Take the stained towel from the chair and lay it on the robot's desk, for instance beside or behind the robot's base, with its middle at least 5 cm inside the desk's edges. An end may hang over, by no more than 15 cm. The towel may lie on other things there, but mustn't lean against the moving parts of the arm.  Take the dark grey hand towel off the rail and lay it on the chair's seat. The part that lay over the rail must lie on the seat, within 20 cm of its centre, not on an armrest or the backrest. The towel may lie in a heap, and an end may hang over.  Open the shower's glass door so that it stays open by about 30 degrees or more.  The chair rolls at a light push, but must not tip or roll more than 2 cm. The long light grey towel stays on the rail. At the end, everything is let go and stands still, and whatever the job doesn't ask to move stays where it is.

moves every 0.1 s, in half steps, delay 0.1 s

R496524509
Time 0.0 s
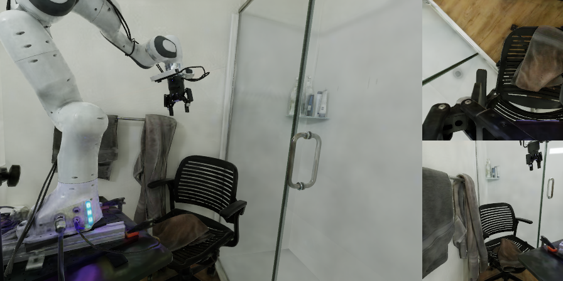C507 R465504486517597485417522551088e381431400

R493548517501498503500
R484594532505496504494
R477628544506496507494
R471654553507498509491
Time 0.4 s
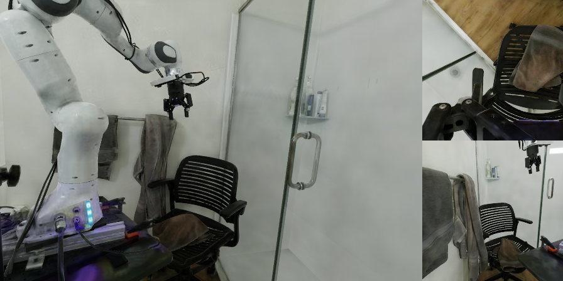C507 R464512489517598487416521549084e382430402

R467666556507498509500
R469668558507498509492
R469668558506498511500
R469668558506498511492
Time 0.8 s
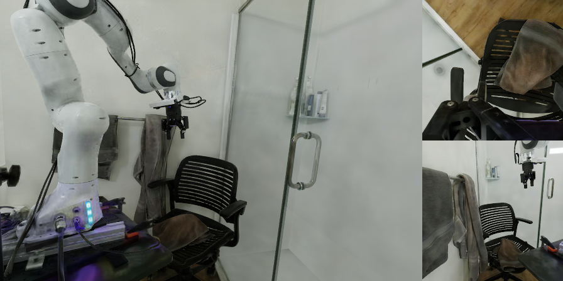C507 R460536497513599490413516547075e389429410

R470668561506498511495
R470668561506498511492
R469670563506500511500
R470672565506500511492
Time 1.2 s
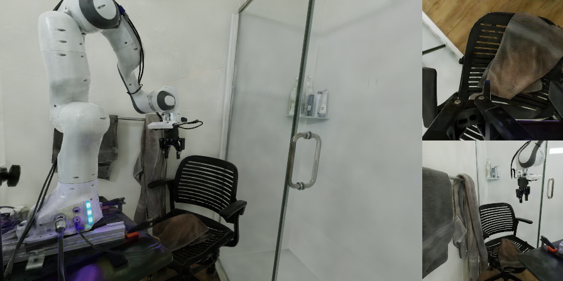C507 R455561505509599494411511544066e400429424

R470672565504498511500
R474670565504498511492
R478666567505498509500
R486648564504498506494
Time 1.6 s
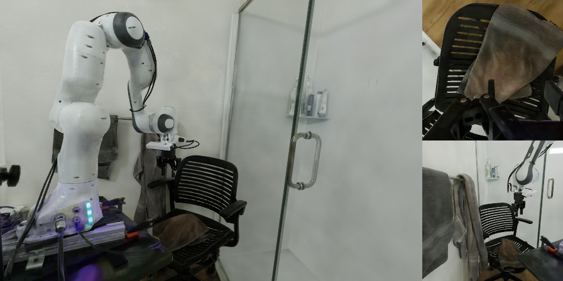C507 R450586512504600498410504543058e413435443

R488632558504498506500
R497600549
R503574538
R508542527
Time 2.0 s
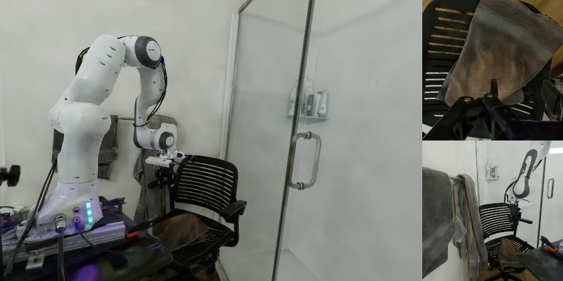C507 R446605518499600499409500541054e423445458

R509520519
R509506515
R509498510
R507498505
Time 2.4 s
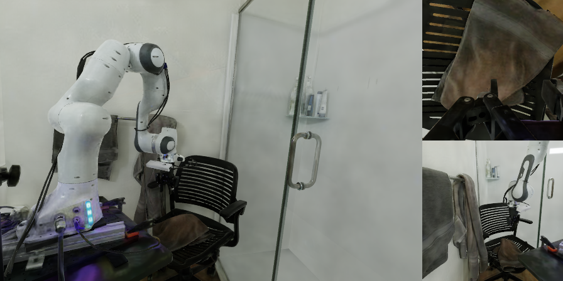C507 R447609521500600500409500541054e425449462

R504500502
hold
hold
hold
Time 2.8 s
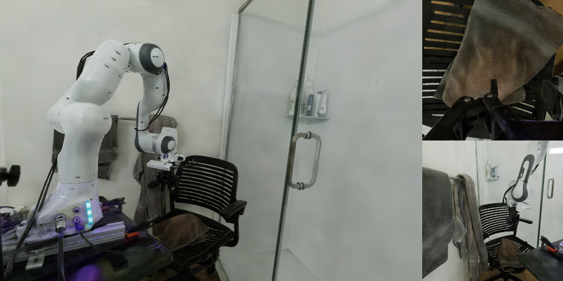C507 R447608521500600500409500542054e425450462

R503528497499498502500
R506556496499496502500
R513604495500492500500
R519642495502490501500
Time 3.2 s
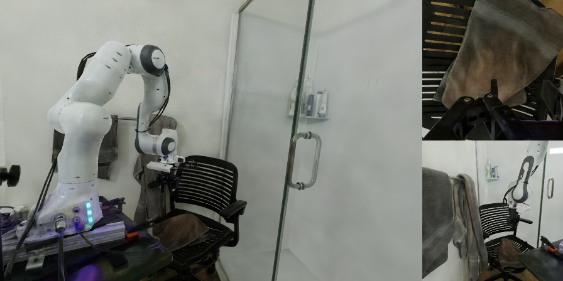C507 R448612521500600499409501541054e426452464

R523674497502488501500
R525690498501488503500
R528688501502486501500
R528682505502486501500
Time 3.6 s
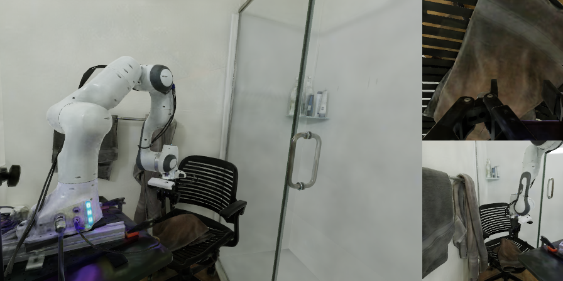C507 R450634518500600499407500538054e433468475

R525656508503486499500
R520634513503488499500
R515610515503490499500
R513594516503494499500
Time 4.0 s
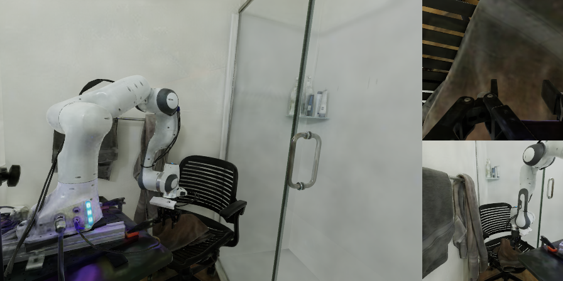C507 R453657516499600498406500534054e438489482

R511586515503494499500
R510584513504496500500
R508578512504496500500
R509572510
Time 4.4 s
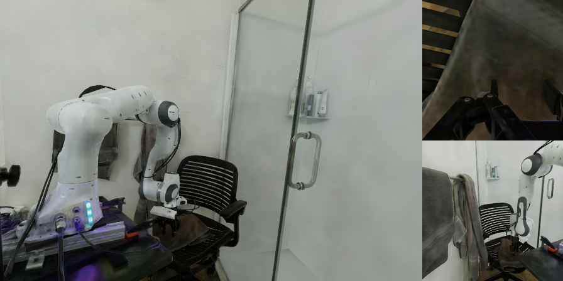C507 R453669517499600498405500533054e439501484

R509550510504496500460
R506532507503496499460
R500532500502496501460
R490534498501496503460
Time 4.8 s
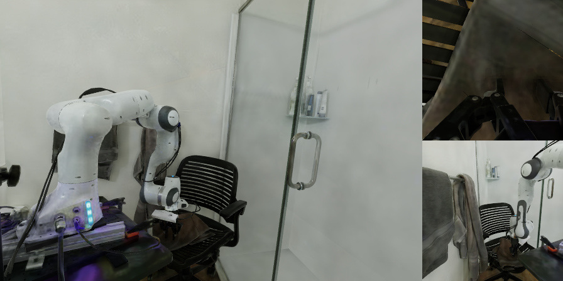C507 R456673519501600500405501532032e439506485

R484536497501496503469
R483536493498498504478
R492538488499498502488
R495536487499500502491
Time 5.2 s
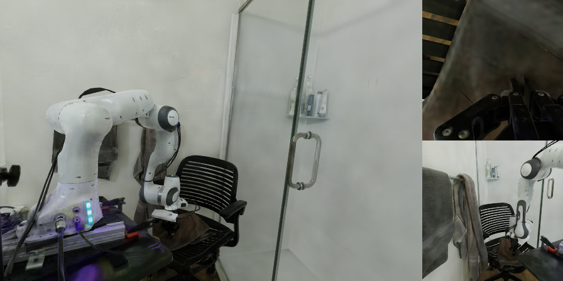C507 R455673520501600500405501531009e439506485

R495536487499500502491
R495536487499500502491
R495536487
R495536487
R495536487
R495536487
R495510487
R495486487
R493440486
R493394486
R493350486
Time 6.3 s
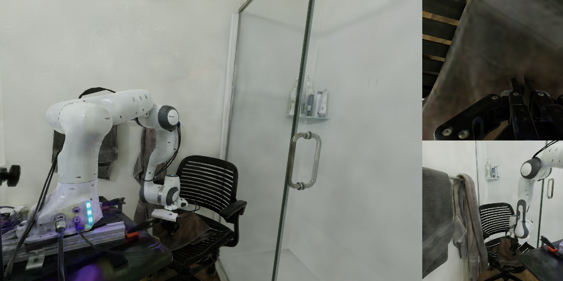C507 R455670520501600500405501531009e438501484

R493316486
R488298482
R481290474496500505491
R471290470496500505491
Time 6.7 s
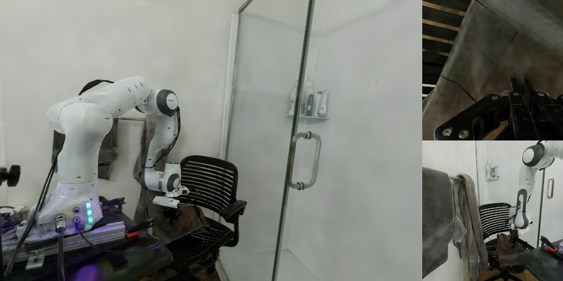C507 R456648522502600502405502532009e436483480

R467290466496500505491
R466294464496502505491
R466296462496502505491
R466298462
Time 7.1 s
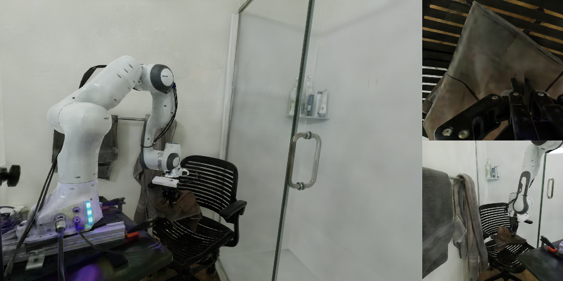C507 R454625522502600501405501532009e432463471

R469298461
R471306461498502504491
R471314461
R473336460
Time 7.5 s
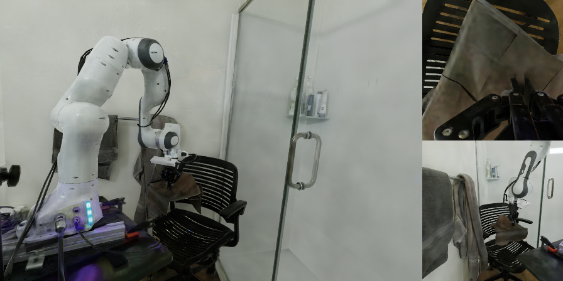C507 R451597521500600500406500535009e423444454

R475356461499500502491
R478390465
R481414468
R486444472
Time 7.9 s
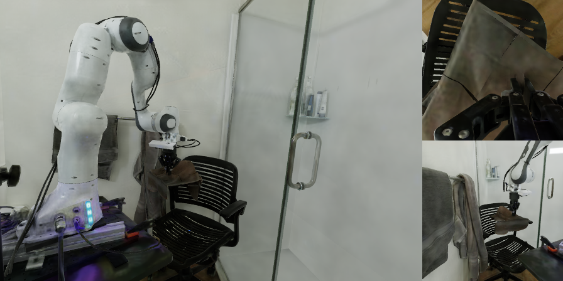C507 R449581520501600500407501536009e414435443

R489466476
R491480476
R492484479
R493484482
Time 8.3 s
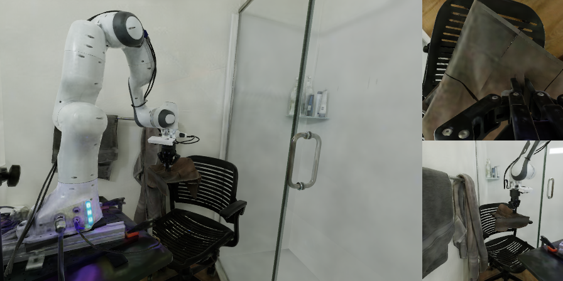C507 R448577519501600500407501536009e411433440

R491484485
R493484486
R496486489
R499490493
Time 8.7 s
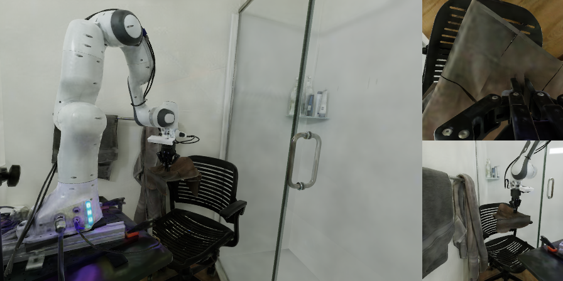C507 R447576517500600500406500535009e410433438

R499496497
hold
R499504502
R501504503
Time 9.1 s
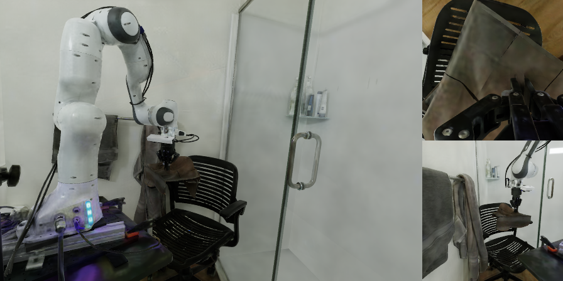C507 R447575516500600500406500535009e408432437

R500504504
R500504504
R500504504
R500504504
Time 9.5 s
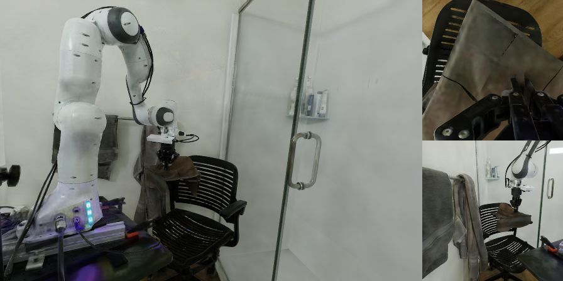C507 R447575516500600500406500535009e408432437

R500504504
R500504504
R500504504
R500504504
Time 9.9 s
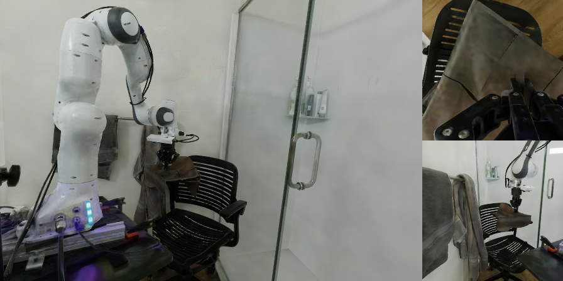C507 R447575516500600500406500535009e408432437

R502504505
R502502505
R502500505
R502500505
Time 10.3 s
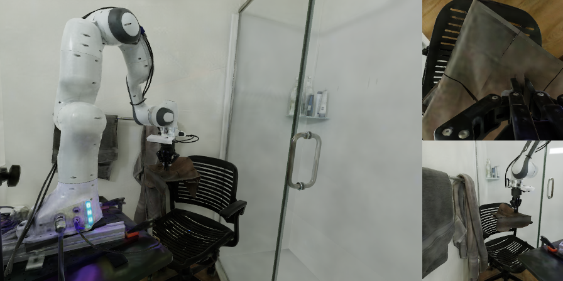C507 R447575516499600499406500535009e409432437

hold
hold
R489476495
R476452490
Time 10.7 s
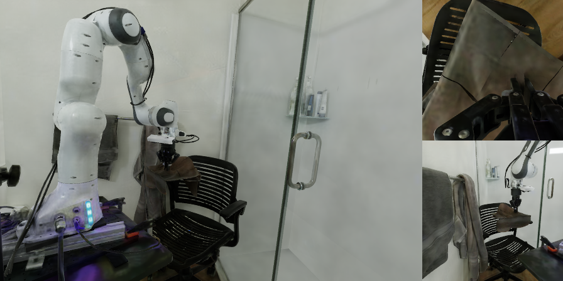C507 R447575517499600500406500535009e408432437

R452408480501502498491
R431368468
R416338458500500496491
R408324445
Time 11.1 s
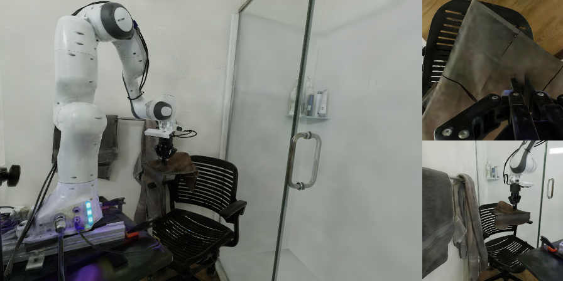C507 R442566518498600500407498537009e402430431

R403326432500502496491
R399336422500504496491
R390358412501506494491
R380378403501506494491
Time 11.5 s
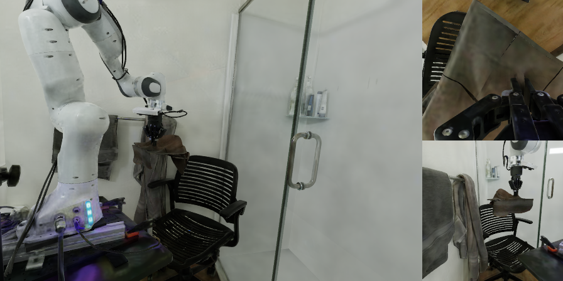C507 R425537511498600499407498536009e383430409

R371408390493504491491
R367430380488502488491
R365460373484502487491
R366480371485502485491
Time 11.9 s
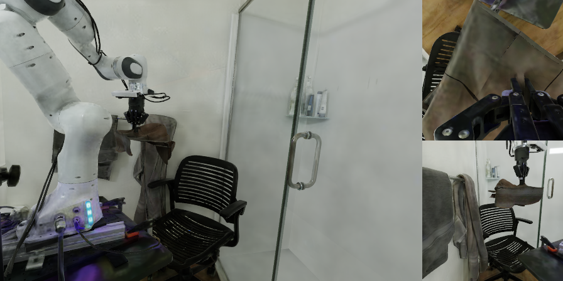C507 R407525499500600493407502535009e372436391

R371504369485502485491
R378518369485502485491
R389546372485504485491
R399566376486504483491
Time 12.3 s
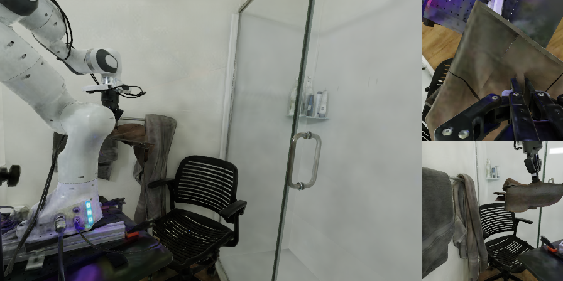C507 R384525482505598483406511533009e368445375

R419598385487504479491
R437620393491504476491
R459640407492504477491
R477654421497504477491
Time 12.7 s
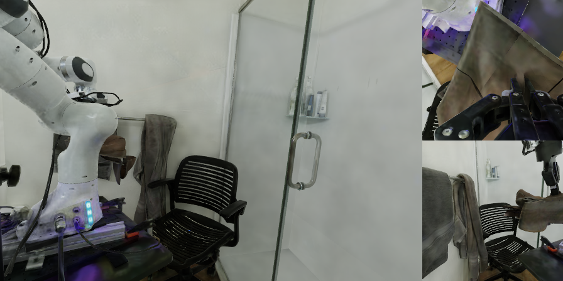C507 R367542463515595473407523529009e369451365

R491656435499504478491
R495656441496504479491
R496638453496504483491e482464553
R495622461495504487491e474456571
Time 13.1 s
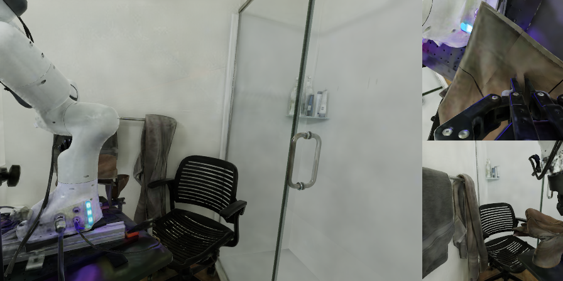C507 R364562455524593473410532528009e370452365

R497606472495506491491
R501596483496506494491
R502582490496508498491
R504574491497508501491
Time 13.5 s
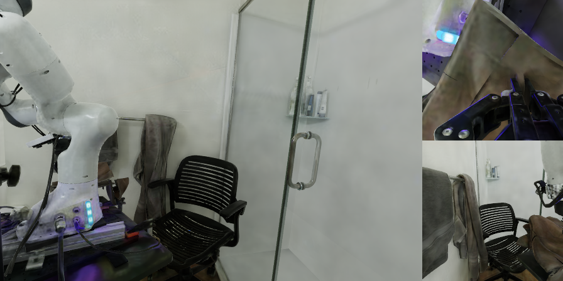C507 R363578450529592472411537527009e366447373

R503552493497508501491
R504532495499506502491
R504518500e492492523
R508512501
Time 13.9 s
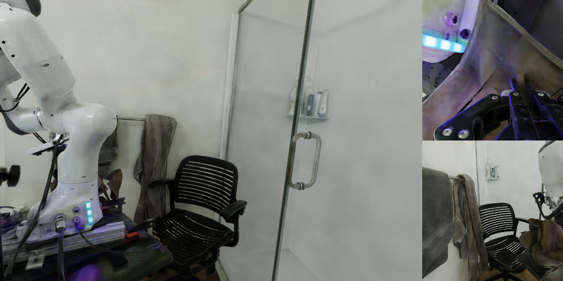C507 R362584449527591469411536528009e363443382

R514510504503504497491
R515510504504504495491
R517508505504504495491
R515508504504502495491
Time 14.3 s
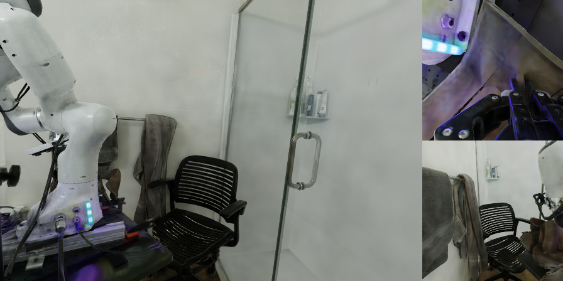C507 R361585449527591469411536528009e363442383

R515506504
R515506504503504497533
R515506504503504497533
R515506504503504497532
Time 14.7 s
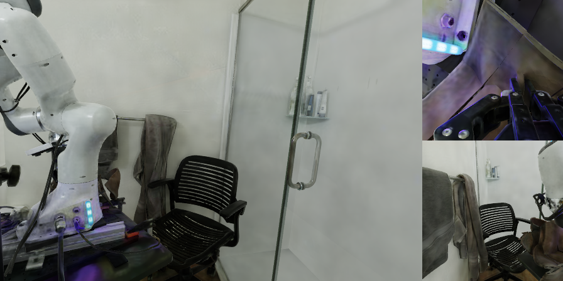C507 R361585449527591470411536528014e362443383

R514504502502504496523
R506478507501502498514e498516469
R494454515501502498505e503524451
R479410528
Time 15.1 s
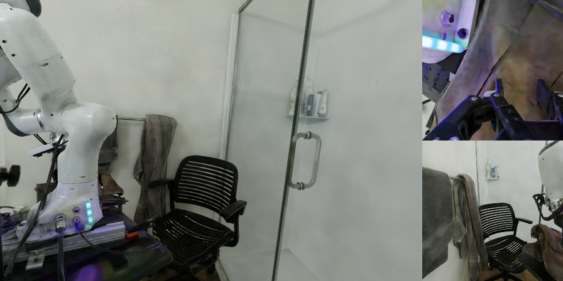C507 R362585450527591470412536530043e362443383

R467372542
R461344555503496497500
R460330563504496495500
R467330573512506498506
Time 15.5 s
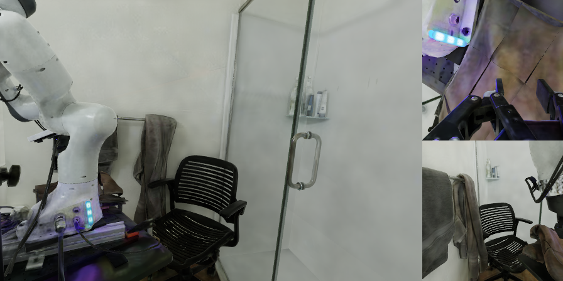C507 R357570456525592469411535531043e363446377

R471332577517518501506
R481338585520528504511
R489340593522532505506
R491344596524534506511
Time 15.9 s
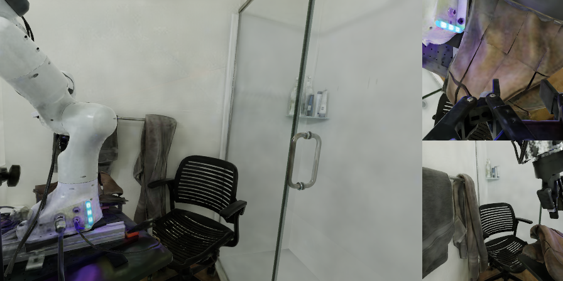C507 R351548469519595475414528542052e363448373

R491344598523536508506
R490346596523536508511
R490346596521536507506
R489346593521536507511
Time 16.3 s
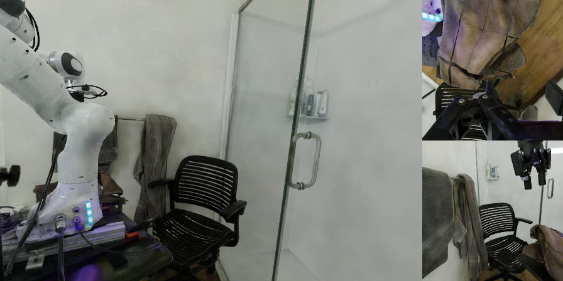C507 R349528486509599486422515561064e359448376

R489346593521536507506
R487346592520536509511
R484348593519536510506
R477354599519536512511
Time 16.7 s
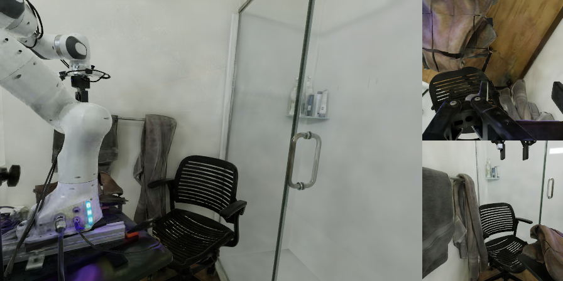C507 R347508502503600500435502576077e355447382

R470360605518538514506
R460376618517534516508
R450392631519532517500
R440416644519526517500
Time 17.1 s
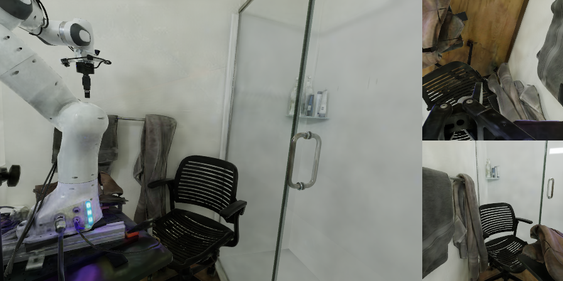C507 R343489518498599513451488586087e353444392

R434432650517522516500e527460616
R429448650517518516500e529464619
R426456647514516517500
R436462629513514514500
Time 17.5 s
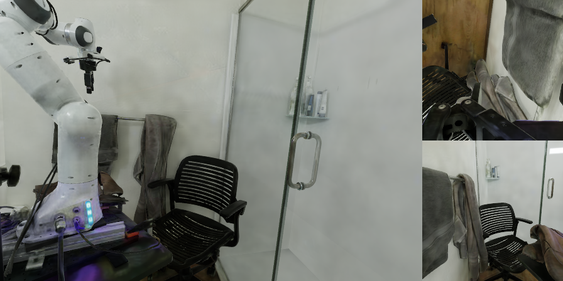C507 R334483541494597525463475589088e354440407

R448462612512512512500
R463462586510510507500
R472464564507506503500
R484468537
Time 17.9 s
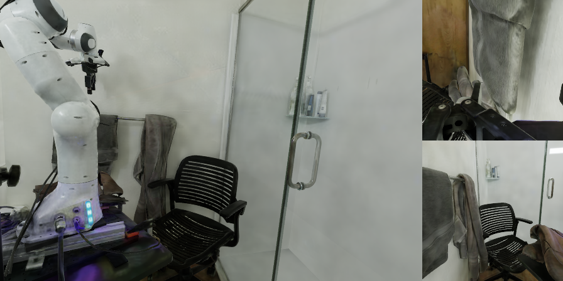C507 R326481558489594531471467590088e355439420

R492472518
R498476506
R500478500
R503482499
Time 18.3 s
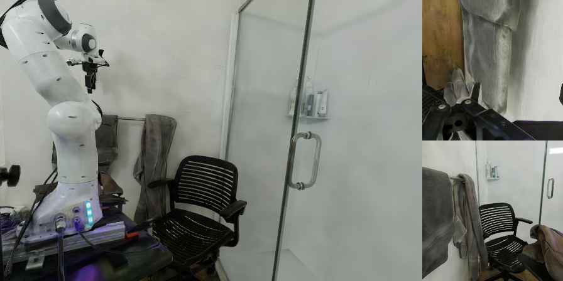C507 R324480561488594532472466590088e356439424

R503482499
R503486499
R502492496
R502496494
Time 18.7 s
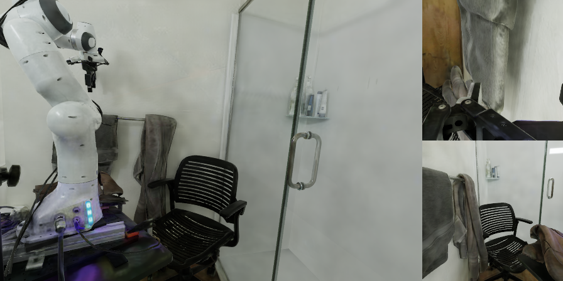C507 R324478562490594534472465589088e356439424

R502500494
R502502496
hold
hold
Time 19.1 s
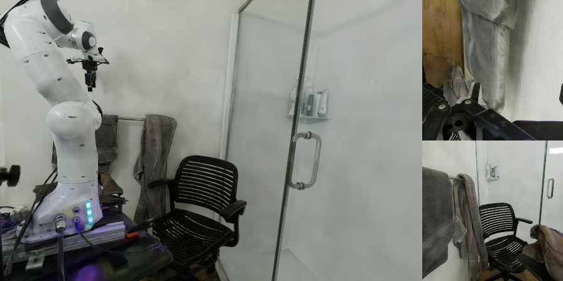C507 R324478561490594533472466590088e357438424

hold
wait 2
R496524505
R490548509500502500500
R482588516
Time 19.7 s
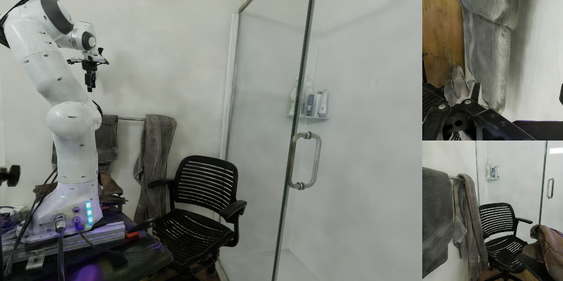C507 R324479561490594532471467590088e356439424

R476620527502504501500
R475630533504506502500
R478630536506506501500
R486616538506506501500
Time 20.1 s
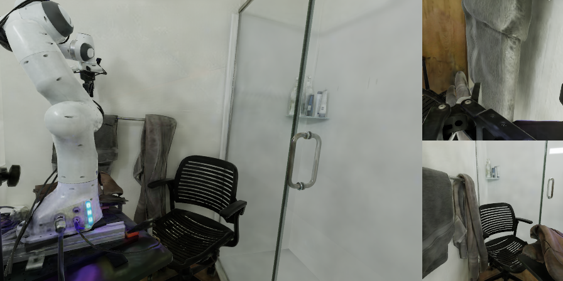C507 R320494563489595530472469591088e354440426

R491604537507504499500
R495596541507504499500
R497590542507502499500
R501578539507500499500
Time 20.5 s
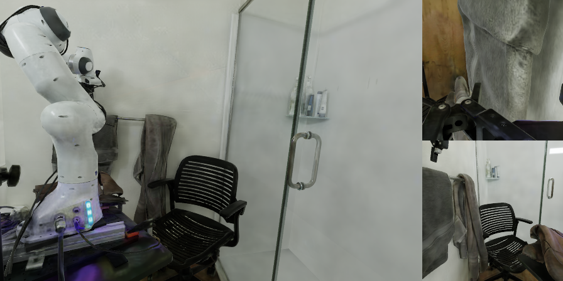C507 R317509567490595530474469591088e350443430

R504568537507500499500
R504544530507498499500
R505526524509498499500
R504514517509498499460
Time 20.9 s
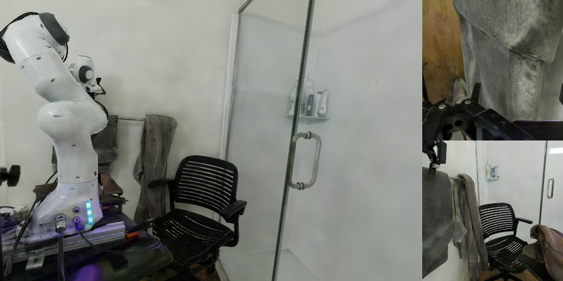C507 R316518570490595529475469592088e347446433

R503508514509498499460
R503508512507498499460
R503508512507498499460
R503504514507500499460
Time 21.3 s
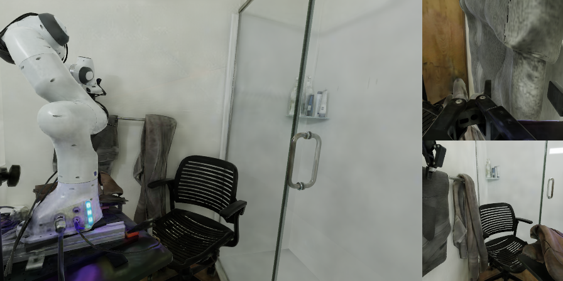C507 R317519570490595529474469591062e347447433

R501498518509500499460
R501498518509500499460
R501498518509500499460
R502498516509500499460
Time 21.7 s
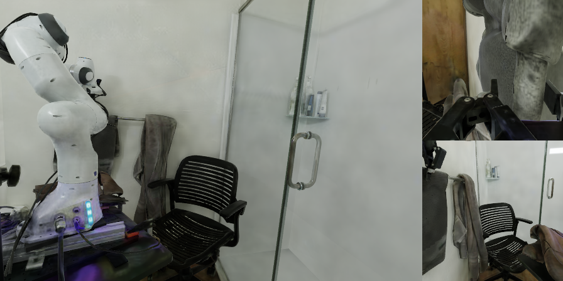C507 R317520570490595529474469591053e346447433

R502498516509500499490
R502498516509500499490
R502498516509500499490
R502498516509500499490
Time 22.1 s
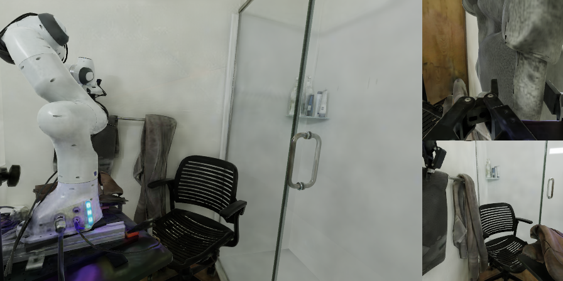C507 R317520570490595529474469591053e346447433

R502472516509500499490
R502448516509500499490
R502416516509500499490
R503384514509502499490
R502344510511502500490
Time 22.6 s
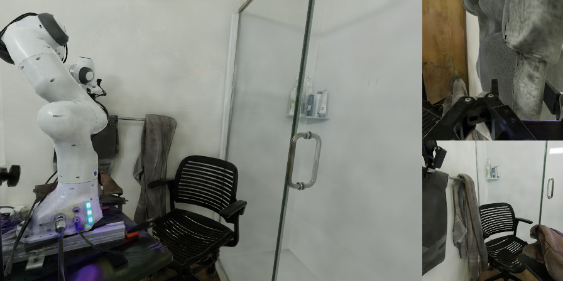C507 R317518570490595530473468591050e347447432

R501330492510502502460
R501316492515502504461
R505322478514502504470
R511332463507502503476
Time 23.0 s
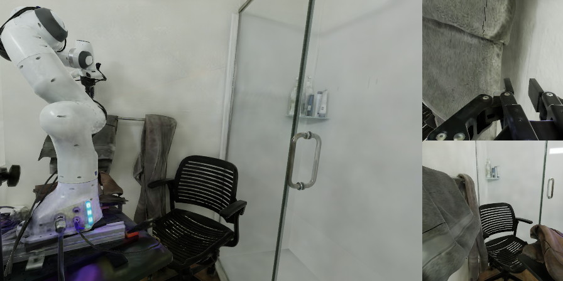C507 R317493572489592538473461588019e349444430

R514338458505502504486
R518342458505502504495
R521342457507504505500
R529344452507504505500
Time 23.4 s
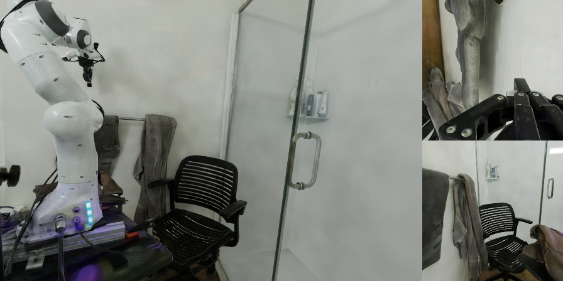C507 R317464567487588546473453584000e353440425

R534346445507504505500
R544352438504506506500
R552358433501508509500
R564364427500510511500
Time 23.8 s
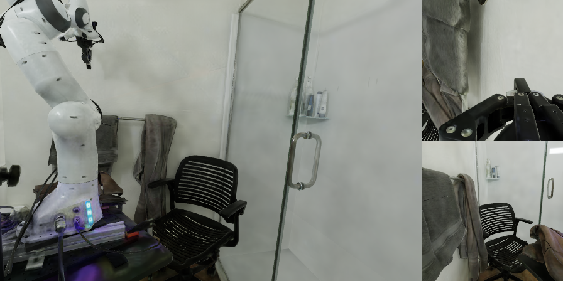C507 R320442561486585551475447581000e357438422

R572370424498510510500
R575378421498510510500
R575386421498510510500
R568404431498510510500
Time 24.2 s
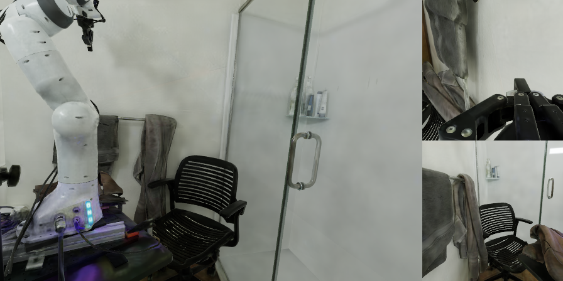C507 R330418549485582555481443580000e362435419

R563420440496510509500
R552442455494508508500
R545458465494506508500
R535480480493506506500
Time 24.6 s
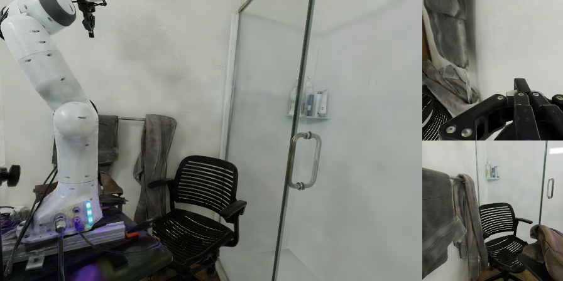C507 R335407542485581557484441579000e365434418

R527494488493504506500
R522504494491504505500
R523508497491504505500
R523508497491504505500
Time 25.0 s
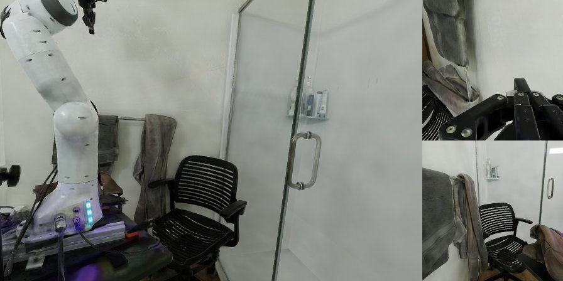C507 R336404540485580558485441579000e366434418

R522508499492504503500
R518506499494502504500
R510504498
R503502499
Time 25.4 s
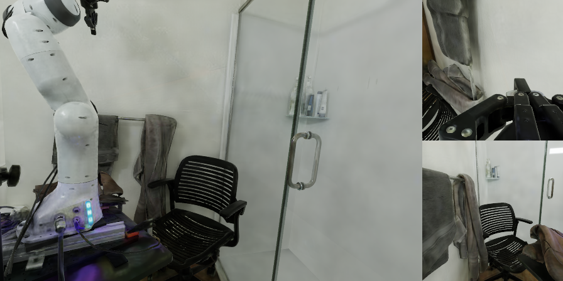C507 R339405540484582555487443581000e368433419

hold
hold
hold
hold
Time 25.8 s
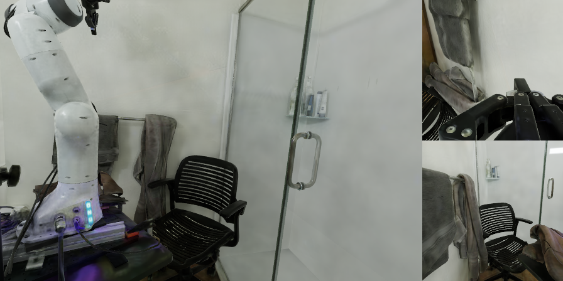C507 R339405540483582555487443581000e369433419

hold
hold
hold
R499526508499500497514
R494548513497500497507
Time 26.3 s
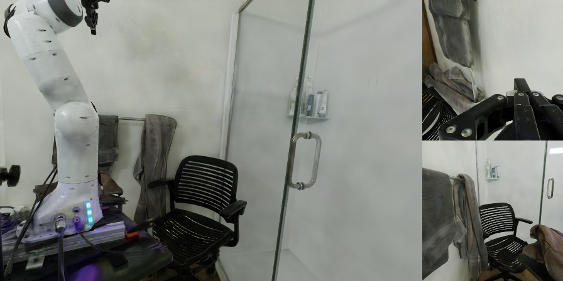C507 R339405540483582555487443581003e368433419

R486592527493498495518
R483624539492496492509
R479650550491494492525
R476664555491494492516
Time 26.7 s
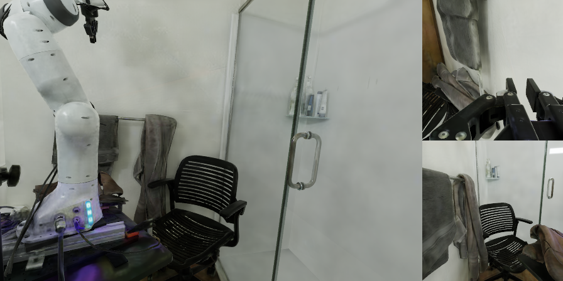C507 R337417542484585550486448584020e366434417

R476672557491492492528
R477672558492492492520
R478670556492492492526
R478668556492492492517
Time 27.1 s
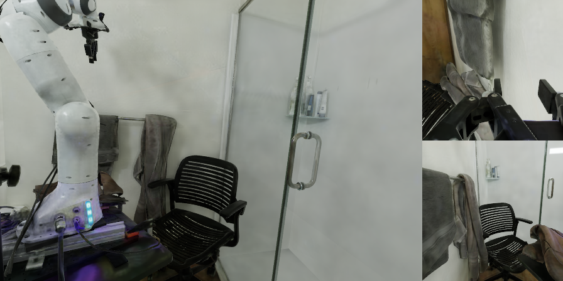C507 R333442549487590542481456588048e362435415

R483662556492492492527
R485658556492494492520
R489636552494494493519
R490618548494494493510
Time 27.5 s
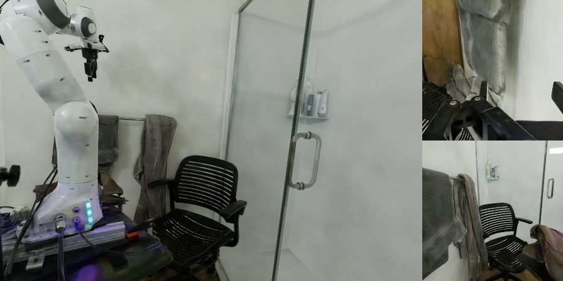C507 R329466555489593536477463590075e359437418

R492588540497494497512
R494566534499494497505
R498540525500494500500
R498522519502494501500e506498511
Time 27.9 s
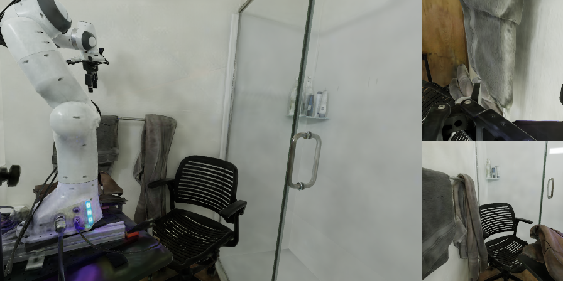C507 R327480559492594532476467591088e357438421

R499510517504494502500
R498506514504494502500
R501506513504494502500
R501508513
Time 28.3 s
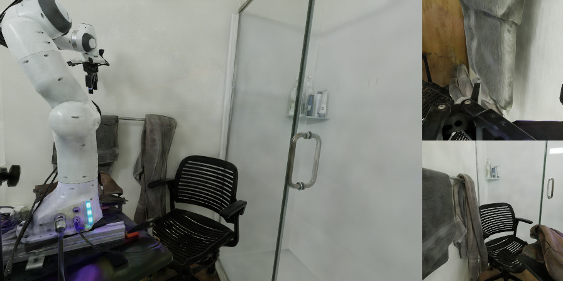C507 R327481560492594532475467591088e357438422

R501508509
R501506507
R500502504
hold
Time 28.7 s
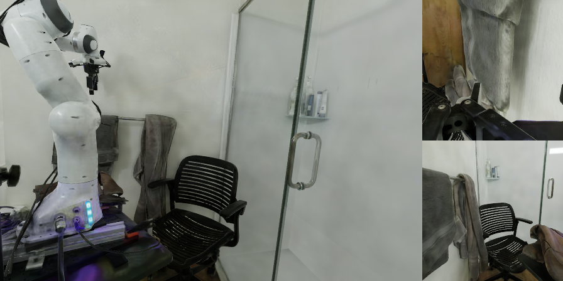C507 R327482561490594533473466590088e357438422

hold
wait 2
R493524506
R485548511
R472588519
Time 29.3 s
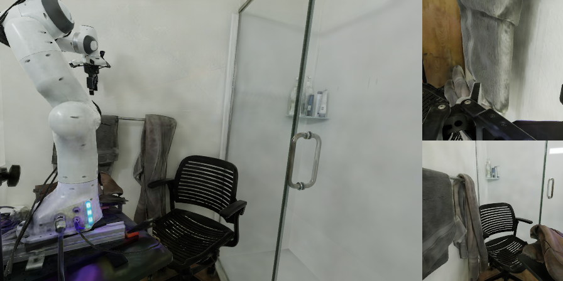C507 R326484562490594533473465590088e357438424

R463618525
R464624528
R470618529
R481602529500506500500
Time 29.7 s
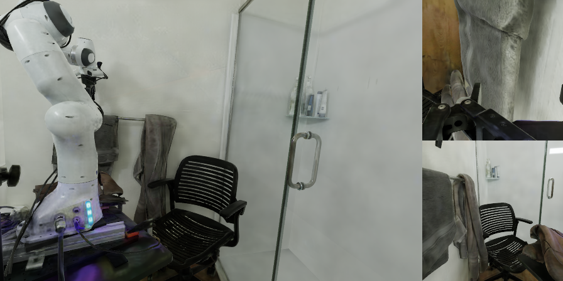C507 R320501565490594532471466590088e354440427

R487590531
R490584533
R494582534
R497574532
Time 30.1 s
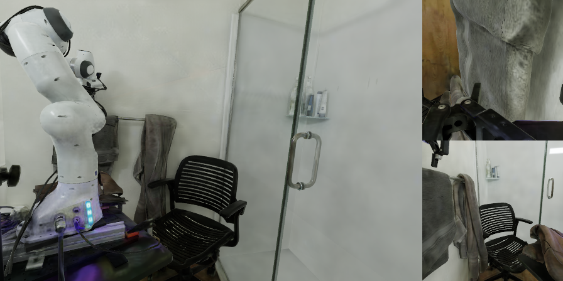C507 R318512568490594532472466590088e351443430

R498568530
R499546522
R500526515
R500512511
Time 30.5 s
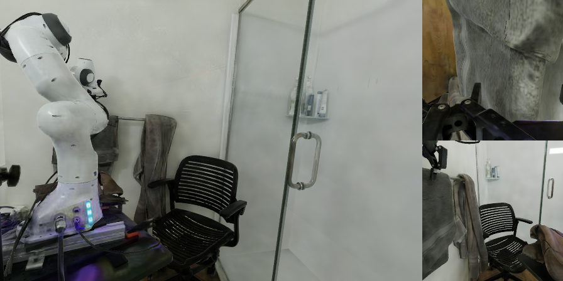C507 R318521572491594532473467590088e348446434

R499506508
R499506508
R499506508
R501506507
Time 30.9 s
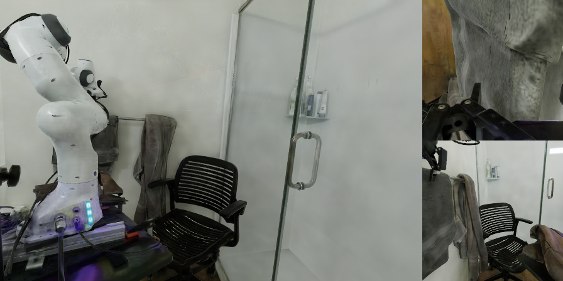C507 R317521572490594532473466590088e347446434

R501504507
R502500505
R503496503
R501494503
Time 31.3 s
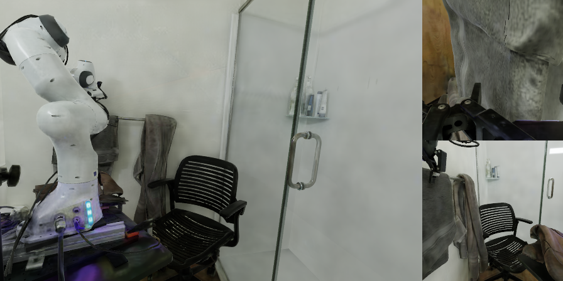C507 R317523572491594533474466590088e346447434

R500494500
R499496497
R500498496
R500500496
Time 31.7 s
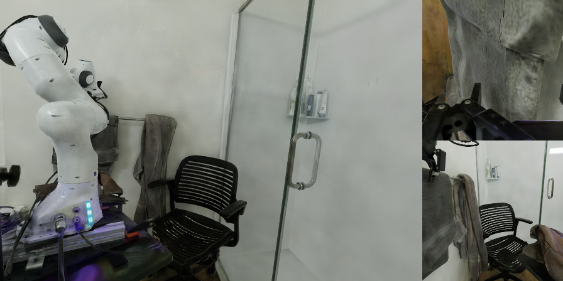C507 R318522573491594534474465590088e345448434

R498502495
R498502495
R498502495
R498502495
R498502495
R500500496
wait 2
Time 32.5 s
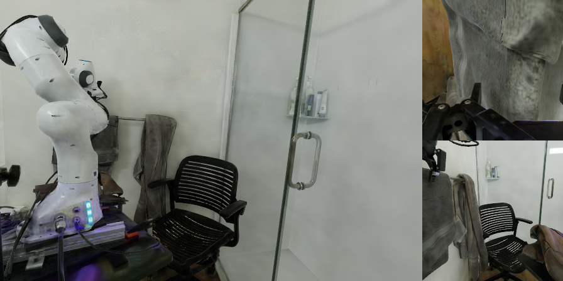C507 R317522573491594533473466590088e345448434

hold
R501500498499500502460
R501500498499500502460
R501500498499500502460
R501500498499500502460
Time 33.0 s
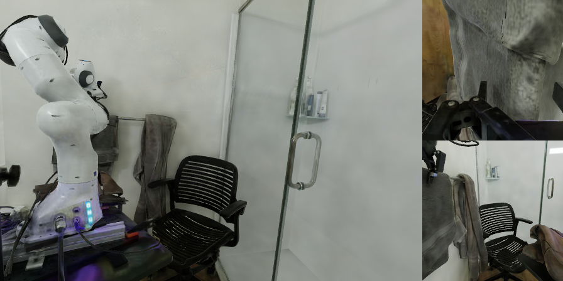C507 R317522573491594533474466590071e345448434

R501500498499500502460
R498500499499500502460
R498498499500500500460
R499504497500500500462
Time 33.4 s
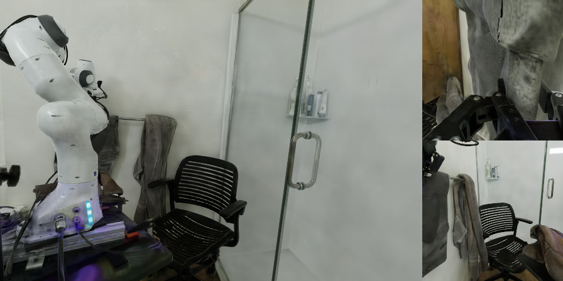C507 R317521573491594533474466590039e345448434

R499504497500500500462
R499502497500500500462
hold
hold
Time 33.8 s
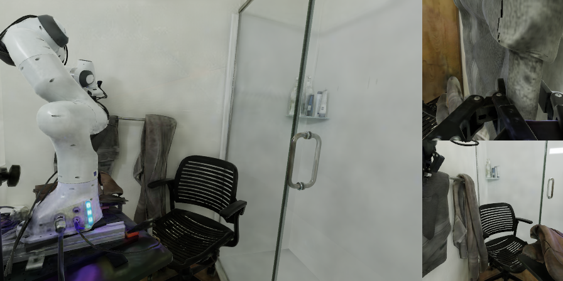C507 R317522573491594533474466590038e346448434

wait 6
R499478497
R501452498
R501422498
R502394496
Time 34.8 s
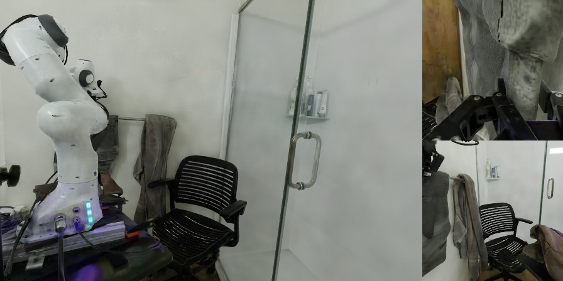C507 R317520573490594533474465590038e346447433

R503362493502500501490
R504330491506500502490
R504302491513500506490
R502288494517500507490
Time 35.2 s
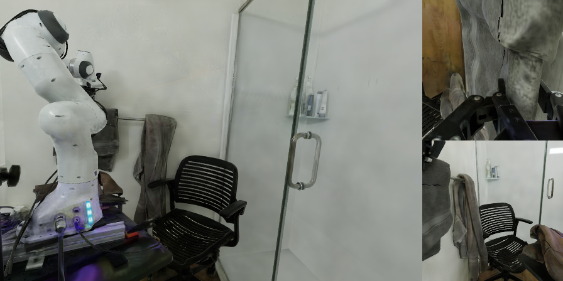C507 R318508569492594532473467591038e349445431

R503280499521500507490
R503270503525502508490
R506270496523504508490
R512292481517504505490e523484486
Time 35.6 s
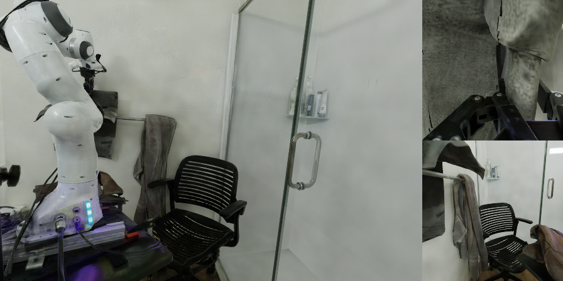C507 R318481567487591539473459587038e355440426

R519310471514504502490
R525316463515504500490
R531318452515506500490
R538320442514510504490
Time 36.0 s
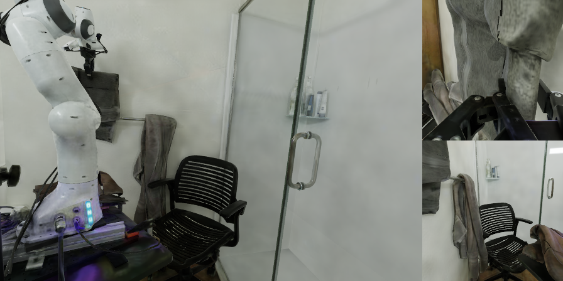C507 R321455563484588545475452584038e359437423

R548326434511512505490
R556330426511512505490
R559338423509512504490
R558346420511512505490
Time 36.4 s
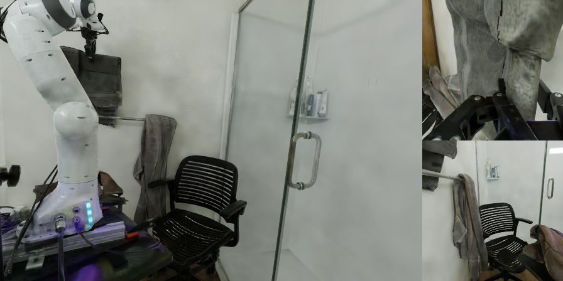C507 R329433555483585549480448583038e363435419

R549362427509512504490
R542376433508510506490
R528398445507508503490
R518414453507506503490
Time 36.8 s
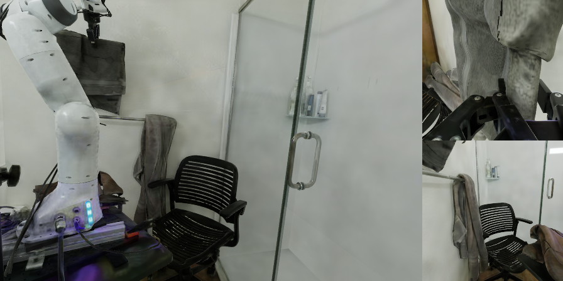C507 R338417546484584552484445582038e366434417

R506436466506504502490
R498452475506504502490
R493460480506504502490
R493464482506504501490
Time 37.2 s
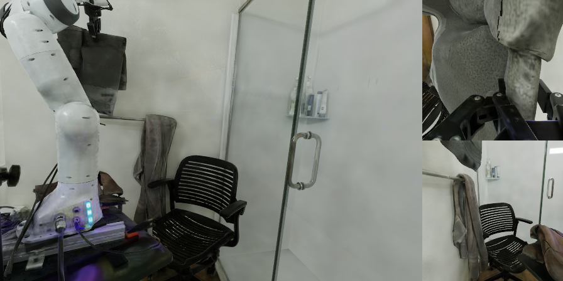C507 R341412543483583553486445582038e367433417

R492464483506502501490
R492464483506502501490
R494470484
R497480488
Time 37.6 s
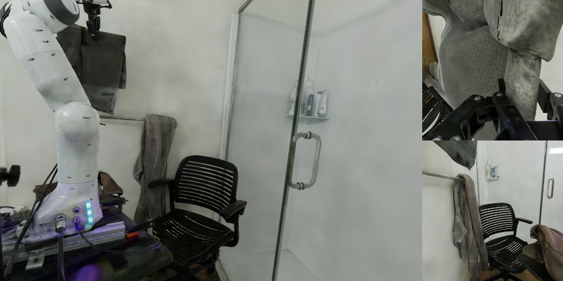C507 R340410542483582554487443581038e368433417

R499490493
hold
hold
R499504502
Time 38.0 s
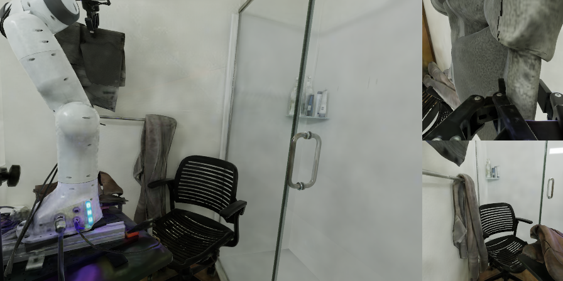C507 R340407540483582555487443581038e368433417

R501504503
R501504503
R503504503
R503504503
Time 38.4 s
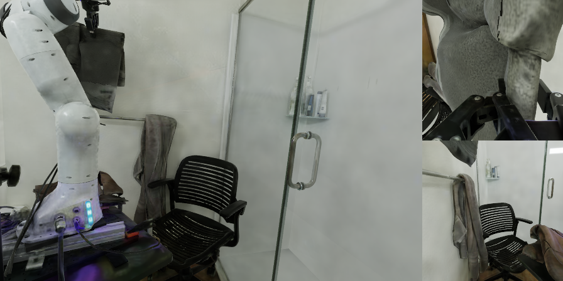C507 R339407540483582555487443581038e368433416

R503504503
R503502503
hold
hold
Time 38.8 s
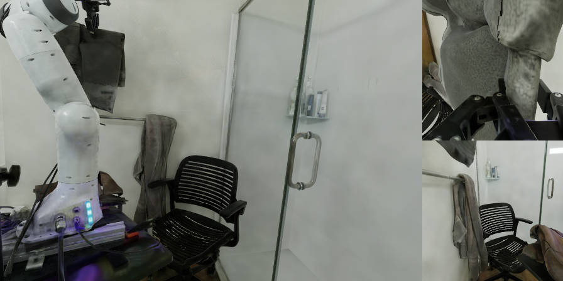C507 R340408541483582555487443581038e367433416

hold
hold
R524510499496502498490
R548520499494504499490
R591540495488510497490
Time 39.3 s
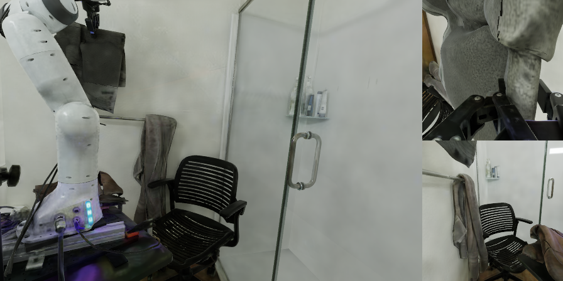C507 R341408541484582555488443581038e367433416

R622554494485512496490
R644568490482512497490
R653576489480512496490
R656580486480512496490
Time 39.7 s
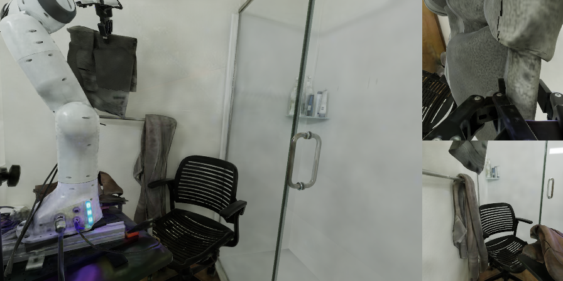C507 R363416541489586549496450587038e368433415

R654582485479514493490
R657584484478514491490
R659584485478514491490
R657586484476514490490
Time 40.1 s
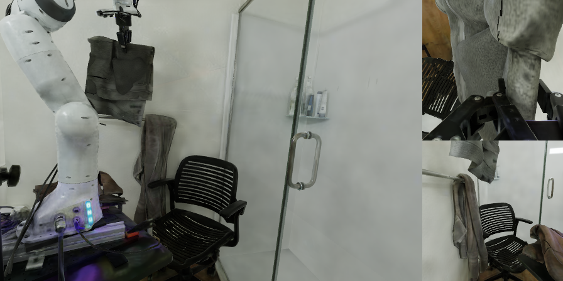C507 R385425540493590543502457590038e370432415

R656586486475514492490
R652594486475512492490
R647600487475512493490
R639612485475512493490
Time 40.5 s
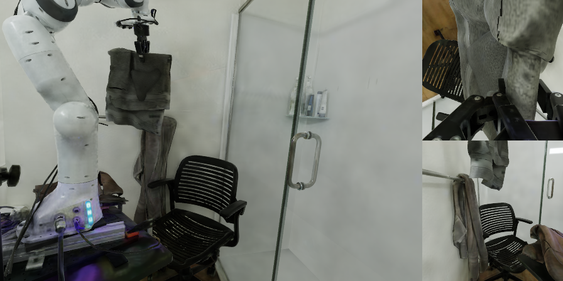C507 R409437537499594534511467594038e372432417

R632622487475512493490
R619634486476512494490e532492512
R607642483477512497490e531492509
R591654480478512499490
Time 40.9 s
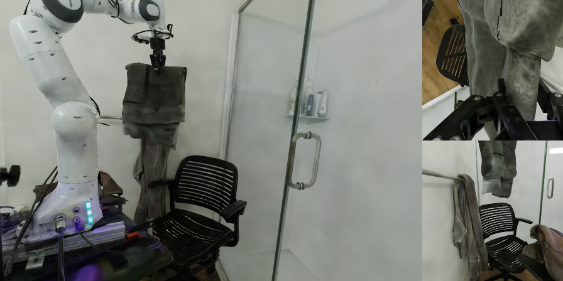C507 R430455533502597522521478595038e375431420

R579662477480514502490
R563670475480514502490
R554674471480514502490
R539678469480514502490
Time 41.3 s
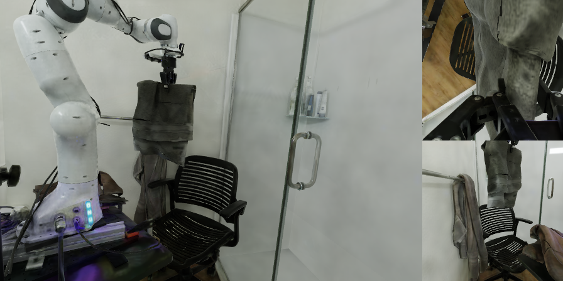C507 R445481528500599513532488594038e378430421

R531680468478514501490
R527680468478514501490
R524682469478512501490
R523682471478512501490
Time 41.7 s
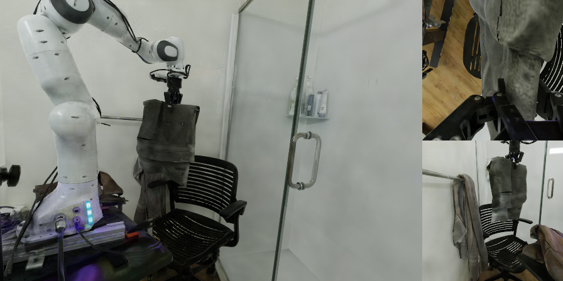C507 R451506522497600505542497591038e382430423

R523682473480512502490
R522682475480512502490
R521682476479510504490
R521684487479510504490
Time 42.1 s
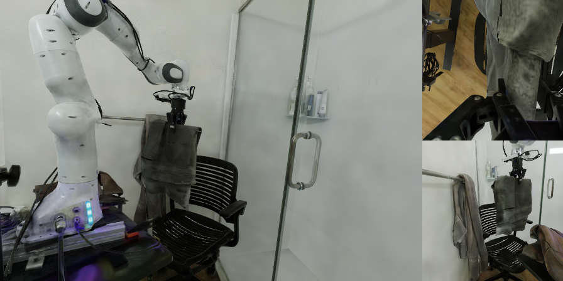C507 R458532515494600496552506585038e391429427

R519684497480510507490
R518686514484506506490
R519688528486504507490
R518690545491498507490
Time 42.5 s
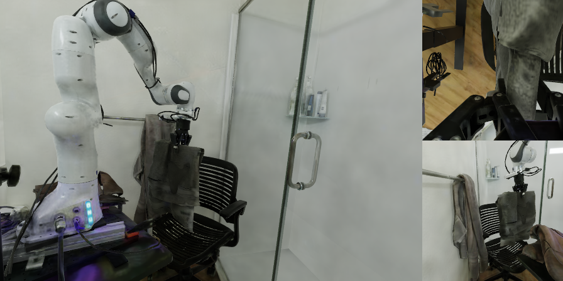C507 R463554511493599489559513580038e407431432

R518690560495494507490
R519688578498492506490e667604589
R519686588498490504490e646620602
R516686596498490504490
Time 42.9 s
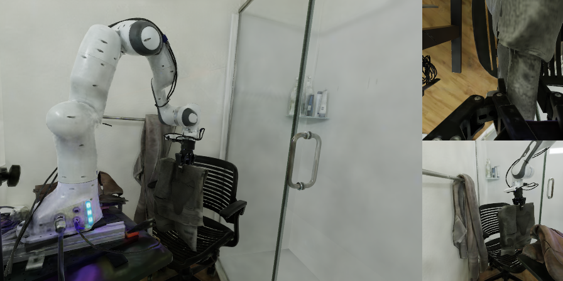C507 R472582515490599488561516578038e433443441

R512690599497488503490
R514692600497488503490
R518694601497488501490
R518692601498488499490
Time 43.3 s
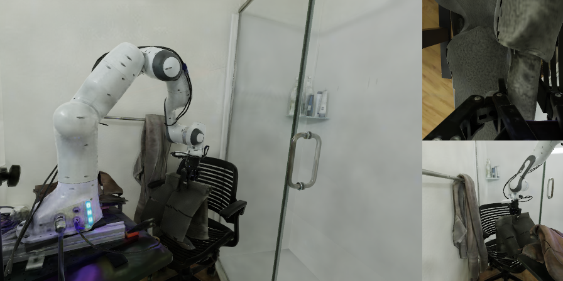C507 R477603523489599487561517577038e446458452

R516690600498488499490
R504678593498488499490
R494668585498488499490e507664590
R489648571498488499490e495646578
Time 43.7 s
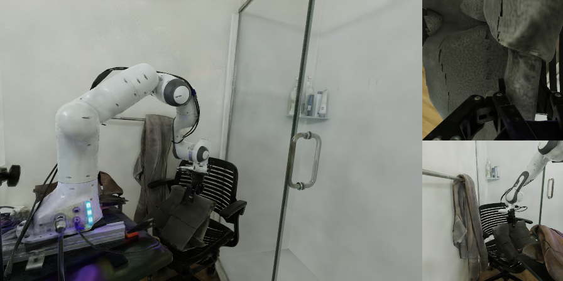C507 R484628532488598487562517577038e455480463

R484632563496486498490
R476620555497486501490
R472616549497486501490
R470616544497486503490
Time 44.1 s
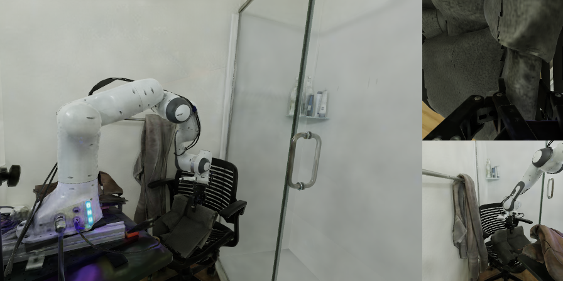C507 R488643537490599487562516577038e456496469

R467618540497486503490
R465610537494486504490
R462600534494484504490
R457576529494484504490
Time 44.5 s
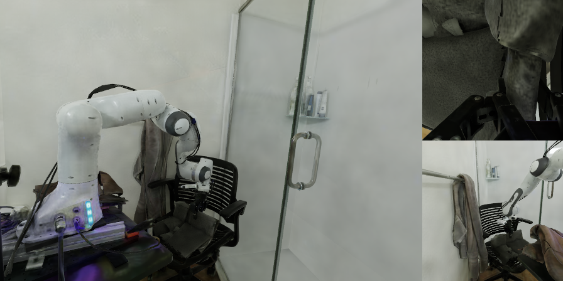C507 R490653539490599488562516577038e455507471

R453558523494486504490
R448544519494486504490
R448536515494486504490
R447534512494486504490
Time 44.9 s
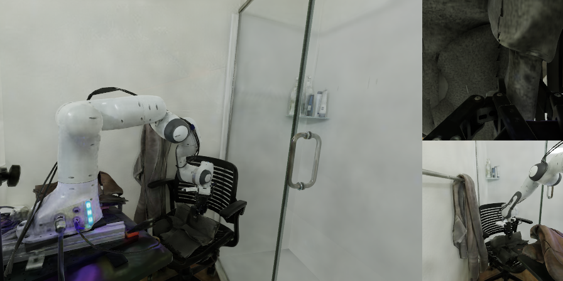C507 R491657541489599488562516577037e454514472

R445534511494484504490
R450534511495486502490
R462528508497492501490
R481516503
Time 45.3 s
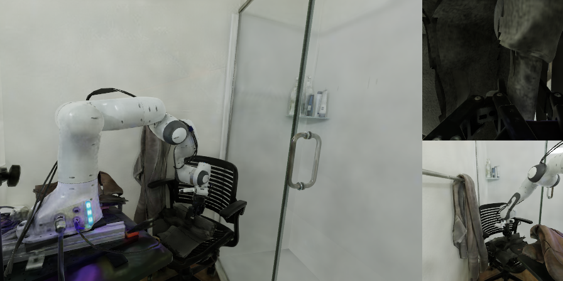C507 R485660543489598485558519579037e453515474

hold
R504502495
R506500496
R506500496
R506500496
R506500496
R506500496
R506500496
R504500495
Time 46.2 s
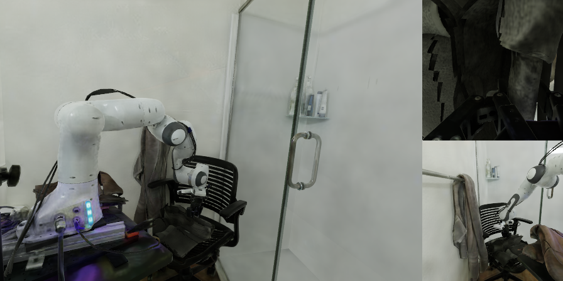C507 R484661543489598484557519580037e451517475

R503500497
hold
hold
R501500498500500500533
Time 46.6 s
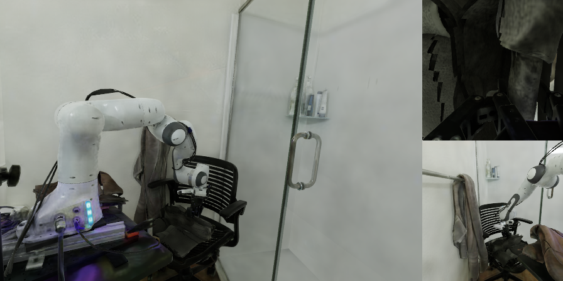C507 R484661543489598484557519580037e452517475

R501498498500500500533
R500498500500500500533
R499496502500498500525
R498466510500498500517
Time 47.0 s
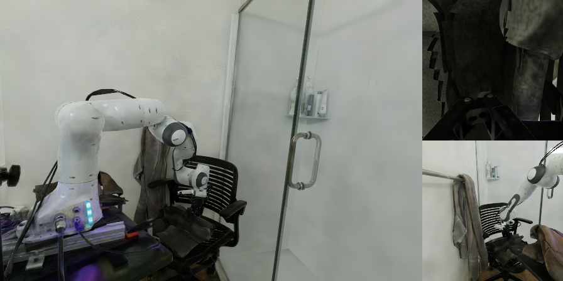C507 R485662542489598484557520580058e452517474

R496438514500498500507
R498390514
R500348511
R500314496
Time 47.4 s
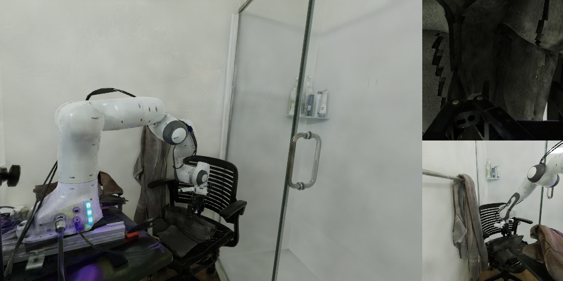C507 R486655546490599487557517581070e452511474

R497296477
R497294451494492498500
R495298430496484494500e474294448
R496308407496476489500e461294438
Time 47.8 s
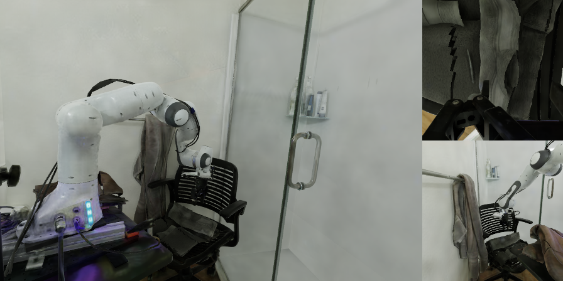C507 R490629546492599488555514582070e453490469

R497314396497472488500
R502318388499472487500
R506320385500472485500
R506322385500472485500
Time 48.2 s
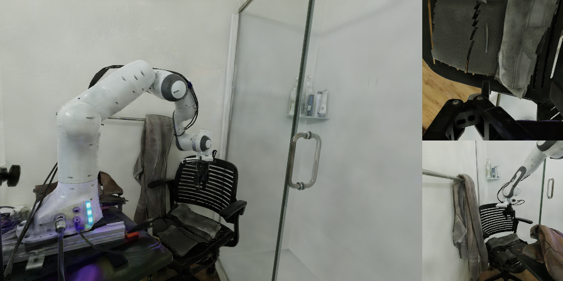C507 R493607537499599488545511588070e449470462

R504322389502470486500
R503324392502470486500
R502324394503470484500
R504328393503470484500
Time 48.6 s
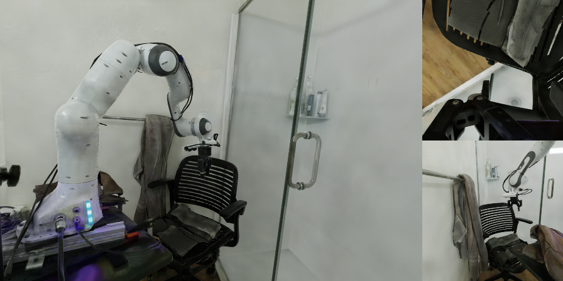C507 R499580523510599490531506595070e438449447

R504332393503470484500
R510338391504472486500
R515342389504472486500
R525350385504470485500
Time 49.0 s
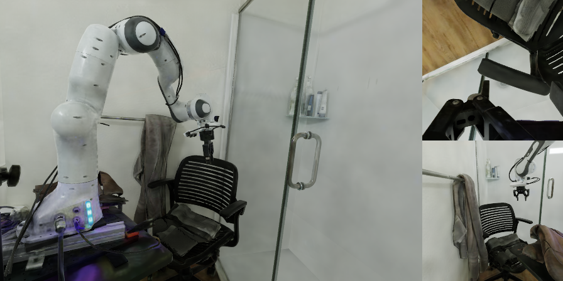C507 R504560512518598494518503598070e426437437

R531358383505470483500
R540368380506470481500
R546376378507470479500
R555386378508470477500
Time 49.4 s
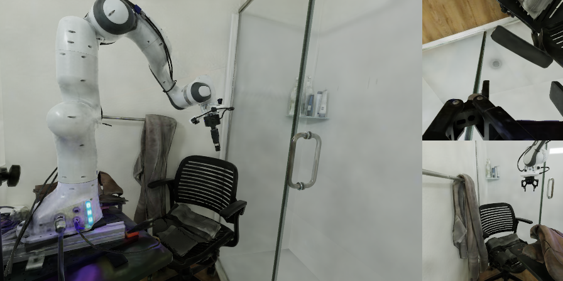C507 R515537493529596500501500600070e409430427

R559394377508470477500
R565406378508470477500
R571412380508470477500
R577420381508470477500
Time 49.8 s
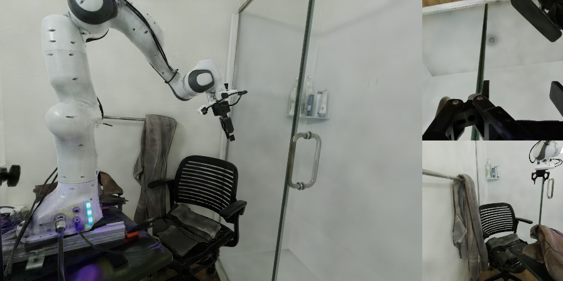C507 R528523475540591508485498599070e401429421

R580424384508470477500
R581426387508470477500
R585426393508468477500
R586424402508470477500
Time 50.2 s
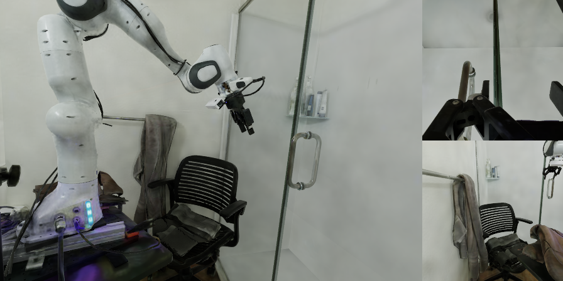C507 R541515456548586515473498596070e401428417

R589424408508470477500
R584434425506472481500
R581444439507476483500
R565458460505480489500
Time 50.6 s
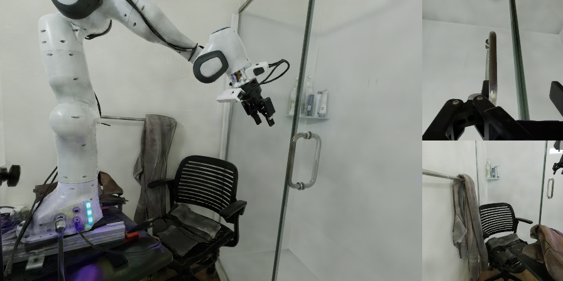C507 R552505439555580524460500592070e403429413

R551466476506484492500
R534476497504488495500
R520484509505492498500
R511488515504494500500
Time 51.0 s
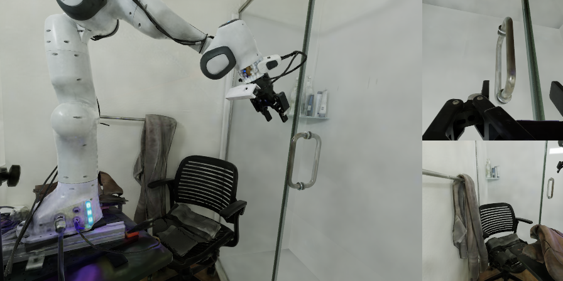C507 R559501433558577527455502589070e407429413

R506488516506494502500
R503488514506496502500
R503488512506496501500
R503490508
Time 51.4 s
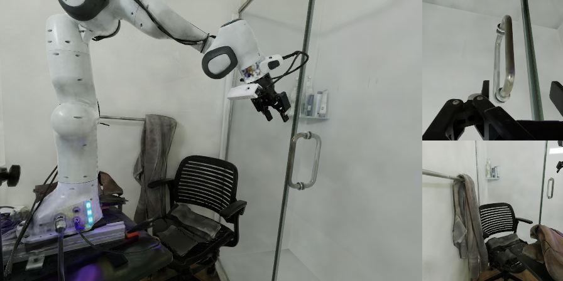C507 R560500434557577529453501588070e408429413

R502494505
hold
hold
hold
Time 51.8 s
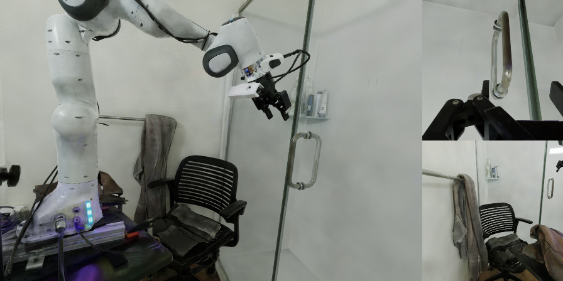C507 R560499435557576531452500588070e409429413

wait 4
R517520507
R532540516
R559572525
R584594534
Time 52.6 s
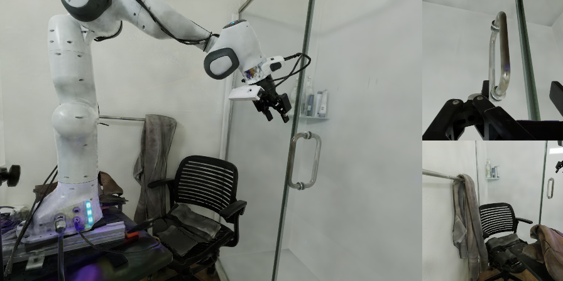C507 R562504437556576533451498587070e413430416

R592600533
R594598529494504498500
R585584525494504498500
R577570522497504497500
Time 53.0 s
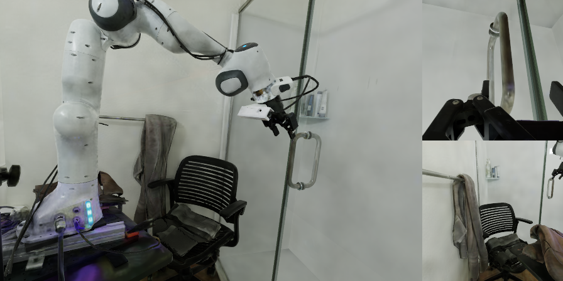C507 R572517442555577533451498587070e425434422

R565554517
R555544513
R540526502498502495460
R528510497498502495460
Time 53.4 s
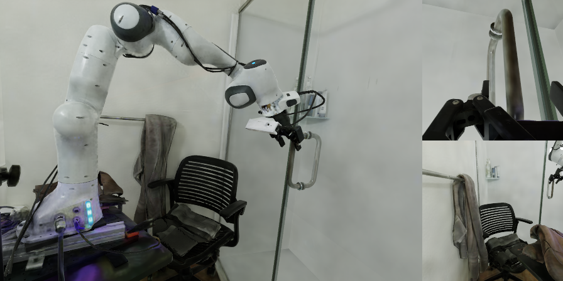C507 R579527446555577532451498587069e434439427

R517500492498504495460
R511494489500504496460
R507494490499504497460
R506496492499504497462
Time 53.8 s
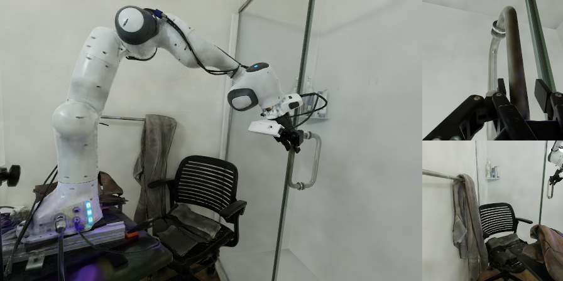C507 R581528446555577532451499587034e437440428

R503498493499502497471
R502500496500502500481
R502500496498502499481
R502500496498502499481
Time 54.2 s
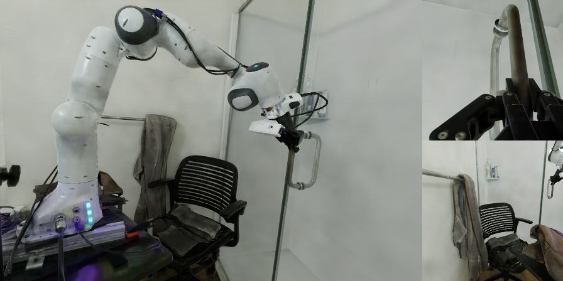C507 R582527446556577532452499587020e437440428

R502500496
R502500496
R502500496
R502500496
R491500492498500499490
R480500487498498499490
R470500485498496499490
R460500481498494499490
R455500478498494499490
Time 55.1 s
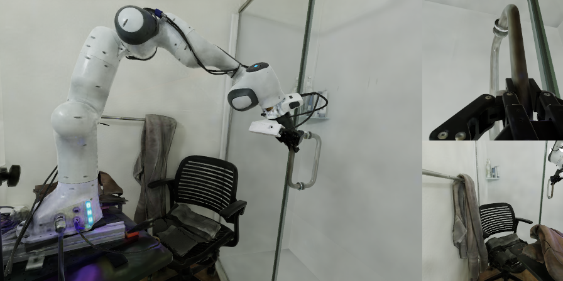C507 R582527446556576532451499587020e437440427

R449500476497494501490
R444500474499494502490
R440500472499492502490
R435500470498492504490
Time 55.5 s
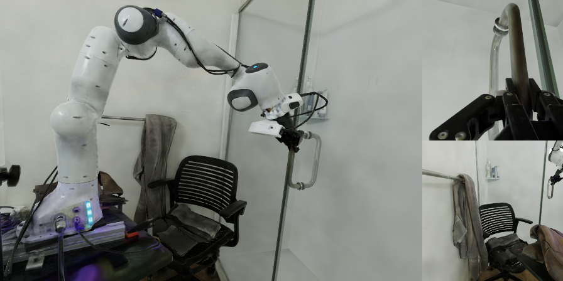C507 R582527446557576533450500587020e437440427

R431500468498492504490
R425500466498492504490
R422500464498492504490
R416500462499492506490
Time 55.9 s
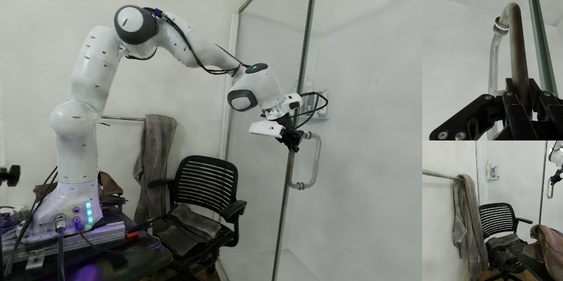C507 R582527446557575533449501586020e437440427

R413500460499492506490
R407500458499492506490
R403500456499492506490
R399500452499492506490
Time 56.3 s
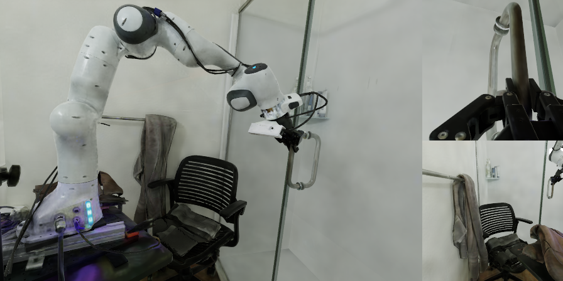C507 R581527446557575534447502585020e436440426

R395500451501490507490
R391500449501490507490
R388500446501490509490
R385500444501490509490
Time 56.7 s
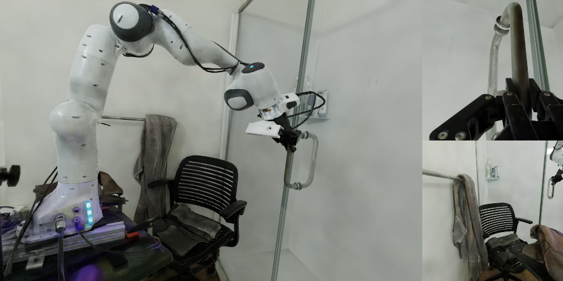C507 R578527445556575535445502584020e434438425

R382500441501488509490
R378500439501488507490
R375500436501488507490
R372500432501486507490
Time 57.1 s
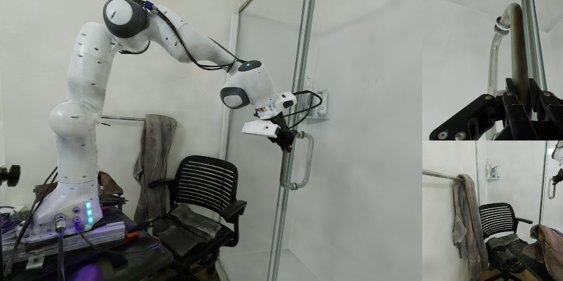C507 R572527442555575537442502581020e430436423

R371500430501486507490
R370500427503486508490
R369500424503486508490
R368500422504488506490
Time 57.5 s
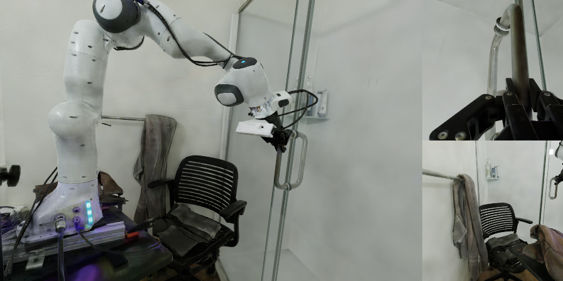C507 R566527439552576539438502578020e426434421

R369500420502488505490
R368500417502488505490
R369500416502488505490
R370500412502488505490
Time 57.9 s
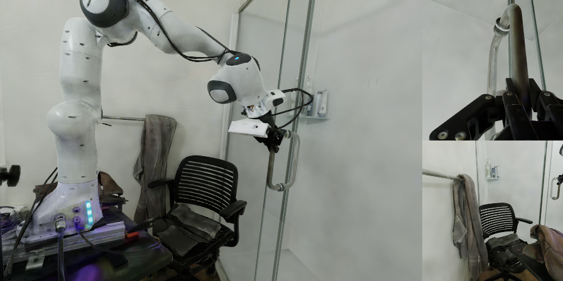C507 R558527435549576542433502574020e420432418

R371500410502488505490
R370500407502486505490
R372500404502486505490
R370500401500486504490
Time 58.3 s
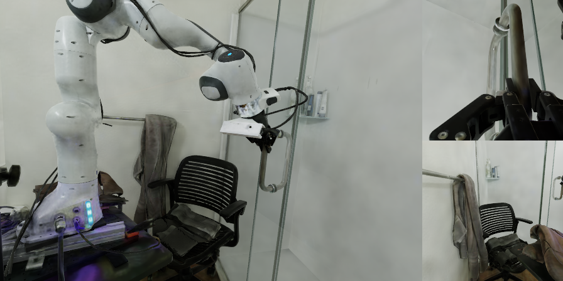C507 R550527430546576546428501570020e414430415

R500500500500500500490
R500500500
R504500502
R504500502
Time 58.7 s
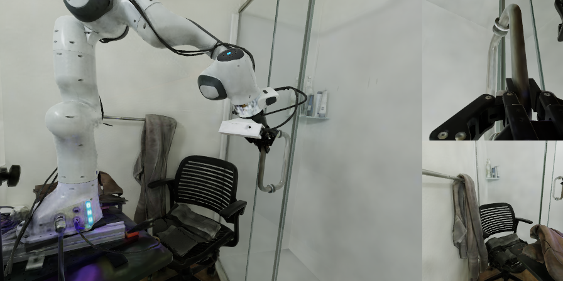C507 R549527429546576547427502568020e413430414

R495500496500500500490
R489500491
R480500485500498500490
R472500479500496500490
R463500474500494500490
R455500468500492500490
R447500462500490500490
R437500454500490500490
R429500448501488503490
R500500500500500500490
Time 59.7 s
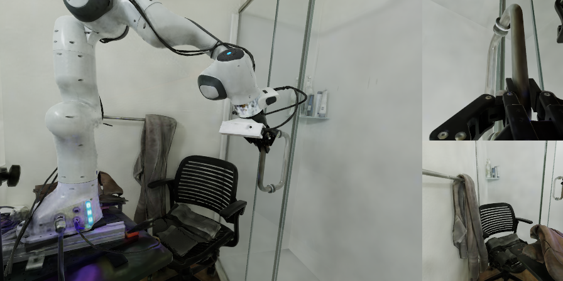C507 R549527429545576547426503567020e413430414

hold
R508500506
R508500506
R500500500500500500490
R492500494500498500490
R483500488500496500490
R475500483500494500490
R466500477500492500490
R458500471500490500490
R450500465500488500490
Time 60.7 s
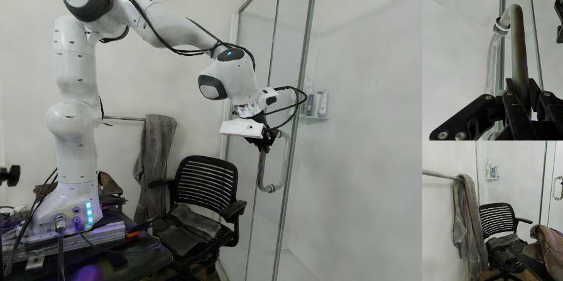C507 R549527429545575548425503566020e414430414

R442500458500486500490
R432500451500486500490
R423500445499486502490
R500500500500500500490
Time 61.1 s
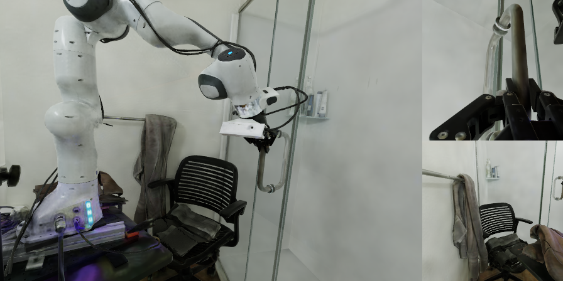C507 R548527429544575549423503564020e414430414

hold
R508500506
R508500506
R500500500
R492500494500498500490
R483500488500496500490
R475500483500494500490
R466500477500492500490
R458500471500490500490
R450500465500488500490
R442500458500486500490
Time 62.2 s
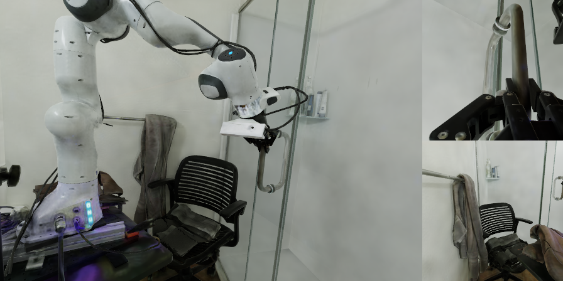C507 R548527429544575549423504564020e414430414

R432500451500486500490
R424500444500484500490
R414500437499484502490
R406500429499484502490
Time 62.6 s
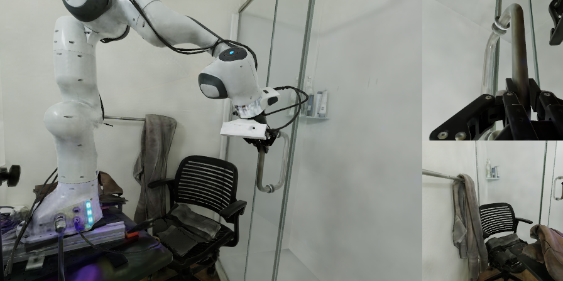C507 R547527428542575551420504560020e414430413

R400500423497486501490
R395500416497486501490
R388500411497486501490
R386500406497486503490
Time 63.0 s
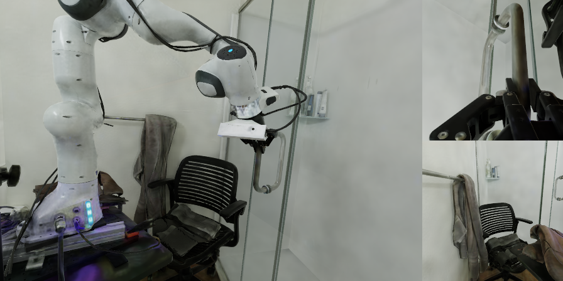C507 R543527425539574554417504555020e412430412

R387500404497486503490
R500500500500500500490
R500500500
R505500504
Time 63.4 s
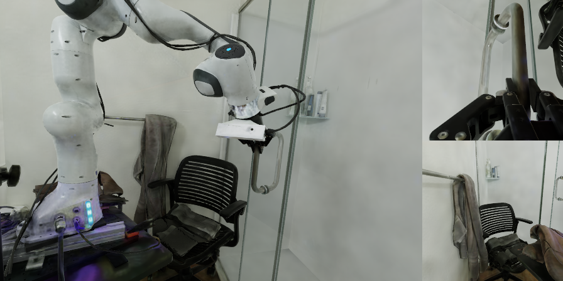C507 R542527425539574555416504554020e411430412

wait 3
R494500498
R493500495
R490500493
R487500490500498500490
R481500488
R478500484
R474500480500496500490
R470500478
R465500474
R461500470500494500490
R456500466500494500490
R450500464500492500490
R445500457500492500490
R438500452499490502490
R431500447499490502490
R425500442499490502490
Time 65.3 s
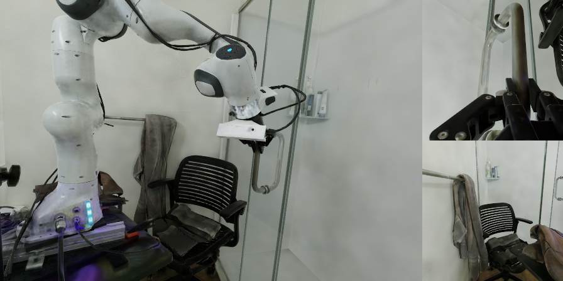C507 R542527425539574556416504554020e411430412

R420500438499490502490
R414500431497490501490
R411500427497492501490
R409500424497492501490
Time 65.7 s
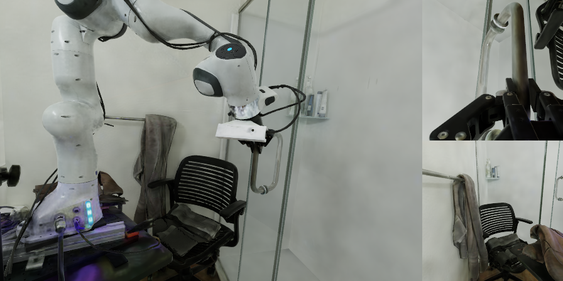C507 R540527423537573557414504551020e411430411

R406500420497492501490
R406500420497494501490
R408500419497494501490
R410500420
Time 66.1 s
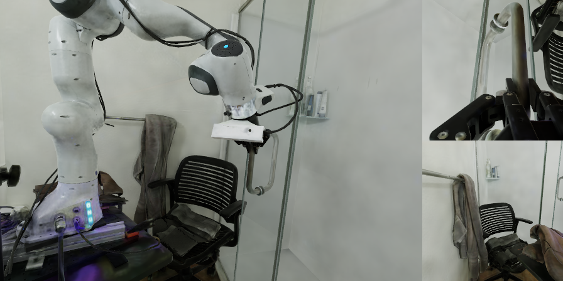C507 R536527420535573558412504548020e408429410

R412500421497496501490
R412500421
R415500420497496501490
R415500420
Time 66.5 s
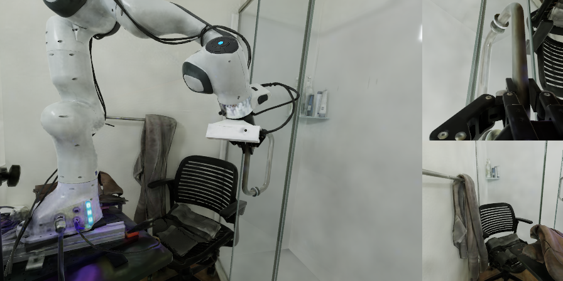C507 R532527416534573559411504546020e406429409

R417500419497496501490
R417500419
R419500420
R420500418497498501490
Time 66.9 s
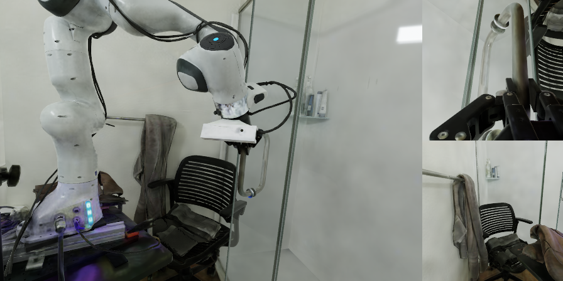C507 R528527412532573560410504543020e404429408

R420500418
R422500419499498502490
R422500417
R422500417497498501490
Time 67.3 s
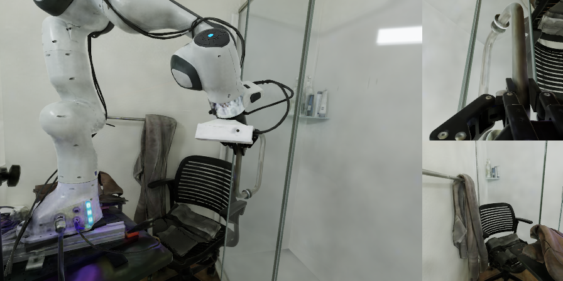C507 R524527409531573561409504541020e402429407

R424500418
R425500416
R427500417497500501490
R427500417
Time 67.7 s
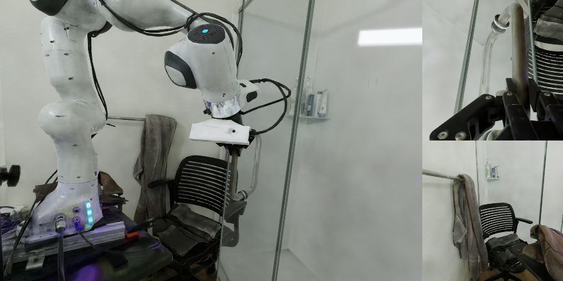C507 R520527404529573562408504539020e400429406

R428500415497500501490
R430500415
R430500415497500501490
R431500416
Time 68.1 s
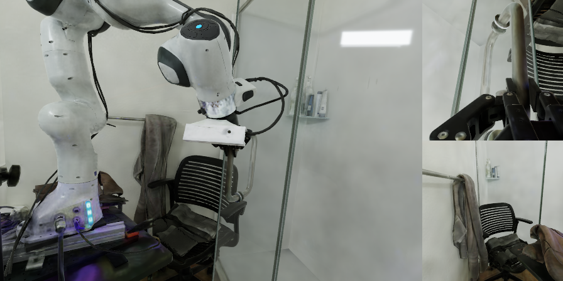C507 R516527400528573563407504537020e399429405

R432500414496500500490
R434500415
R434500415495498502490
R436500416
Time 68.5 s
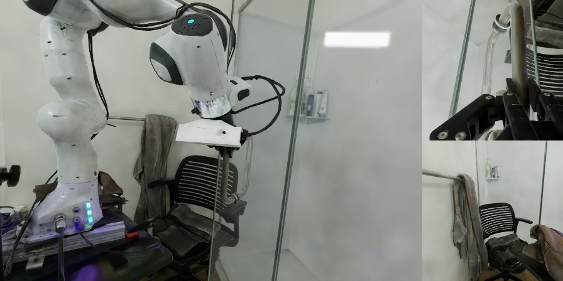C507 R512527395527573563407504536020e398429405

R443500424
R446500427
R449500430496500500490
R449500430
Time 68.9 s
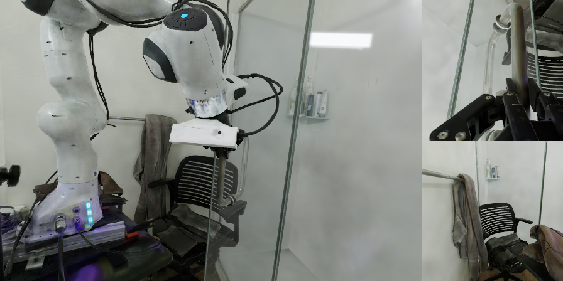C507 R510527392526573563406504535020e397429404

R452500434
R450500433495500502490
R451500431
R451500431
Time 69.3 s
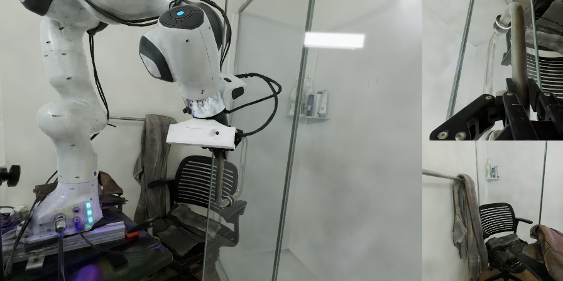C507 R509527390526573564406504534020e397429404

R452500434
R455500437
R458500441
R459500443
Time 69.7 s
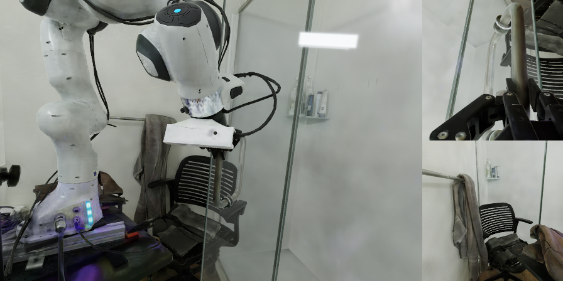C507 R508527389526573563406504534020e397429404

R460500446
R460500446
R460500446
R460500446
R479500472
R498500499
R498500499497500503540
R498500499497500503540
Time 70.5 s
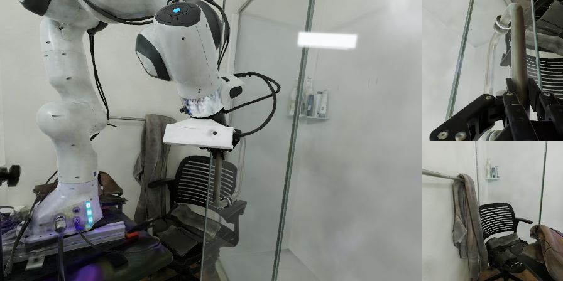C507 R508527389526573563406504534020e397429404

R498500499497500503540
R495502502497500503531
R487488490498500504522
R481474479498500504513
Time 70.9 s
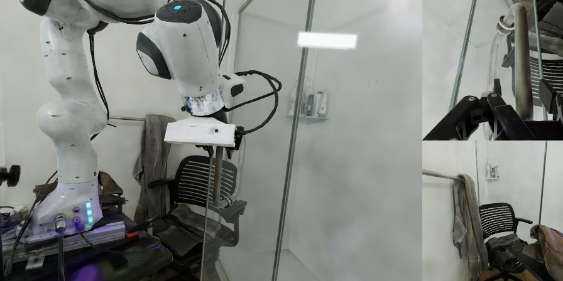C507 R508526388526574562406505534052e397429404

R473448460
R466426448
R460418446
R459420448506500502500
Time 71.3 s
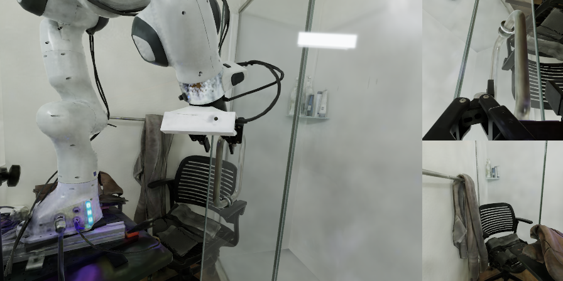C507 R506519380526575560406506534060e395429403

R465436461506500502500
R471452472505500504500
R477472488505498504500
R481484498504498506500
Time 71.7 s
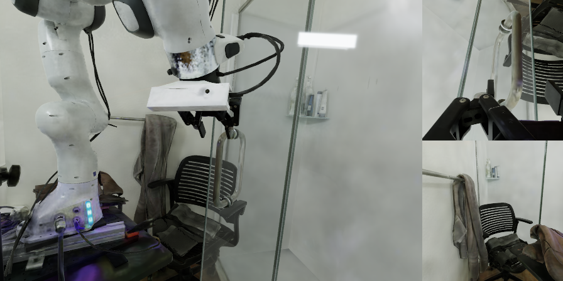C507 R504511374528575561406507534060e393429403

R483492504504498506500
R485496504504500506500
R485496504505500504500
R485496504505498504500
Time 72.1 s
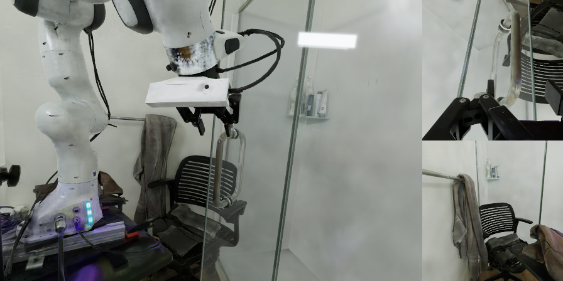C507 R503511374527575561406506534060e393429403

R488496503
R493496501
R497498501
hold
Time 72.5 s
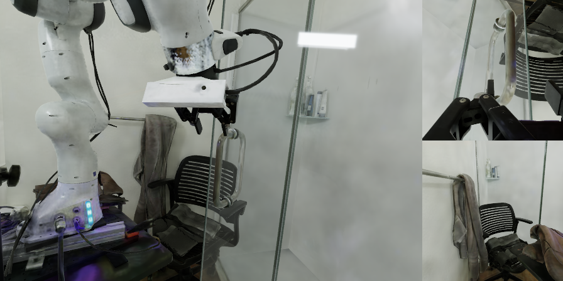C507 R502510374525574562406504534060e393429403

hold
hold
hold
hold
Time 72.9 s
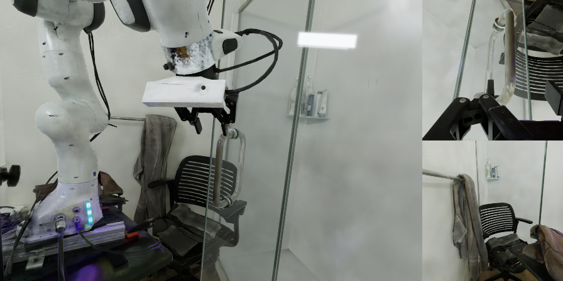C507 R501510374525574562406504534060e393429403

hold
hold
hold
hold
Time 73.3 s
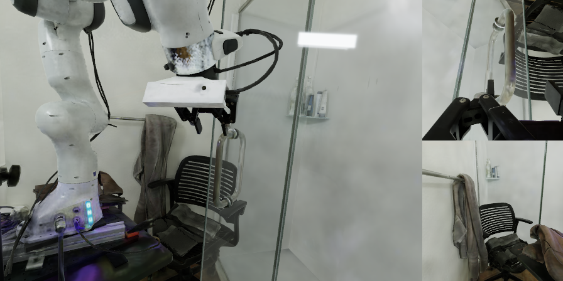C507 R502510375525574563406504533060e393429403

hold
hold
hold
hold
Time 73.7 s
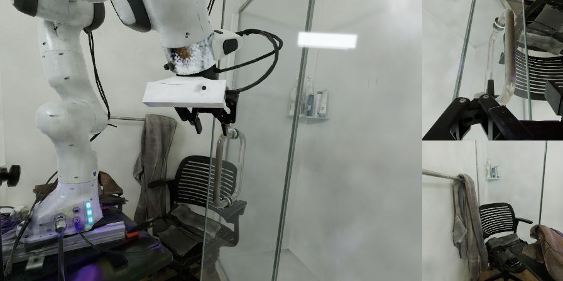C507 R502510375525574563406504533060e393429403

done
